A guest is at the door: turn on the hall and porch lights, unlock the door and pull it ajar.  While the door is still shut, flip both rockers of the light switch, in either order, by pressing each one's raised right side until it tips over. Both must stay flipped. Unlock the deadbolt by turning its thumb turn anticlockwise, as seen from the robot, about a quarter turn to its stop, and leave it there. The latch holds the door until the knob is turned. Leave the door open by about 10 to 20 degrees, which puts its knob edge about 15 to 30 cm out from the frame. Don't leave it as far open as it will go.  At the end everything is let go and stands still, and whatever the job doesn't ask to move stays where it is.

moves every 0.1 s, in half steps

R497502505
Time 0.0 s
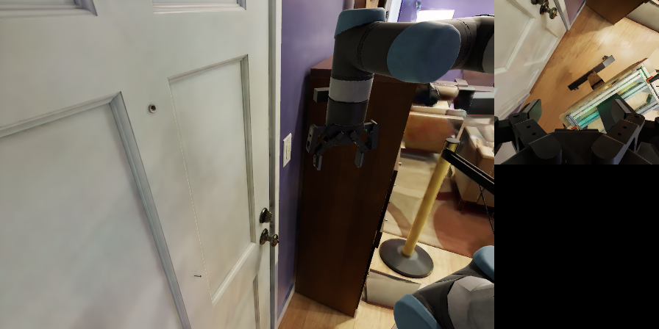C530 R550579376500600500600500508085

R491506519501498504500
R482512543503496510500
R474518566505494515500
R468526587507492517500
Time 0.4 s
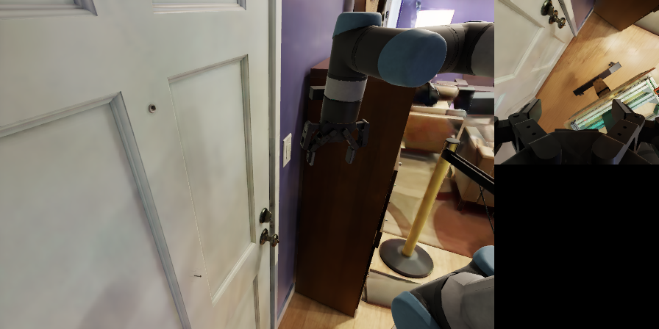C530 R546581385493600503599506511085

R465532605510488520500
R466538621513486523500
R471542637515484527500
R476546647518484526500
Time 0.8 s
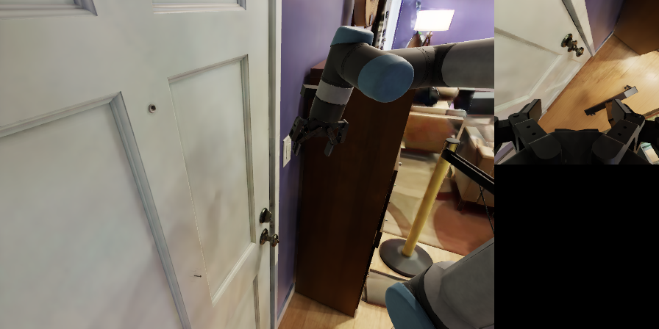C530 R540587408478597511596520521085

R485550655523482526500
R496552656529480525500
R508552656530480524500
R521552650534480521500
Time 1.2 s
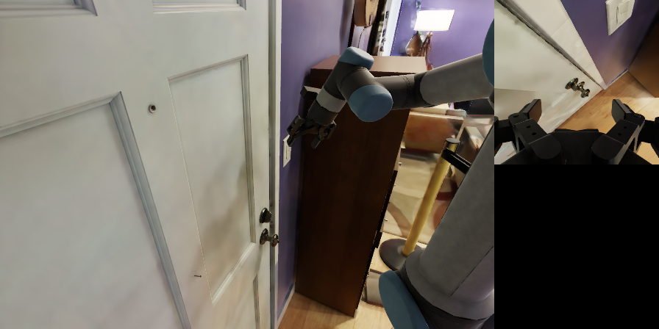C530 R539594434463590523589528535085

R532552643538480520500
R541552632541478517500
R549550617542480514500
R555550602541480510500
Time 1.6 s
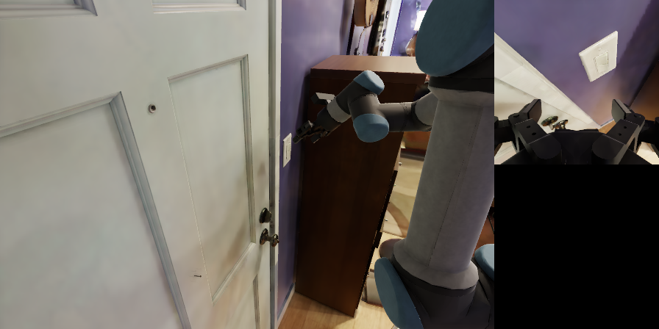C530 R547603462448575541579525556085

R558546587540482507500
R558544572539484505500
R558540558537486503500
R553538544532488503500
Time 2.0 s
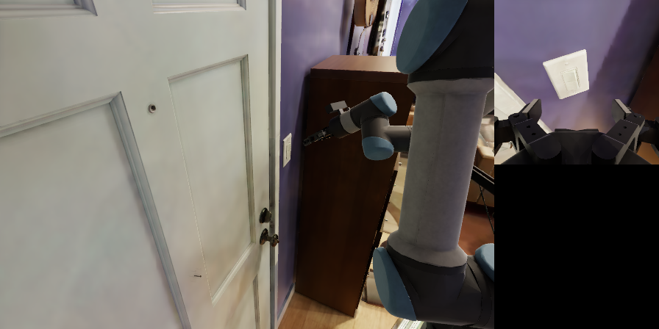C530 R556609474441562552573513567085

R545532532527490500500
R538526522523492499500
R527522513516494499500
R518516505510496499500
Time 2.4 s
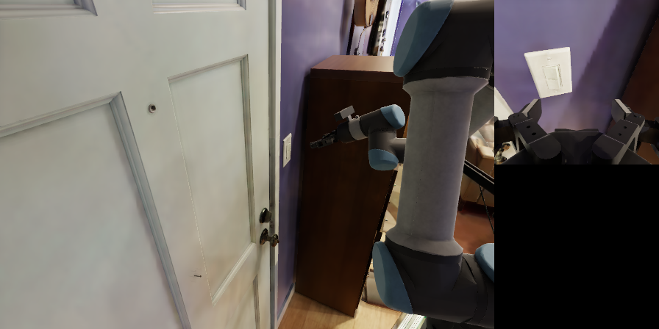C530 R564613480438553558569501573085

R506512500
R503508497
R501508497
R501506497
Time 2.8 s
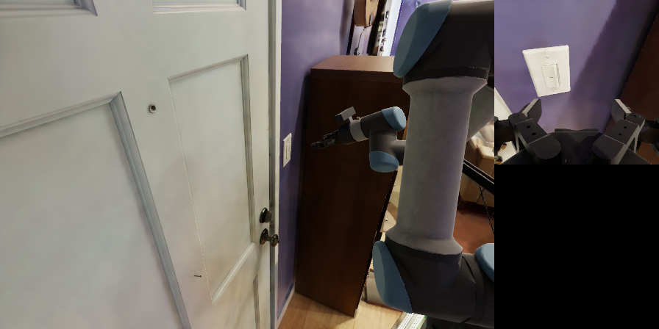C530 R564614480438553558569499573085

R499504498
R499504498
R499504498
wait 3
R486520523
R449564572497502499500
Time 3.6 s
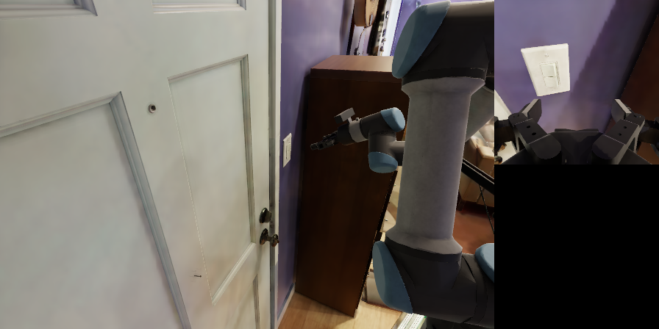C530 R563616483438553558569500573085

R410610609498504501500
R408608595
R446562548
R483516512
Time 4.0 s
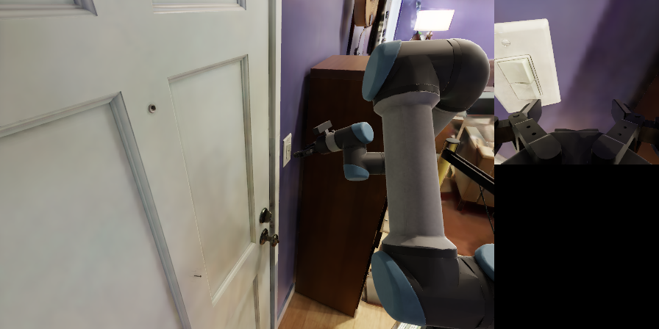C530 R550632496439553559570501572085

R496498501
R498496501
R498496501
hold
R498496501
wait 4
R490496507
R479496513
R471498515
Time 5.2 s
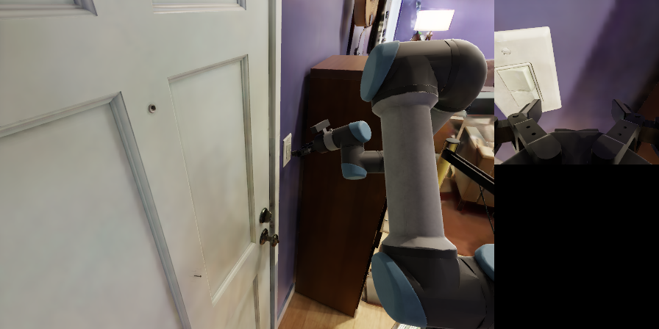C530 R548631498439553559570500572085

R476502511
R496502501
R516498491
R526496484
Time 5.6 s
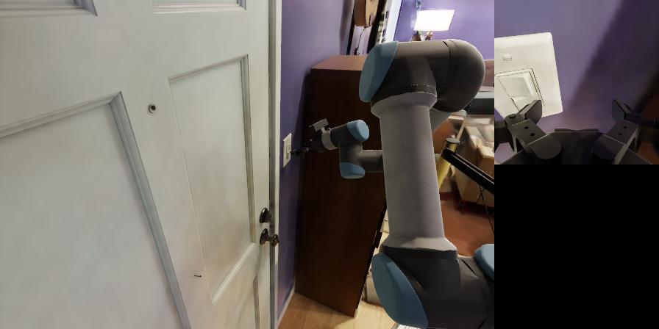C530 R548630498439553559570500572085

R521496487
R513474494
R506448498
R495454504
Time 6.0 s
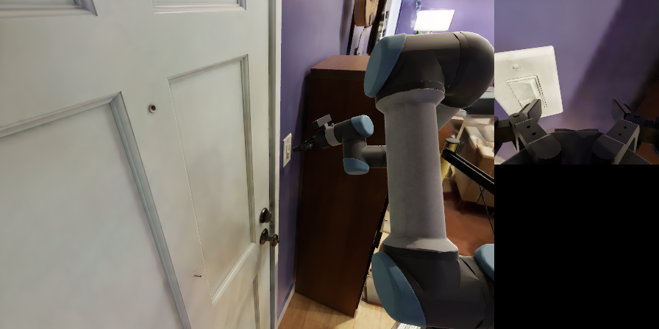C530 R549624497439553559570500572085

R486480509
R481502512
R482504510
R485506507
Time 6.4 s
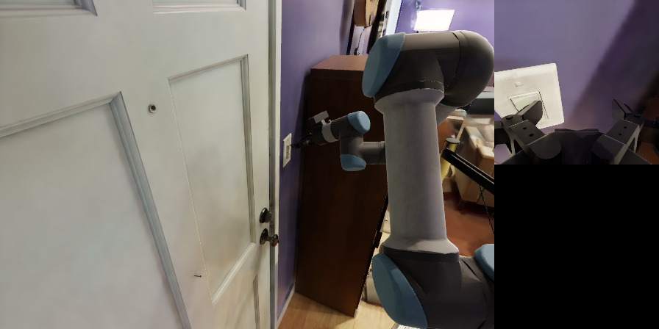C530 R546623499439553559570500572085

R512482492
R538460480
R536464481
R516486491
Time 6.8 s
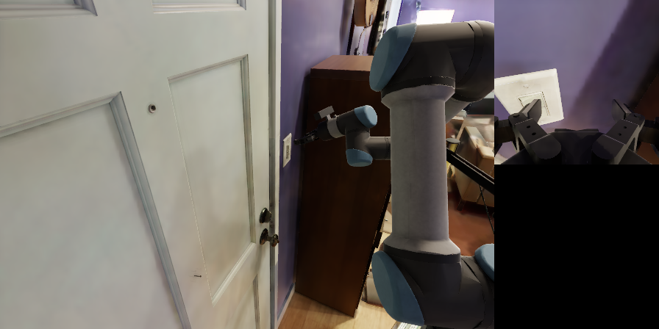C530 R550617496439553559570500572085

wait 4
R499510496
R493530485497502505500
R484562469491504511500
R473592448487508519500
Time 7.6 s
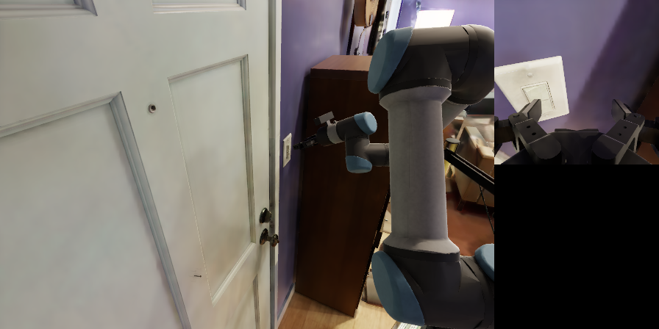C530 R549624493438552559571505570085

R462612426482508524500
R456624405479510527500
R454626384475508529500
R451622367474508531500
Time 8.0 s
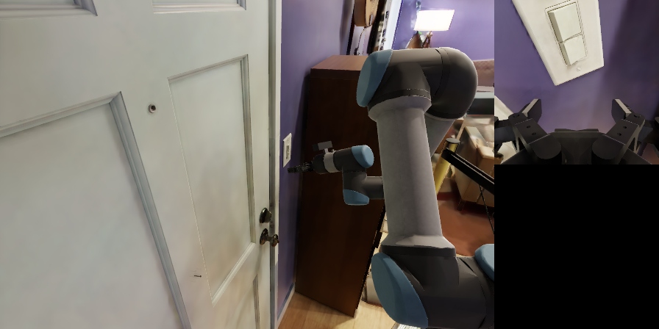C530 R542644475433548556572526564085

R451610354472508532500
R451594348472508532500
R457574346471508530500
R461556353473506527500
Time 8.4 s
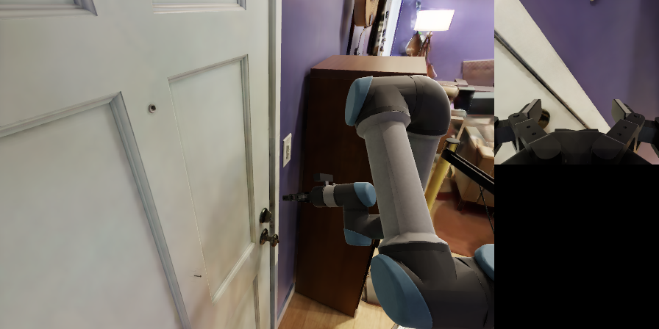C530 R533660448427543552568550554085

R465540366474506525500
R472528387479504519500
R478518415484504515500
R487510445490502509500
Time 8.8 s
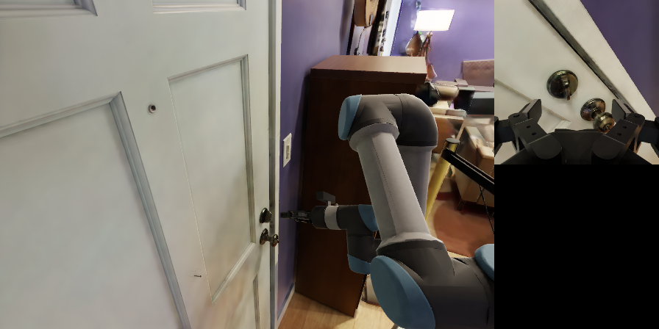C530 R529664429423541550563563545085

R492506475495500504500
R497504490
R497504497
R499502496
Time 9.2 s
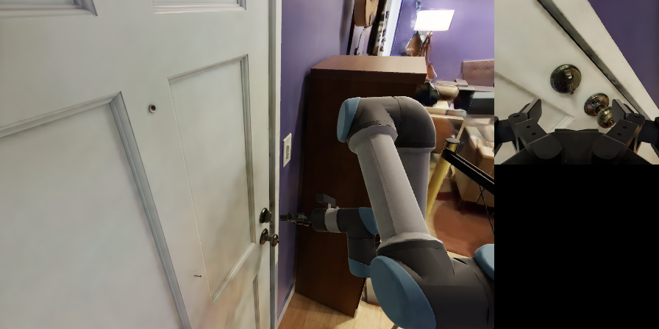C530 R528664427423541549562564544085

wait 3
R496502508501500504500
R485504526509502508500
R469504543518502517500
R455508550526500523500
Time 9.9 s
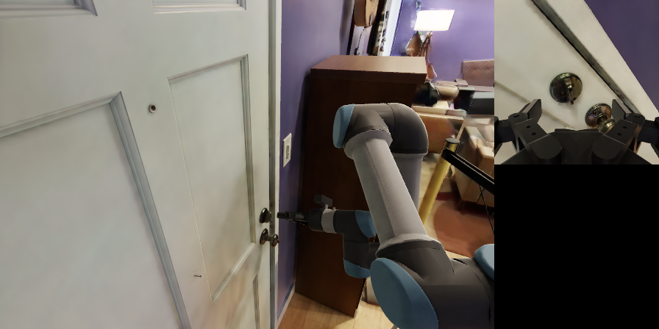C530 R525665433421531552558565549085

R444510542528494529500
R441516526528490531500
R444518509526488530500
R455520495522490525500
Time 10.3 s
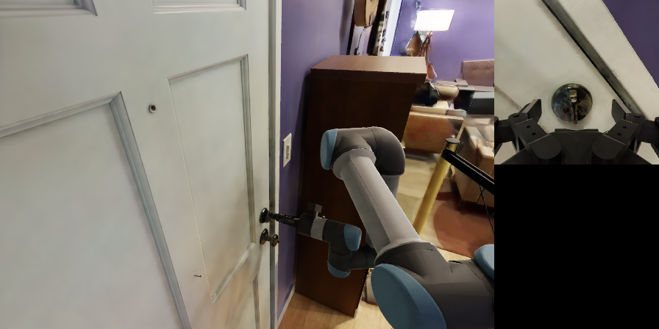C530 R515667437414507551543564563085

R468516491514492517500
R485510492504496507500
R495504497
hold
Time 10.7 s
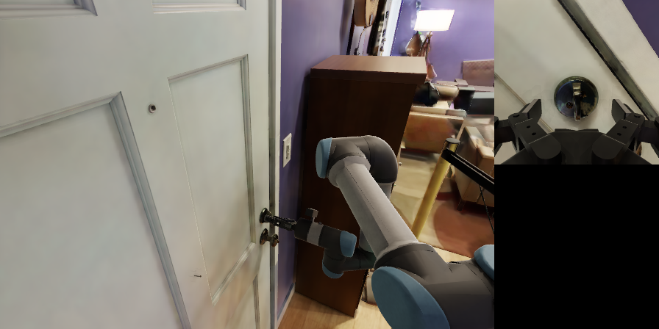C530 R512669436413501549538564567085

hold
hold
hold
R502498499502500499460
R504498499502500499460
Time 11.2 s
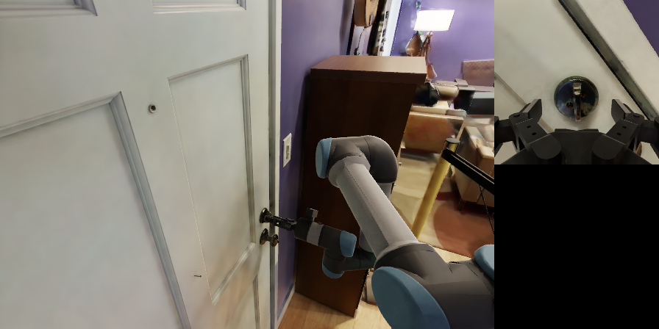C530 R512669436413500549538564567076

R506498498502500499460
R506498498500500500460
R506498498500500500460
R504498501500500500471
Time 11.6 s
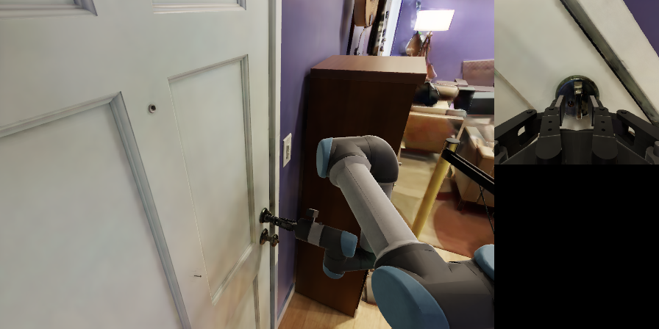C530 R513669436413500549538564567022

R503498501500500500485
R503498501
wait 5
R501500502513500494500
R501500502522500489500
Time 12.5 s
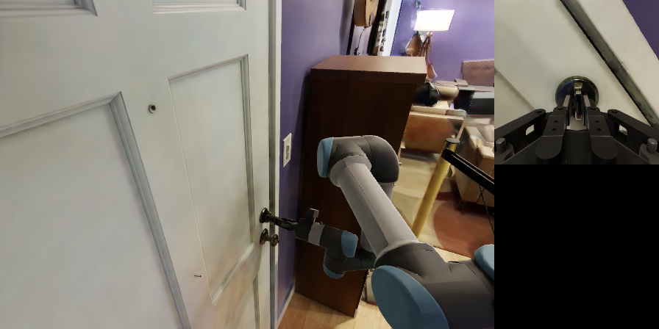C530 R513668436413500549539560570014

R501500502543500476500
R500502500554500471500
R500502500564500464500
R499502498562500464500
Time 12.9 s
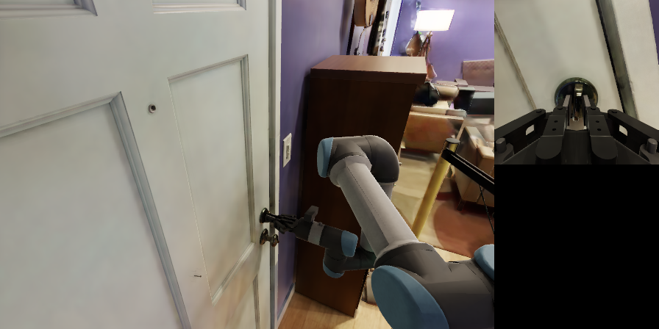C530 R513668436413500549547525584014

R501504497564500464500
R499502498565500465500
R499502498565500465500
R499504496562500464500
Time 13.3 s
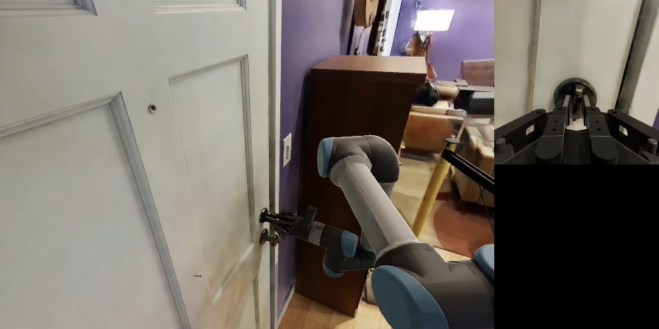C530 R513668436413499549548479585014

R499506496562500464500
R499506498562500464500
R499504498562500464500
R499504498562500464500
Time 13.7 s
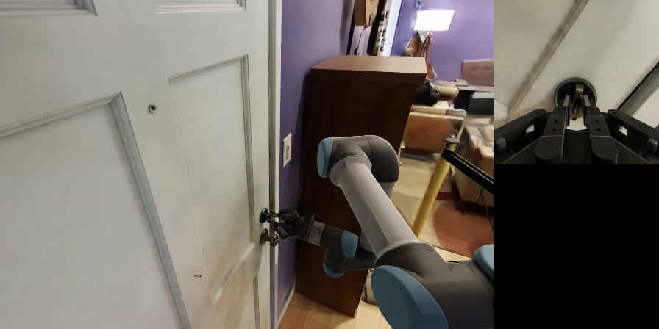C530 R513668436413500549538437568014

R500504500551500470500
R500504500541500477500
R500504500528500483500
R500504500523500487500
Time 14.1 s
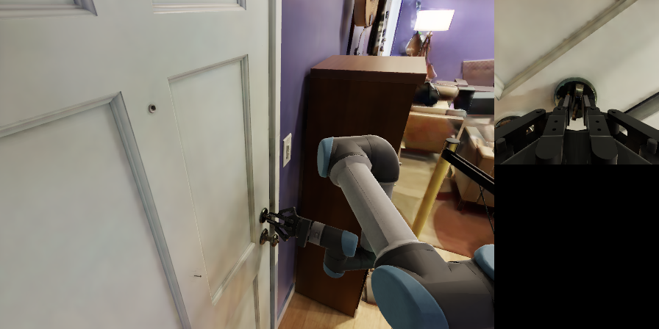C530 R513668436413500549527417549014

R500504500510500493540
R500504500500502500540
R500504500496502501540
R500504500498500501540
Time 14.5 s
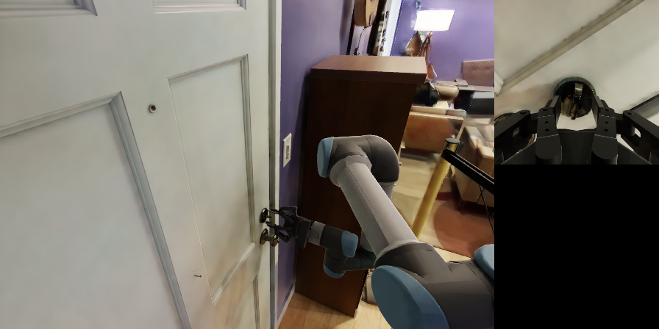C530 R513668436413500549526415546045

R499506498500500500540
R500504500498500501534
R500502500498500501522
R499502498498500501510
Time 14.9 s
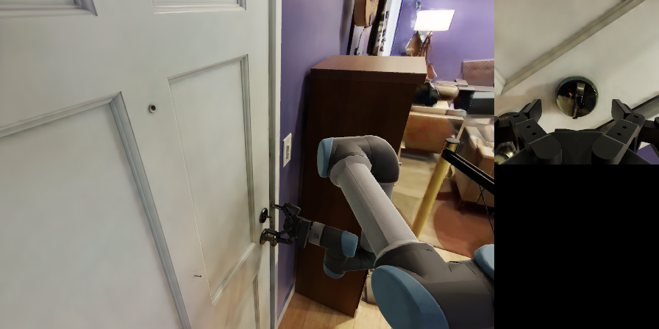C530 R513669436413500549526416547084

hold
hold
hold
hold
R498498501496502499500
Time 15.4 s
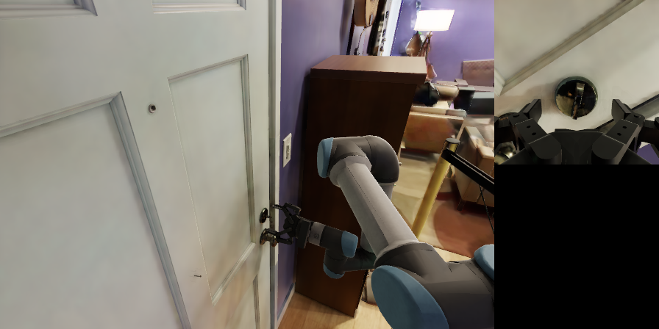C530 R513669436413500549527416547085

R497492497484510501500
R496486493466520500500
R499486482453530496500
R507492469445536490500
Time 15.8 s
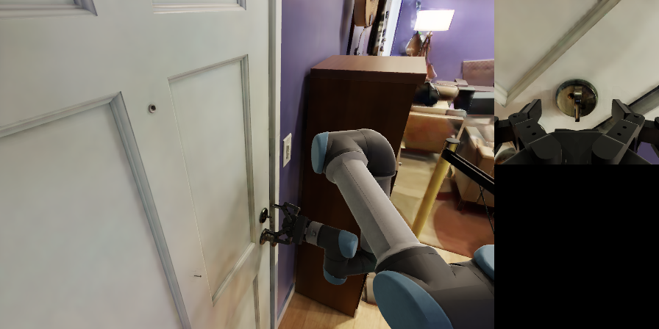C530 R513667434421514559533428561085

R518502450443540484500
R532510434445540479500
R540514425453534477500
R541510429464526478500
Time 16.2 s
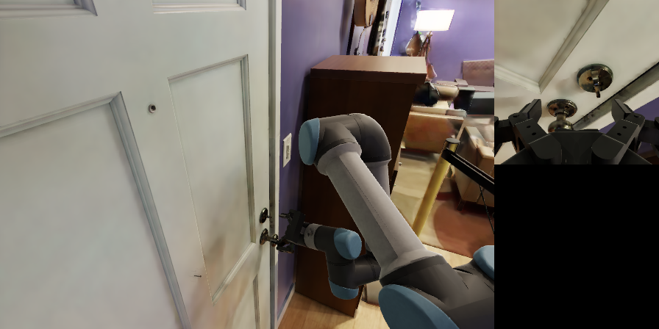C530 R518670423438542566540444573085

R529504451479516486500
R514498477491508492500
R503496497
R499496503
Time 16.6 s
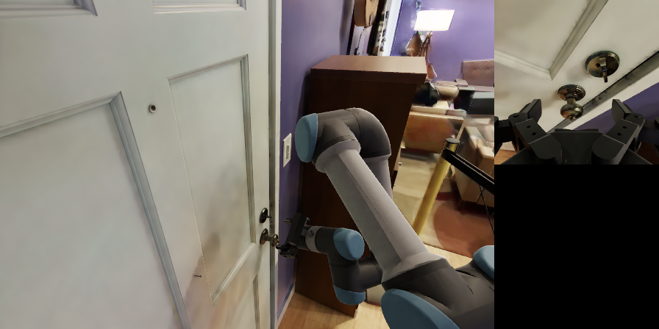C530 R522671417446552566542449575085

R499496503
R498496501
R498496501
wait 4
R499514511499502498500
R495554533495510489500
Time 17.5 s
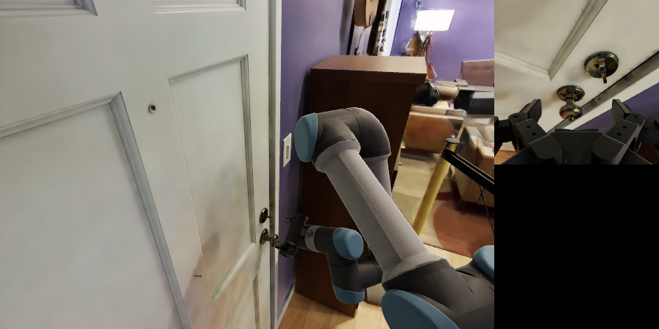C530 R522671417446552566542448575085

R491600559490518476500
R485628574489524464500
R482626570490524459500
R480604556493522463500
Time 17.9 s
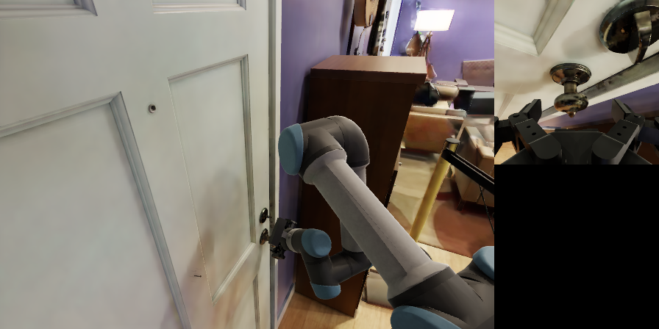C530 R519692431469566569541444572085

R485568534496514474500
R493534513498506488500
R500514500
R501508496
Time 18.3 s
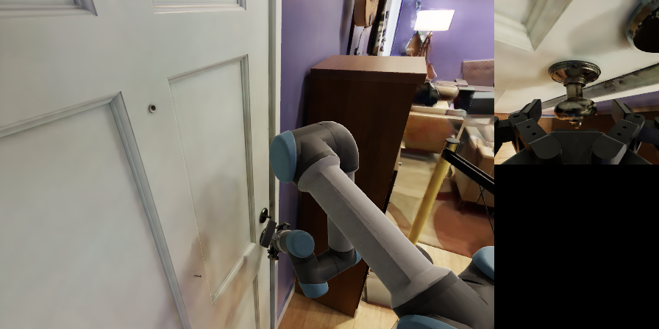C530 R517697435478568570540441570085

R501508497
R501508497
R503508497
R501506497
hold
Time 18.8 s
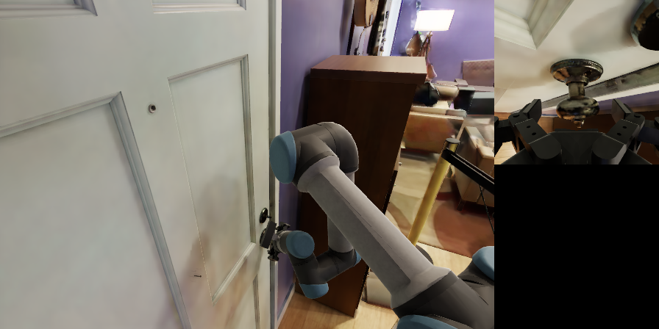C530 R517698434478569569539441571085

hold
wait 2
R503500501500500500466
R505498503500500500466
R505498503500500500466
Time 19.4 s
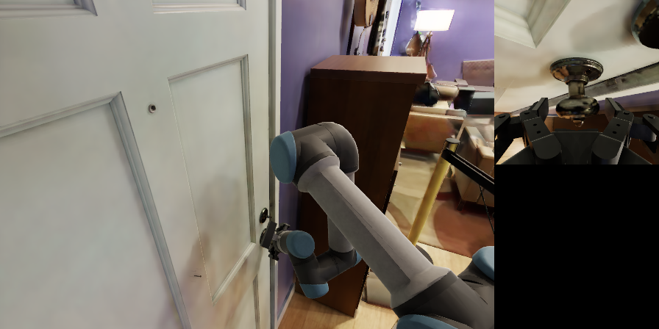C530 R518698434478569569539441571061

R503498501500500500481
hold
hold
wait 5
R498498501500500500494
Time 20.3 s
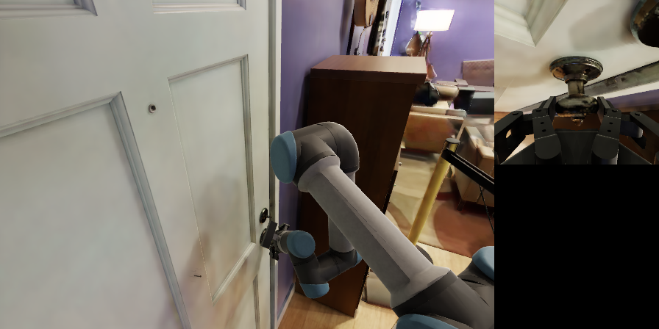C530 R518698434478569569539441571050

R498498501500502500494
R500498500500502500494
hold
R500500500
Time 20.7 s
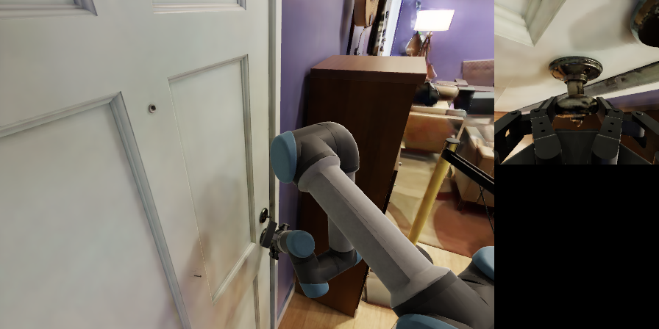C530 R518698435478569569539441571048

R500500500
hold
R500500500
R499500498
R499498496
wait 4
R499500498498498501490
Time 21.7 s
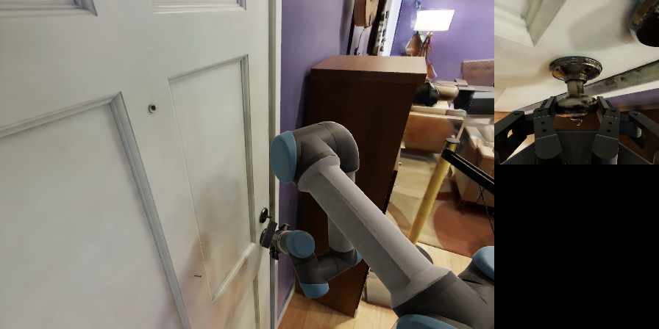C530 R518698434479569569540442571048

R499500498496498501490
R497500497492504509490
R499498496490510516490
R499498496486510517490
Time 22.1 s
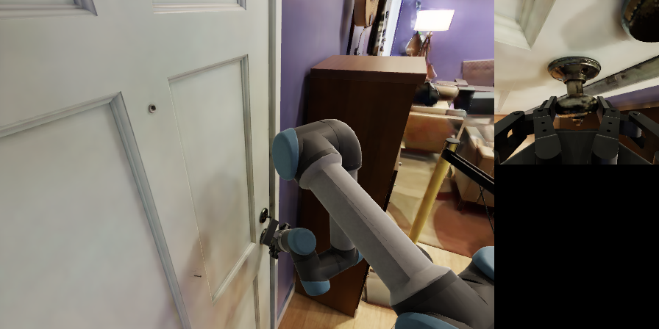C530 R518698434476571566545448572048

R499498496482498510490
R499500496481492506490
R499498496484496509490
R499498496488508514490
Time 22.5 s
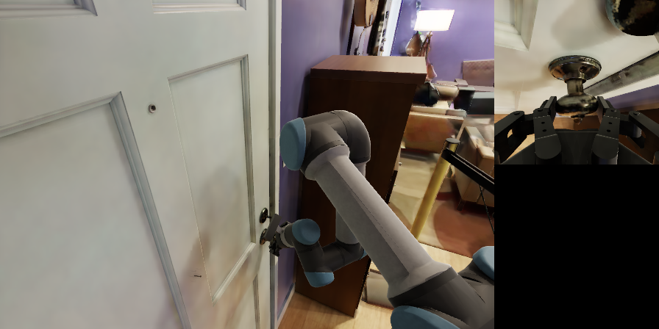C530 R518698434471576558547458578048

R499498496491514518490
R499498496489502512490
R499498496485490507490
R498498494483488505490
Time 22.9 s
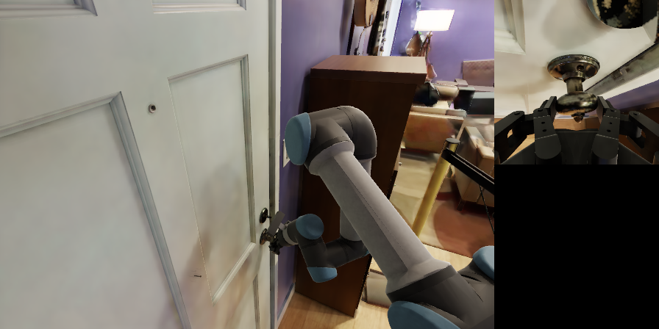C530 R518698433467579552550468580048

R498498494485502511490
R498498494488512514490
R497498497486510515490
R497498497485500513490
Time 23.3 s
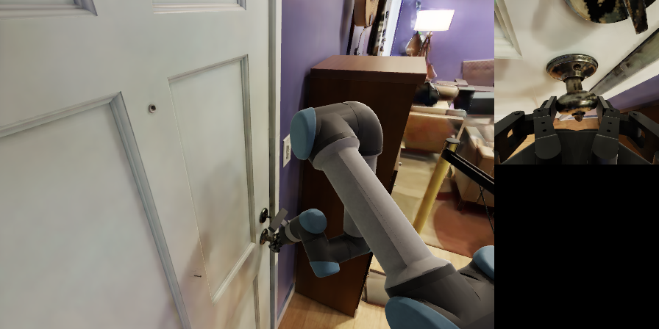C530 R518698433462580546555479581048

R496498495484490509490
R498498494486496510490
R500496494489506512490
R500496494490514516490
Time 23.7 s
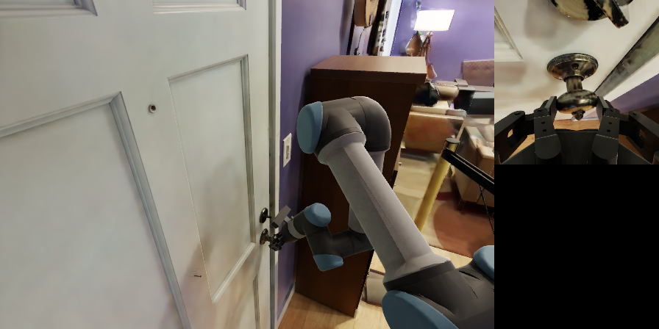C530 R519698433457581540556489582048

R500500500500500500490
R500500500
R492502509
R491502511
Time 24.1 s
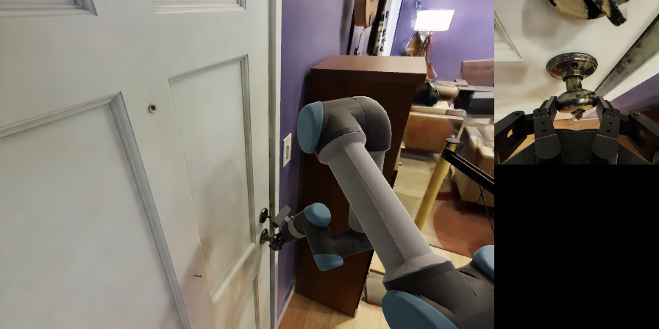C530 R519698433457581539556489582048

R496496501
R492498502
R485498513
R492498502
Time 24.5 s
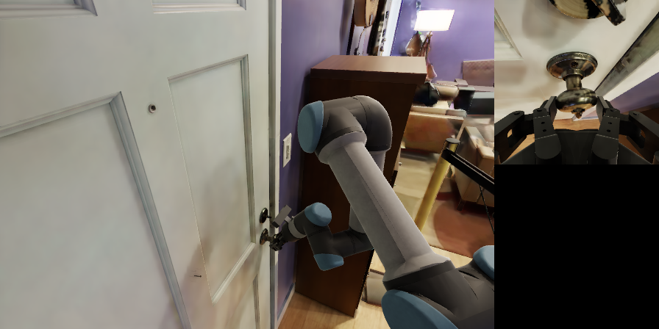C530 R519698433457581539556490582047

R490496503
R483498514
R485496511
R486494502
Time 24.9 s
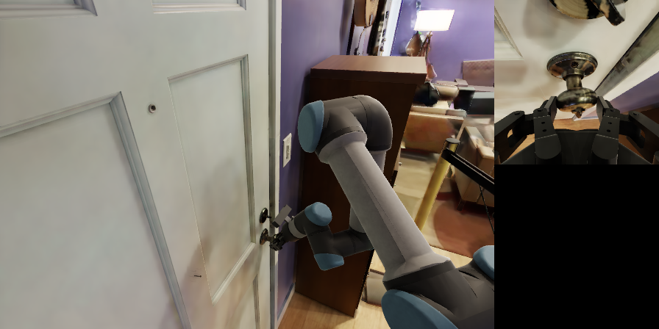C530 R519698433457581539556490583048

R486496502
R480496510
R478496511503502497514
R500500500500500500512
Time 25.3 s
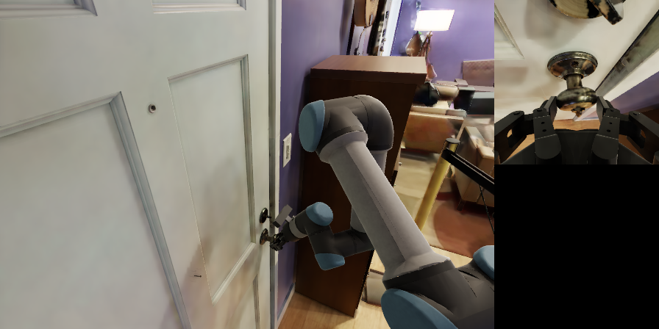C530 R520698432456581538555491583051

R500500500500500500512
hold
hold
hold
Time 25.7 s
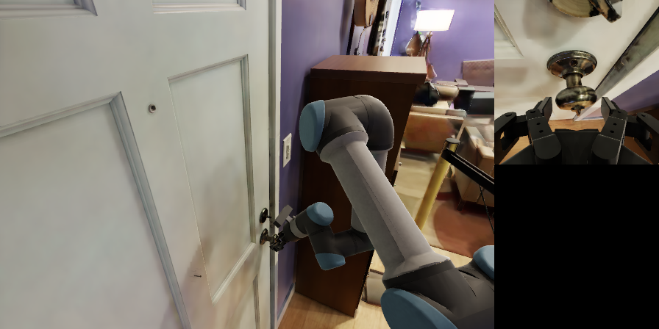C530 R520698432456581538555491583060

hold
R498500501507500496506
R497500503512498490506
R497502503519498486506
R497506503522496483500
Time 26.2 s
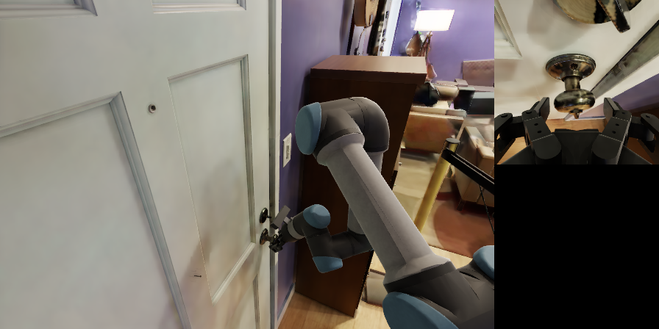C530 R519697433461580545554480582066

R497506499519498486500
R496506499518498484500
R497506499518498484500
R496508501520496483500
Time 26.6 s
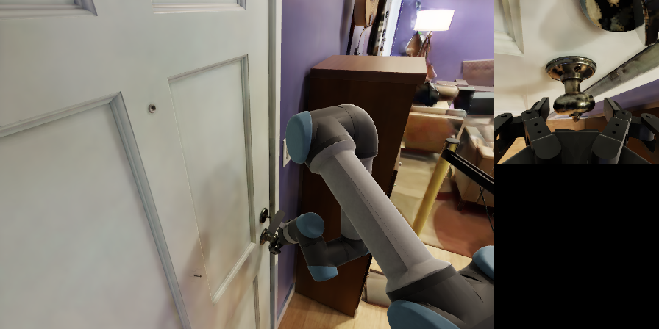C530 R519697434468577555550465579066

R498508501520496483500
R496508501522496483500
R497508499520498483500
R497508499520498483500
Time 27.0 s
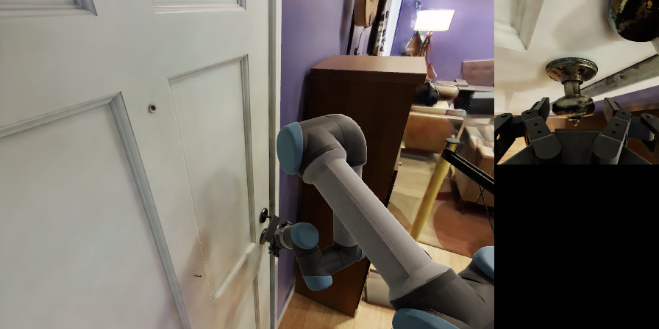C530 R518697435475572564544449574066

R497508499520498483500
R499508498515496487500
R499506496506498494500
R501506496
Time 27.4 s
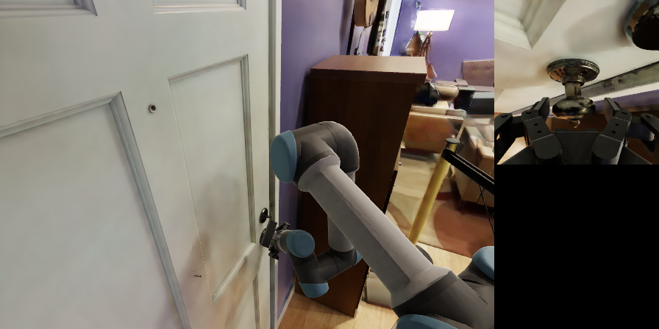C530 R518697435478568570540441570066

R501506496
R501506497
R501506497
R501504497
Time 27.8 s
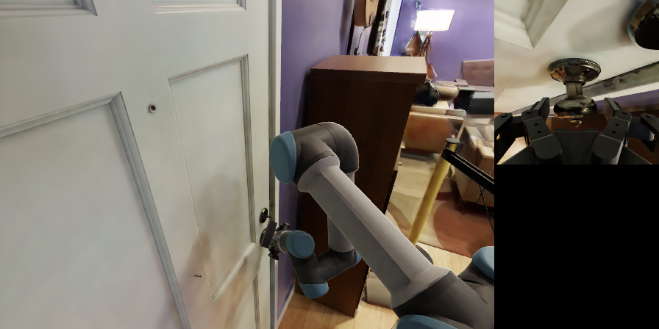C530 R518698435478568570540441570066

R501504497
hold
hold
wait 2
R500500500500500500495
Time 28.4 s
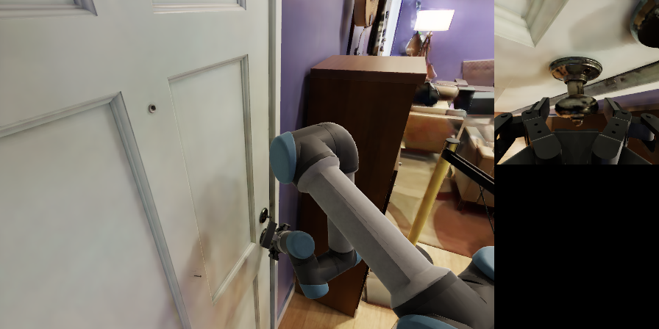C530 R518698435478568570540441570066

R502502499500500500495
R502502499500500500483
R502502499500500500488
R500500500498500501489
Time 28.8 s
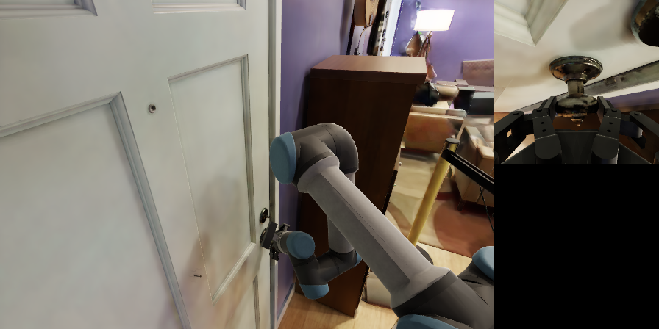C530 R518698435478568570540441570049

hold
hold
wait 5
R501494504
R502494506
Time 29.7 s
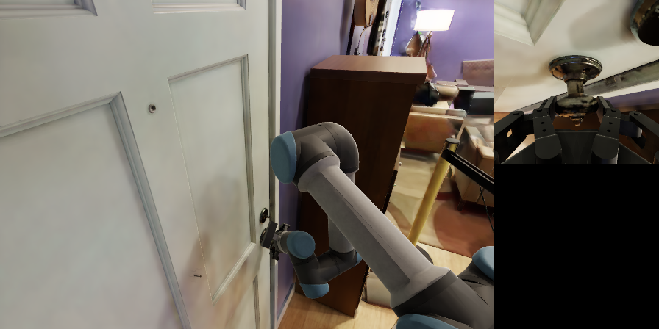C530 R518698435478569569540441571049

R502494506
R499496504
R499494504
R499494504
R501494504
R501494504
R501494504
R499494504
R499494504
R501494504
R501494504502502499495
R499496504502502499495
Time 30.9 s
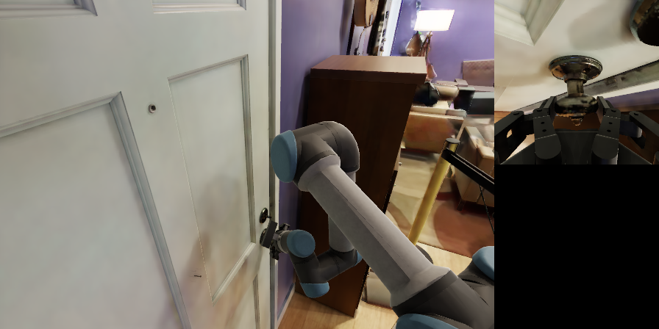C530 R518698435479569569539442571048

R499496504502502499495
R499494504
R499494504
R499496504
R499494504
R499494504
R499496504
R501496502504506505490
R500496500500506506490
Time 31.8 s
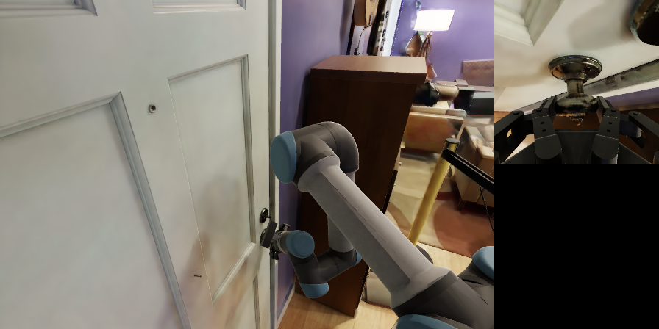C530 R518698435479569570541442570048

R498498501494502508490
R496500501485492505490
R498500501483492505490
R498498501484500509490
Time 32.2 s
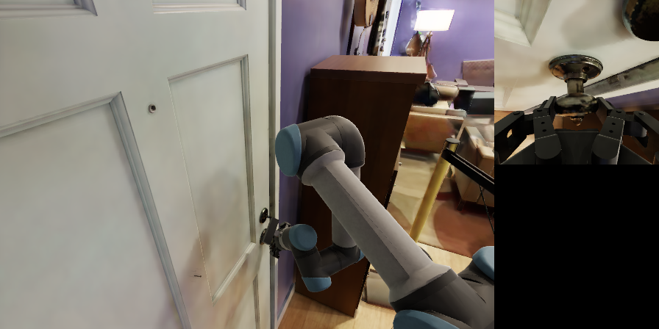C530 R518699435476573564541448575048

R499498503488510514490
R499498503489516518490
R499498503488510516490
R500494500487504512490
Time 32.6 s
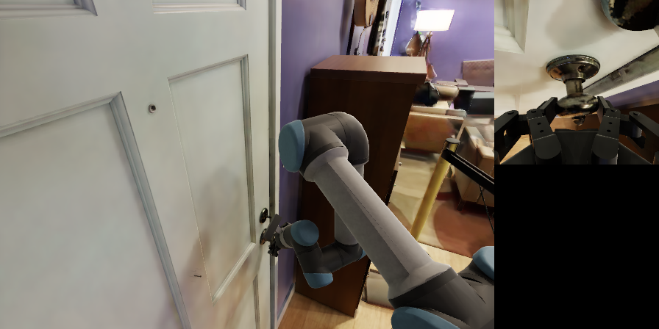C530 R518699434472576559551460576048

R500494500483492507490
R500494500482488503490
R501498502483490505490
R501498502486502509490
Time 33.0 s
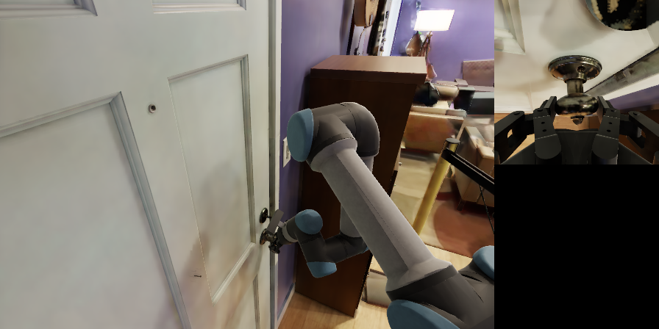C530 R518699434466581548548471583048

R501498502487512512490
R501496502487512512490
R501496502486498509490
R501496502485488507490
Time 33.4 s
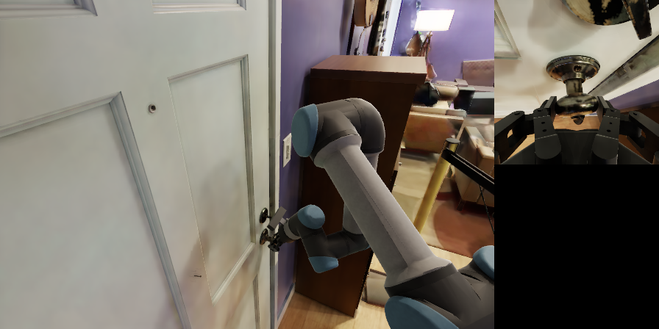C530 R518699434462583542552481583048

R501496502483488507490
R501496502486502509490
R499496504486512510490
R497496505488518510490
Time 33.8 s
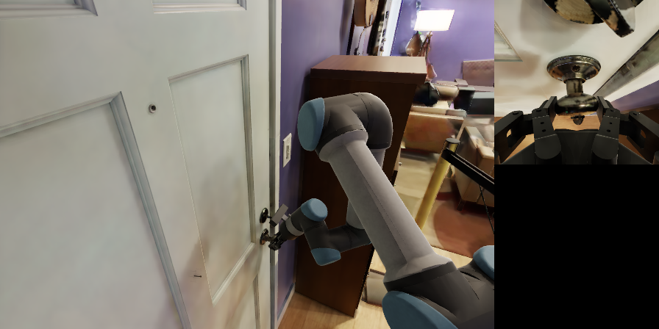C530 R518699433459584535552491585048

R499496504486512510490
R499496504488500508490
R499496503488488508490
R499496503488488508490
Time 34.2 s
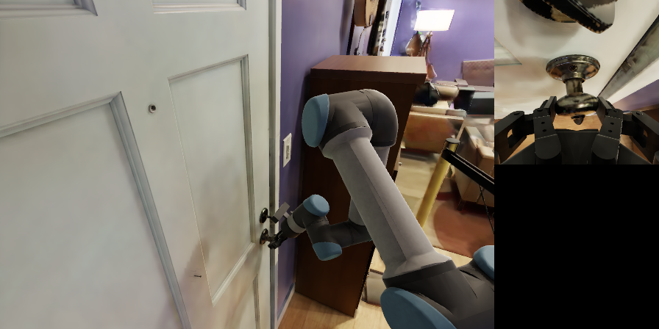C530 R518699433454585526553502585048

R499496504492500507490
R499496504493512504490
R500496506500516500490
R503496503504508499490
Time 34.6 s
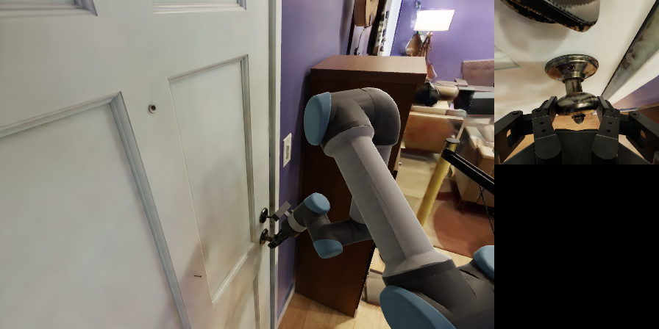C530 R518699433454585525557507582047

R505496503508496498490
R506498500506486498490
R510502497506494498490
R515502493506508498490
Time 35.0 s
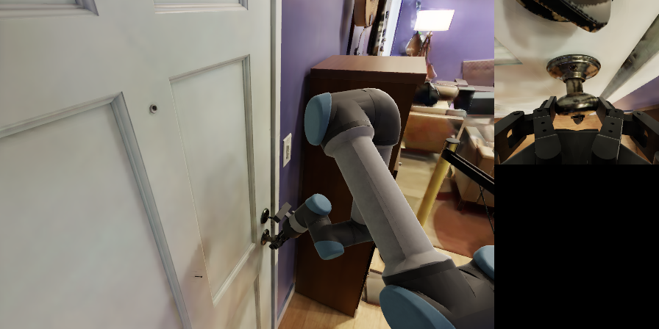C530 R519699432454585527554503584048

R522502489503520497490
R527504485501516497490
R528504483503502497490
R528504483506492498490
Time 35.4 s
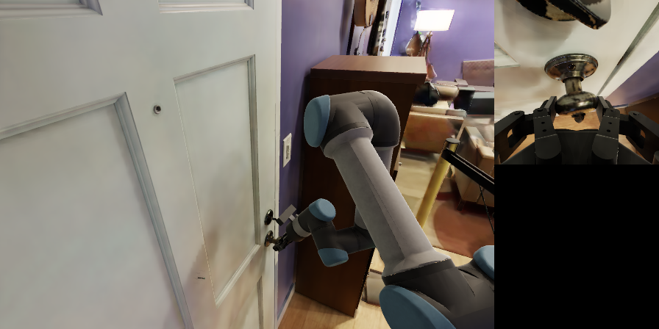C530 R522699430457585531560501580047

R522506485505490496490
R522506485502504499490
R524506484501516497490
R524506484501522497490
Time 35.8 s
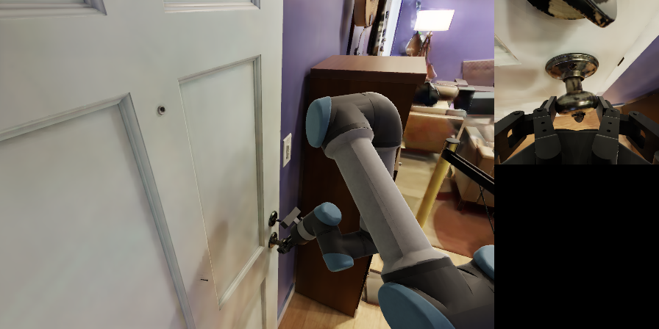C530 R527699427458584535562498579048

R526508482503510497490
R525508480503498497490
R524508482503488497490
R523508480501498497490
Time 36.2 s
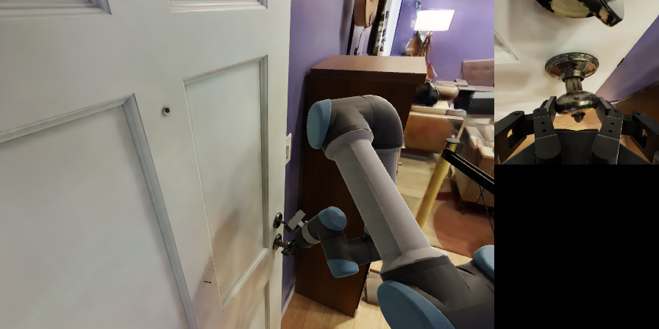C530 R531699425460584537561495579048

R525506480501510497490
R523506480501520497490
R523508480501518497490
R523508478501506497490
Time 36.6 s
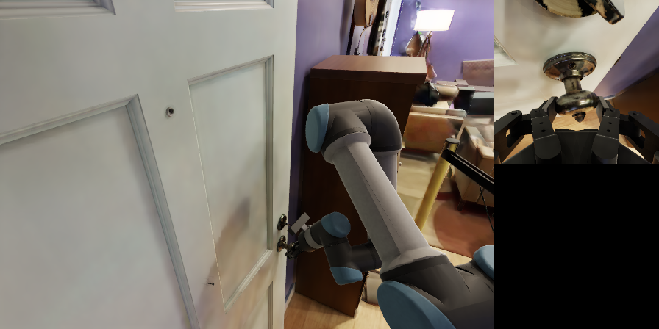C530 R535699422464583542568493573047

R521506479501494496490
R523506478501490496490
R524506476501498497490
R523506478500510500490
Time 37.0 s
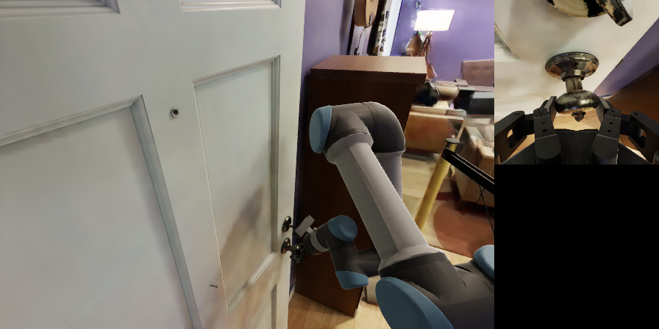C530 R539699419464583543566490574048

R523506478500518500490
R522508476500514500490
R521506479501500497490
R521506479501490496490
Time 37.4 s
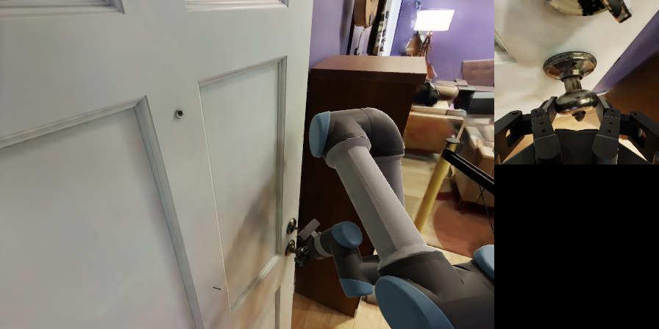C530 R542699416467583545570489571048

R522504476499492496490
R522504476499506498490
R519504480500516500490
R517506482502518499490
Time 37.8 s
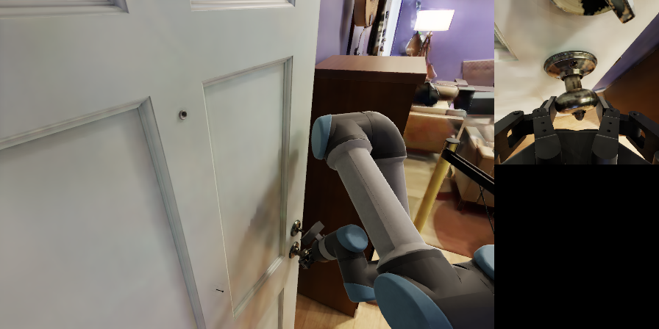C530 R546699413469583547572487568047

R519504480501504497490
R514504483501492496490
R512504484501488496490
R510506486502502499490
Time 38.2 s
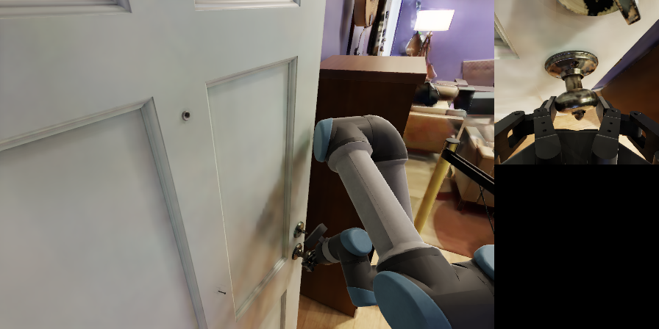C530 R548699411470582548570485570048

R514504483503514501490
R512504484501520502490
R512504486499508498490
R507504489499494496490
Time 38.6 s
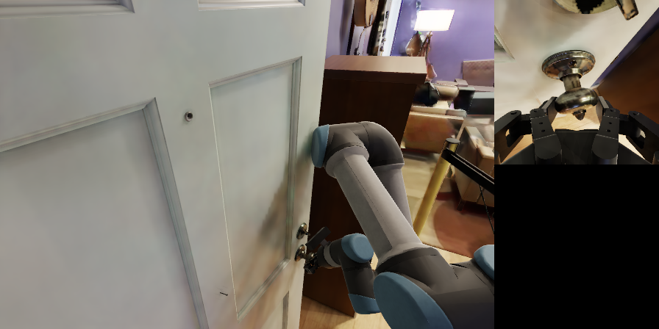C530 R550700409474582551575484564047

R505504490500484494490
R507504489499490496490
R507502487499504498490
R507504489501514502490
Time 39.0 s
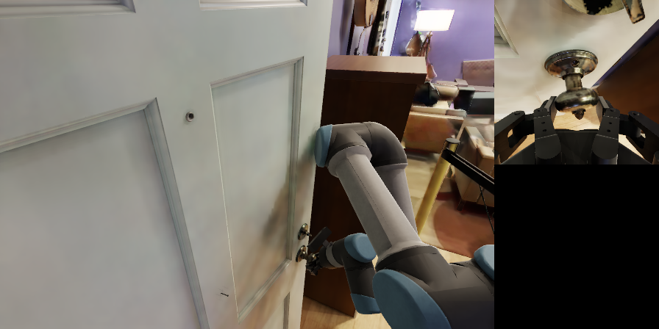C530 R551699408473582551573482566047

R507504489500512500490
R500500500500500500490
R500500500
R492500507
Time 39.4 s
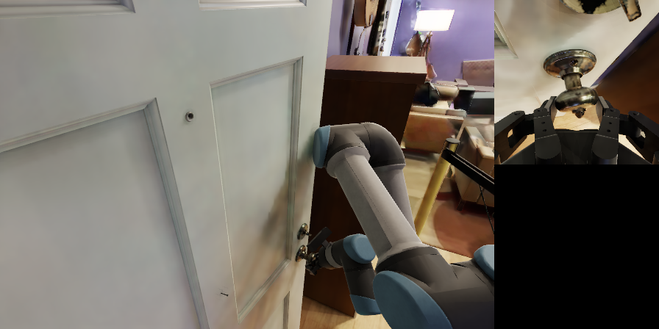C530 R551699409474582551574483565047

R490500507
R496498501
hold
R493498504
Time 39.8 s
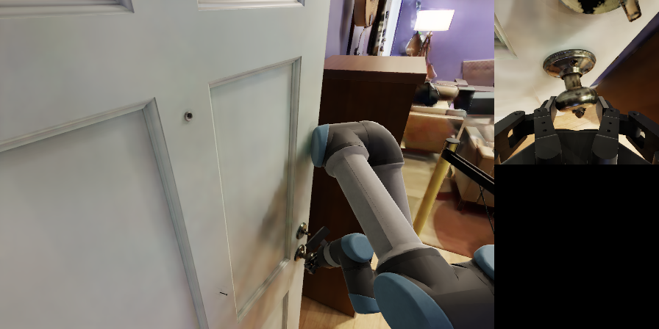C530 R550699409474582551574482565047

R483498514
R485498513501498502516
R492498507501498502516
R498498501500500500517
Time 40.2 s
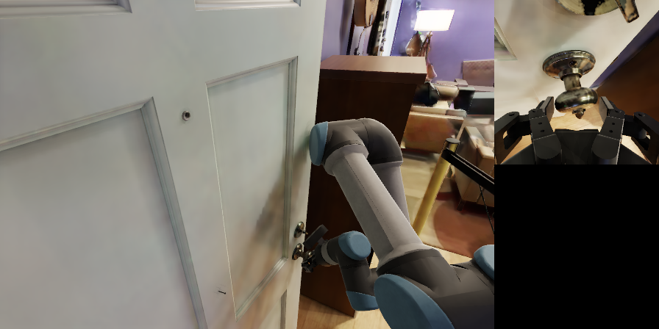C530 R548699411473582551574483565059

R497500499500500500508
hold
hold
hold
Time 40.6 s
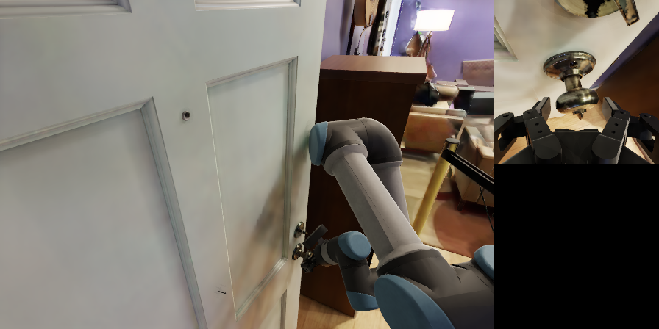C530 R548699411473581551574483565064

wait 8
R500500500495498504500
R498500501490496507500
R499498503483492514500
R497496503480490517500
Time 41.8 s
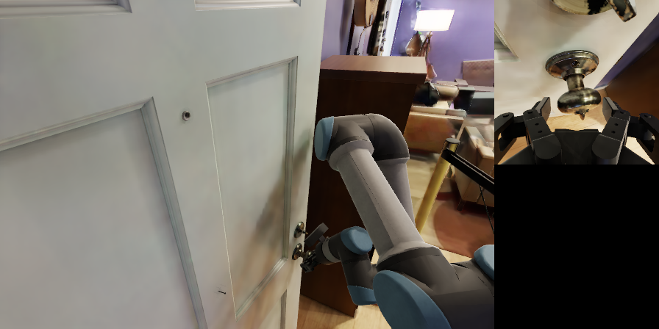C530 R548700411467584544572492569064

R499494504477488520500
R497492505479488519500
R499492504479488519500
R497492505480490517500
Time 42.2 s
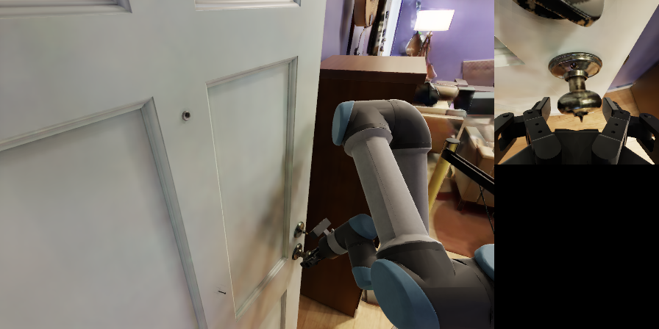C530 R547699410454584528566511574064

R499492504482492516500
R500492506485492513500
R502492506492494509500
R502494508
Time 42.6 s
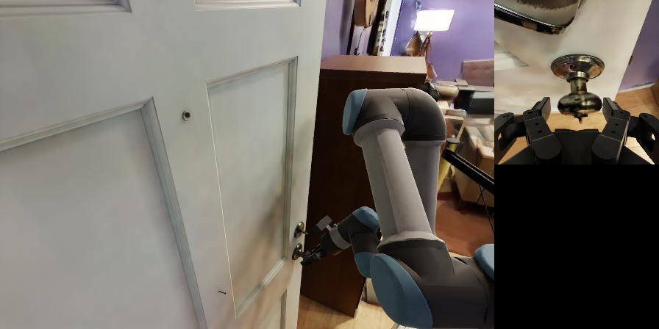C530 R546699410447583518562523575064

R502494508
R502496506
R502496506
R502496506
R501496504
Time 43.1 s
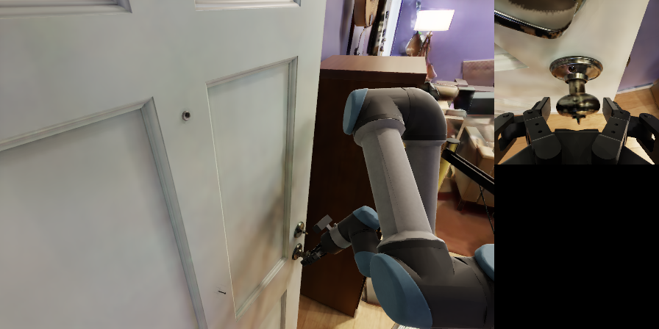C530 R547699411447583518562523575064

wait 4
R502500499
R503500501
R503500501500500500486
R500500500500500500486
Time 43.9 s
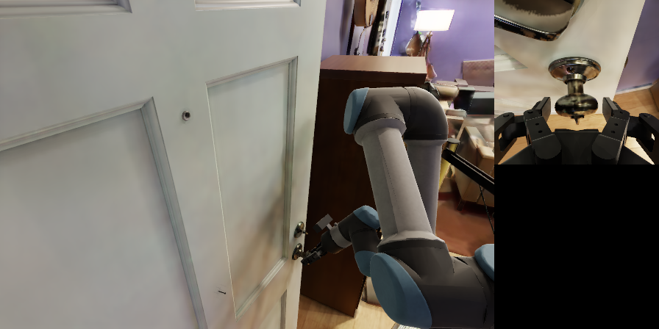C530 R547698411447583519562523576057

R500500500500500500486
hold
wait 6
R500502500500500500495
R500502500500500500495
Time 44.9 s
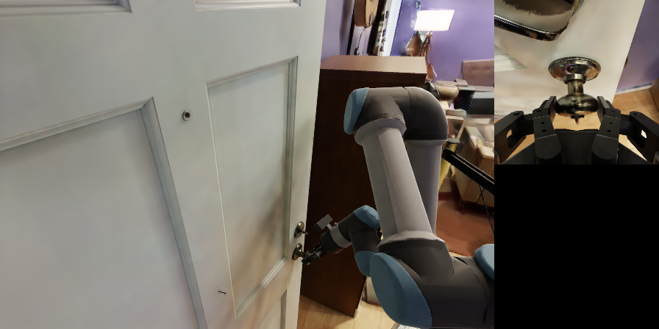C530 R547698411447583519562523576049

R500500500500500500495
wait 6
R499502498499504498490
R501502497
R505500494500498500490
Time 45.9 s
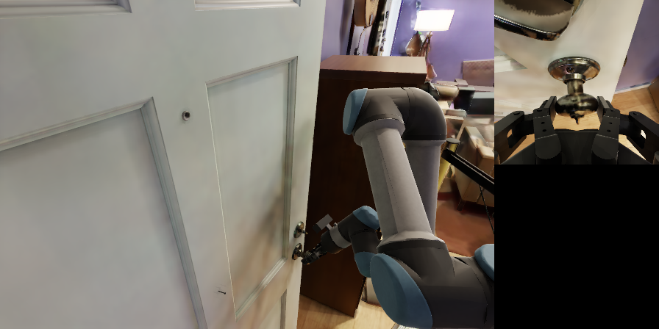C530 R547698411448583519563522575048

R506500492501488502490
R511500488501498502490
R513500488500510500490
R518500484497522499490
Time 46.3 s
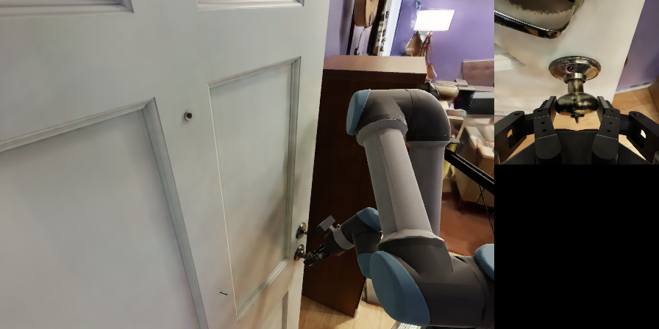C530 R549698410447583520563522574048

R519502481497512499490
R522502476498500501490
R523502474500496500490
R517502480500506500490
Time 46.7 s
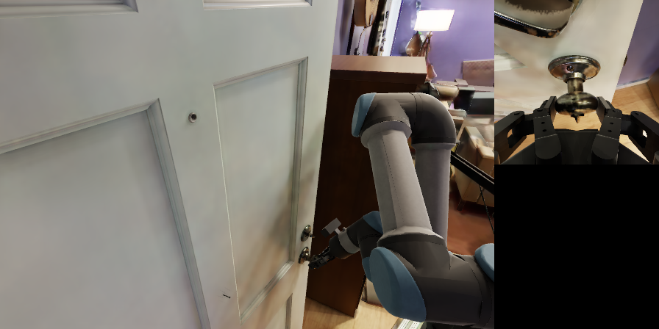C530 R552698406448583521565522573048

R510502486499516498490
R507502489498516501490
R505502490498502501490
R502502493499490503490
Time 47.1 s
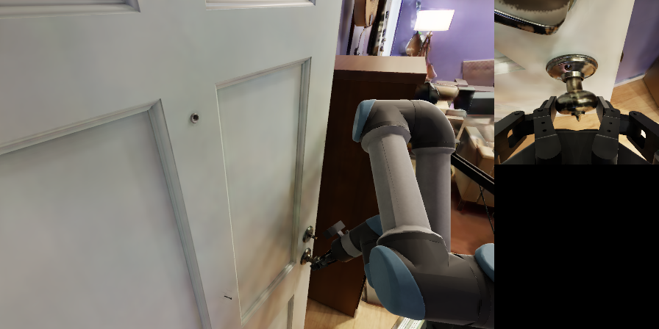C530 R554698405450583524569522569048

R499502496498488501537
R499502498498502501537
R501492497497512499537
R501484496498512501527
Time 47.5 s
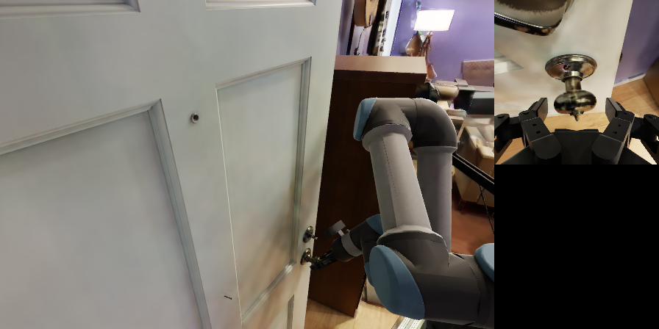C530 R555698405450583524570522568070

R503462491498504501515
R507444489
R510432491
R510436491
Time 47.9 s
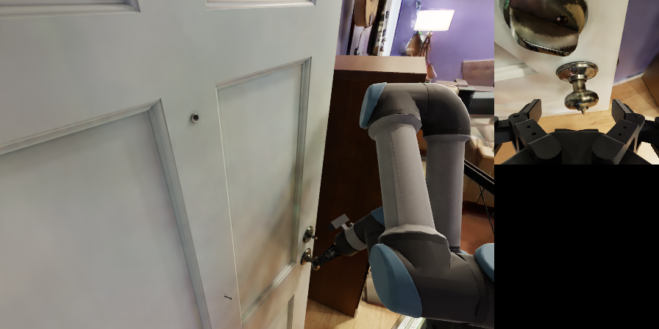C530 R556688403450583524571523567085

R505460494
R503482497
hold
hold
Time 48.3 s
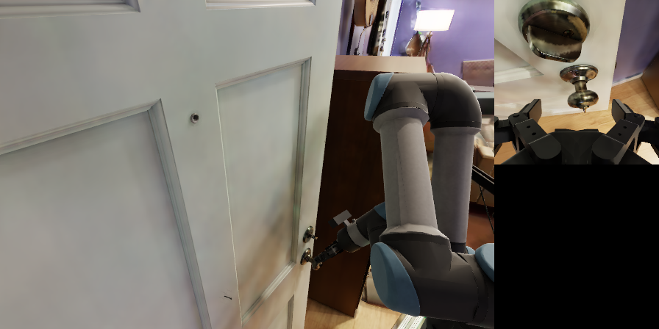C530 R557685403450583524571523567085

hold
hold
hold
hold
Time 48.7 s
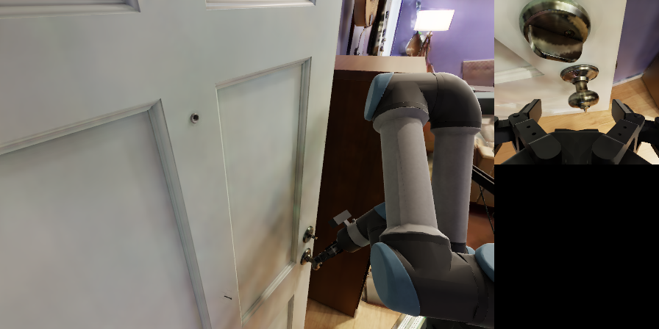C530 R557685402450583524571523567085

hold
hold
hold
hold
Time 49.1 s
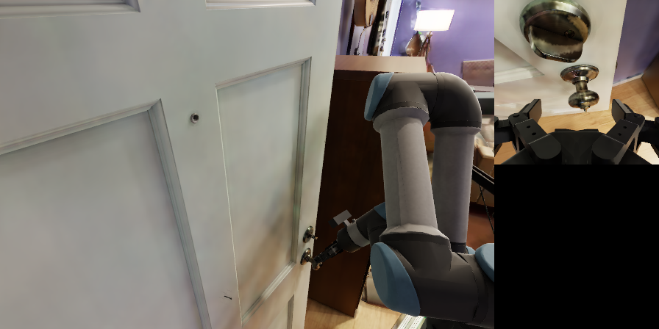C530 R557685402450583524571523567085

hold
hold
hold
hold
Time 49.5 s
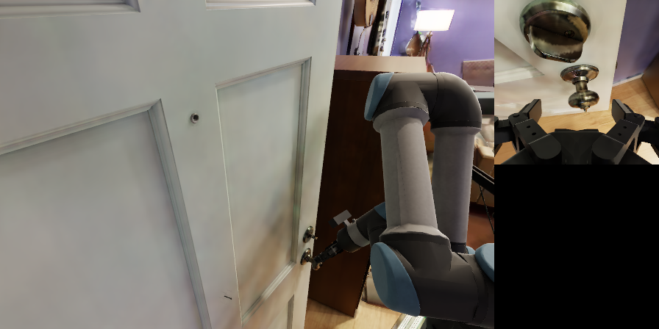C530 R557685402450583524571523567085

done
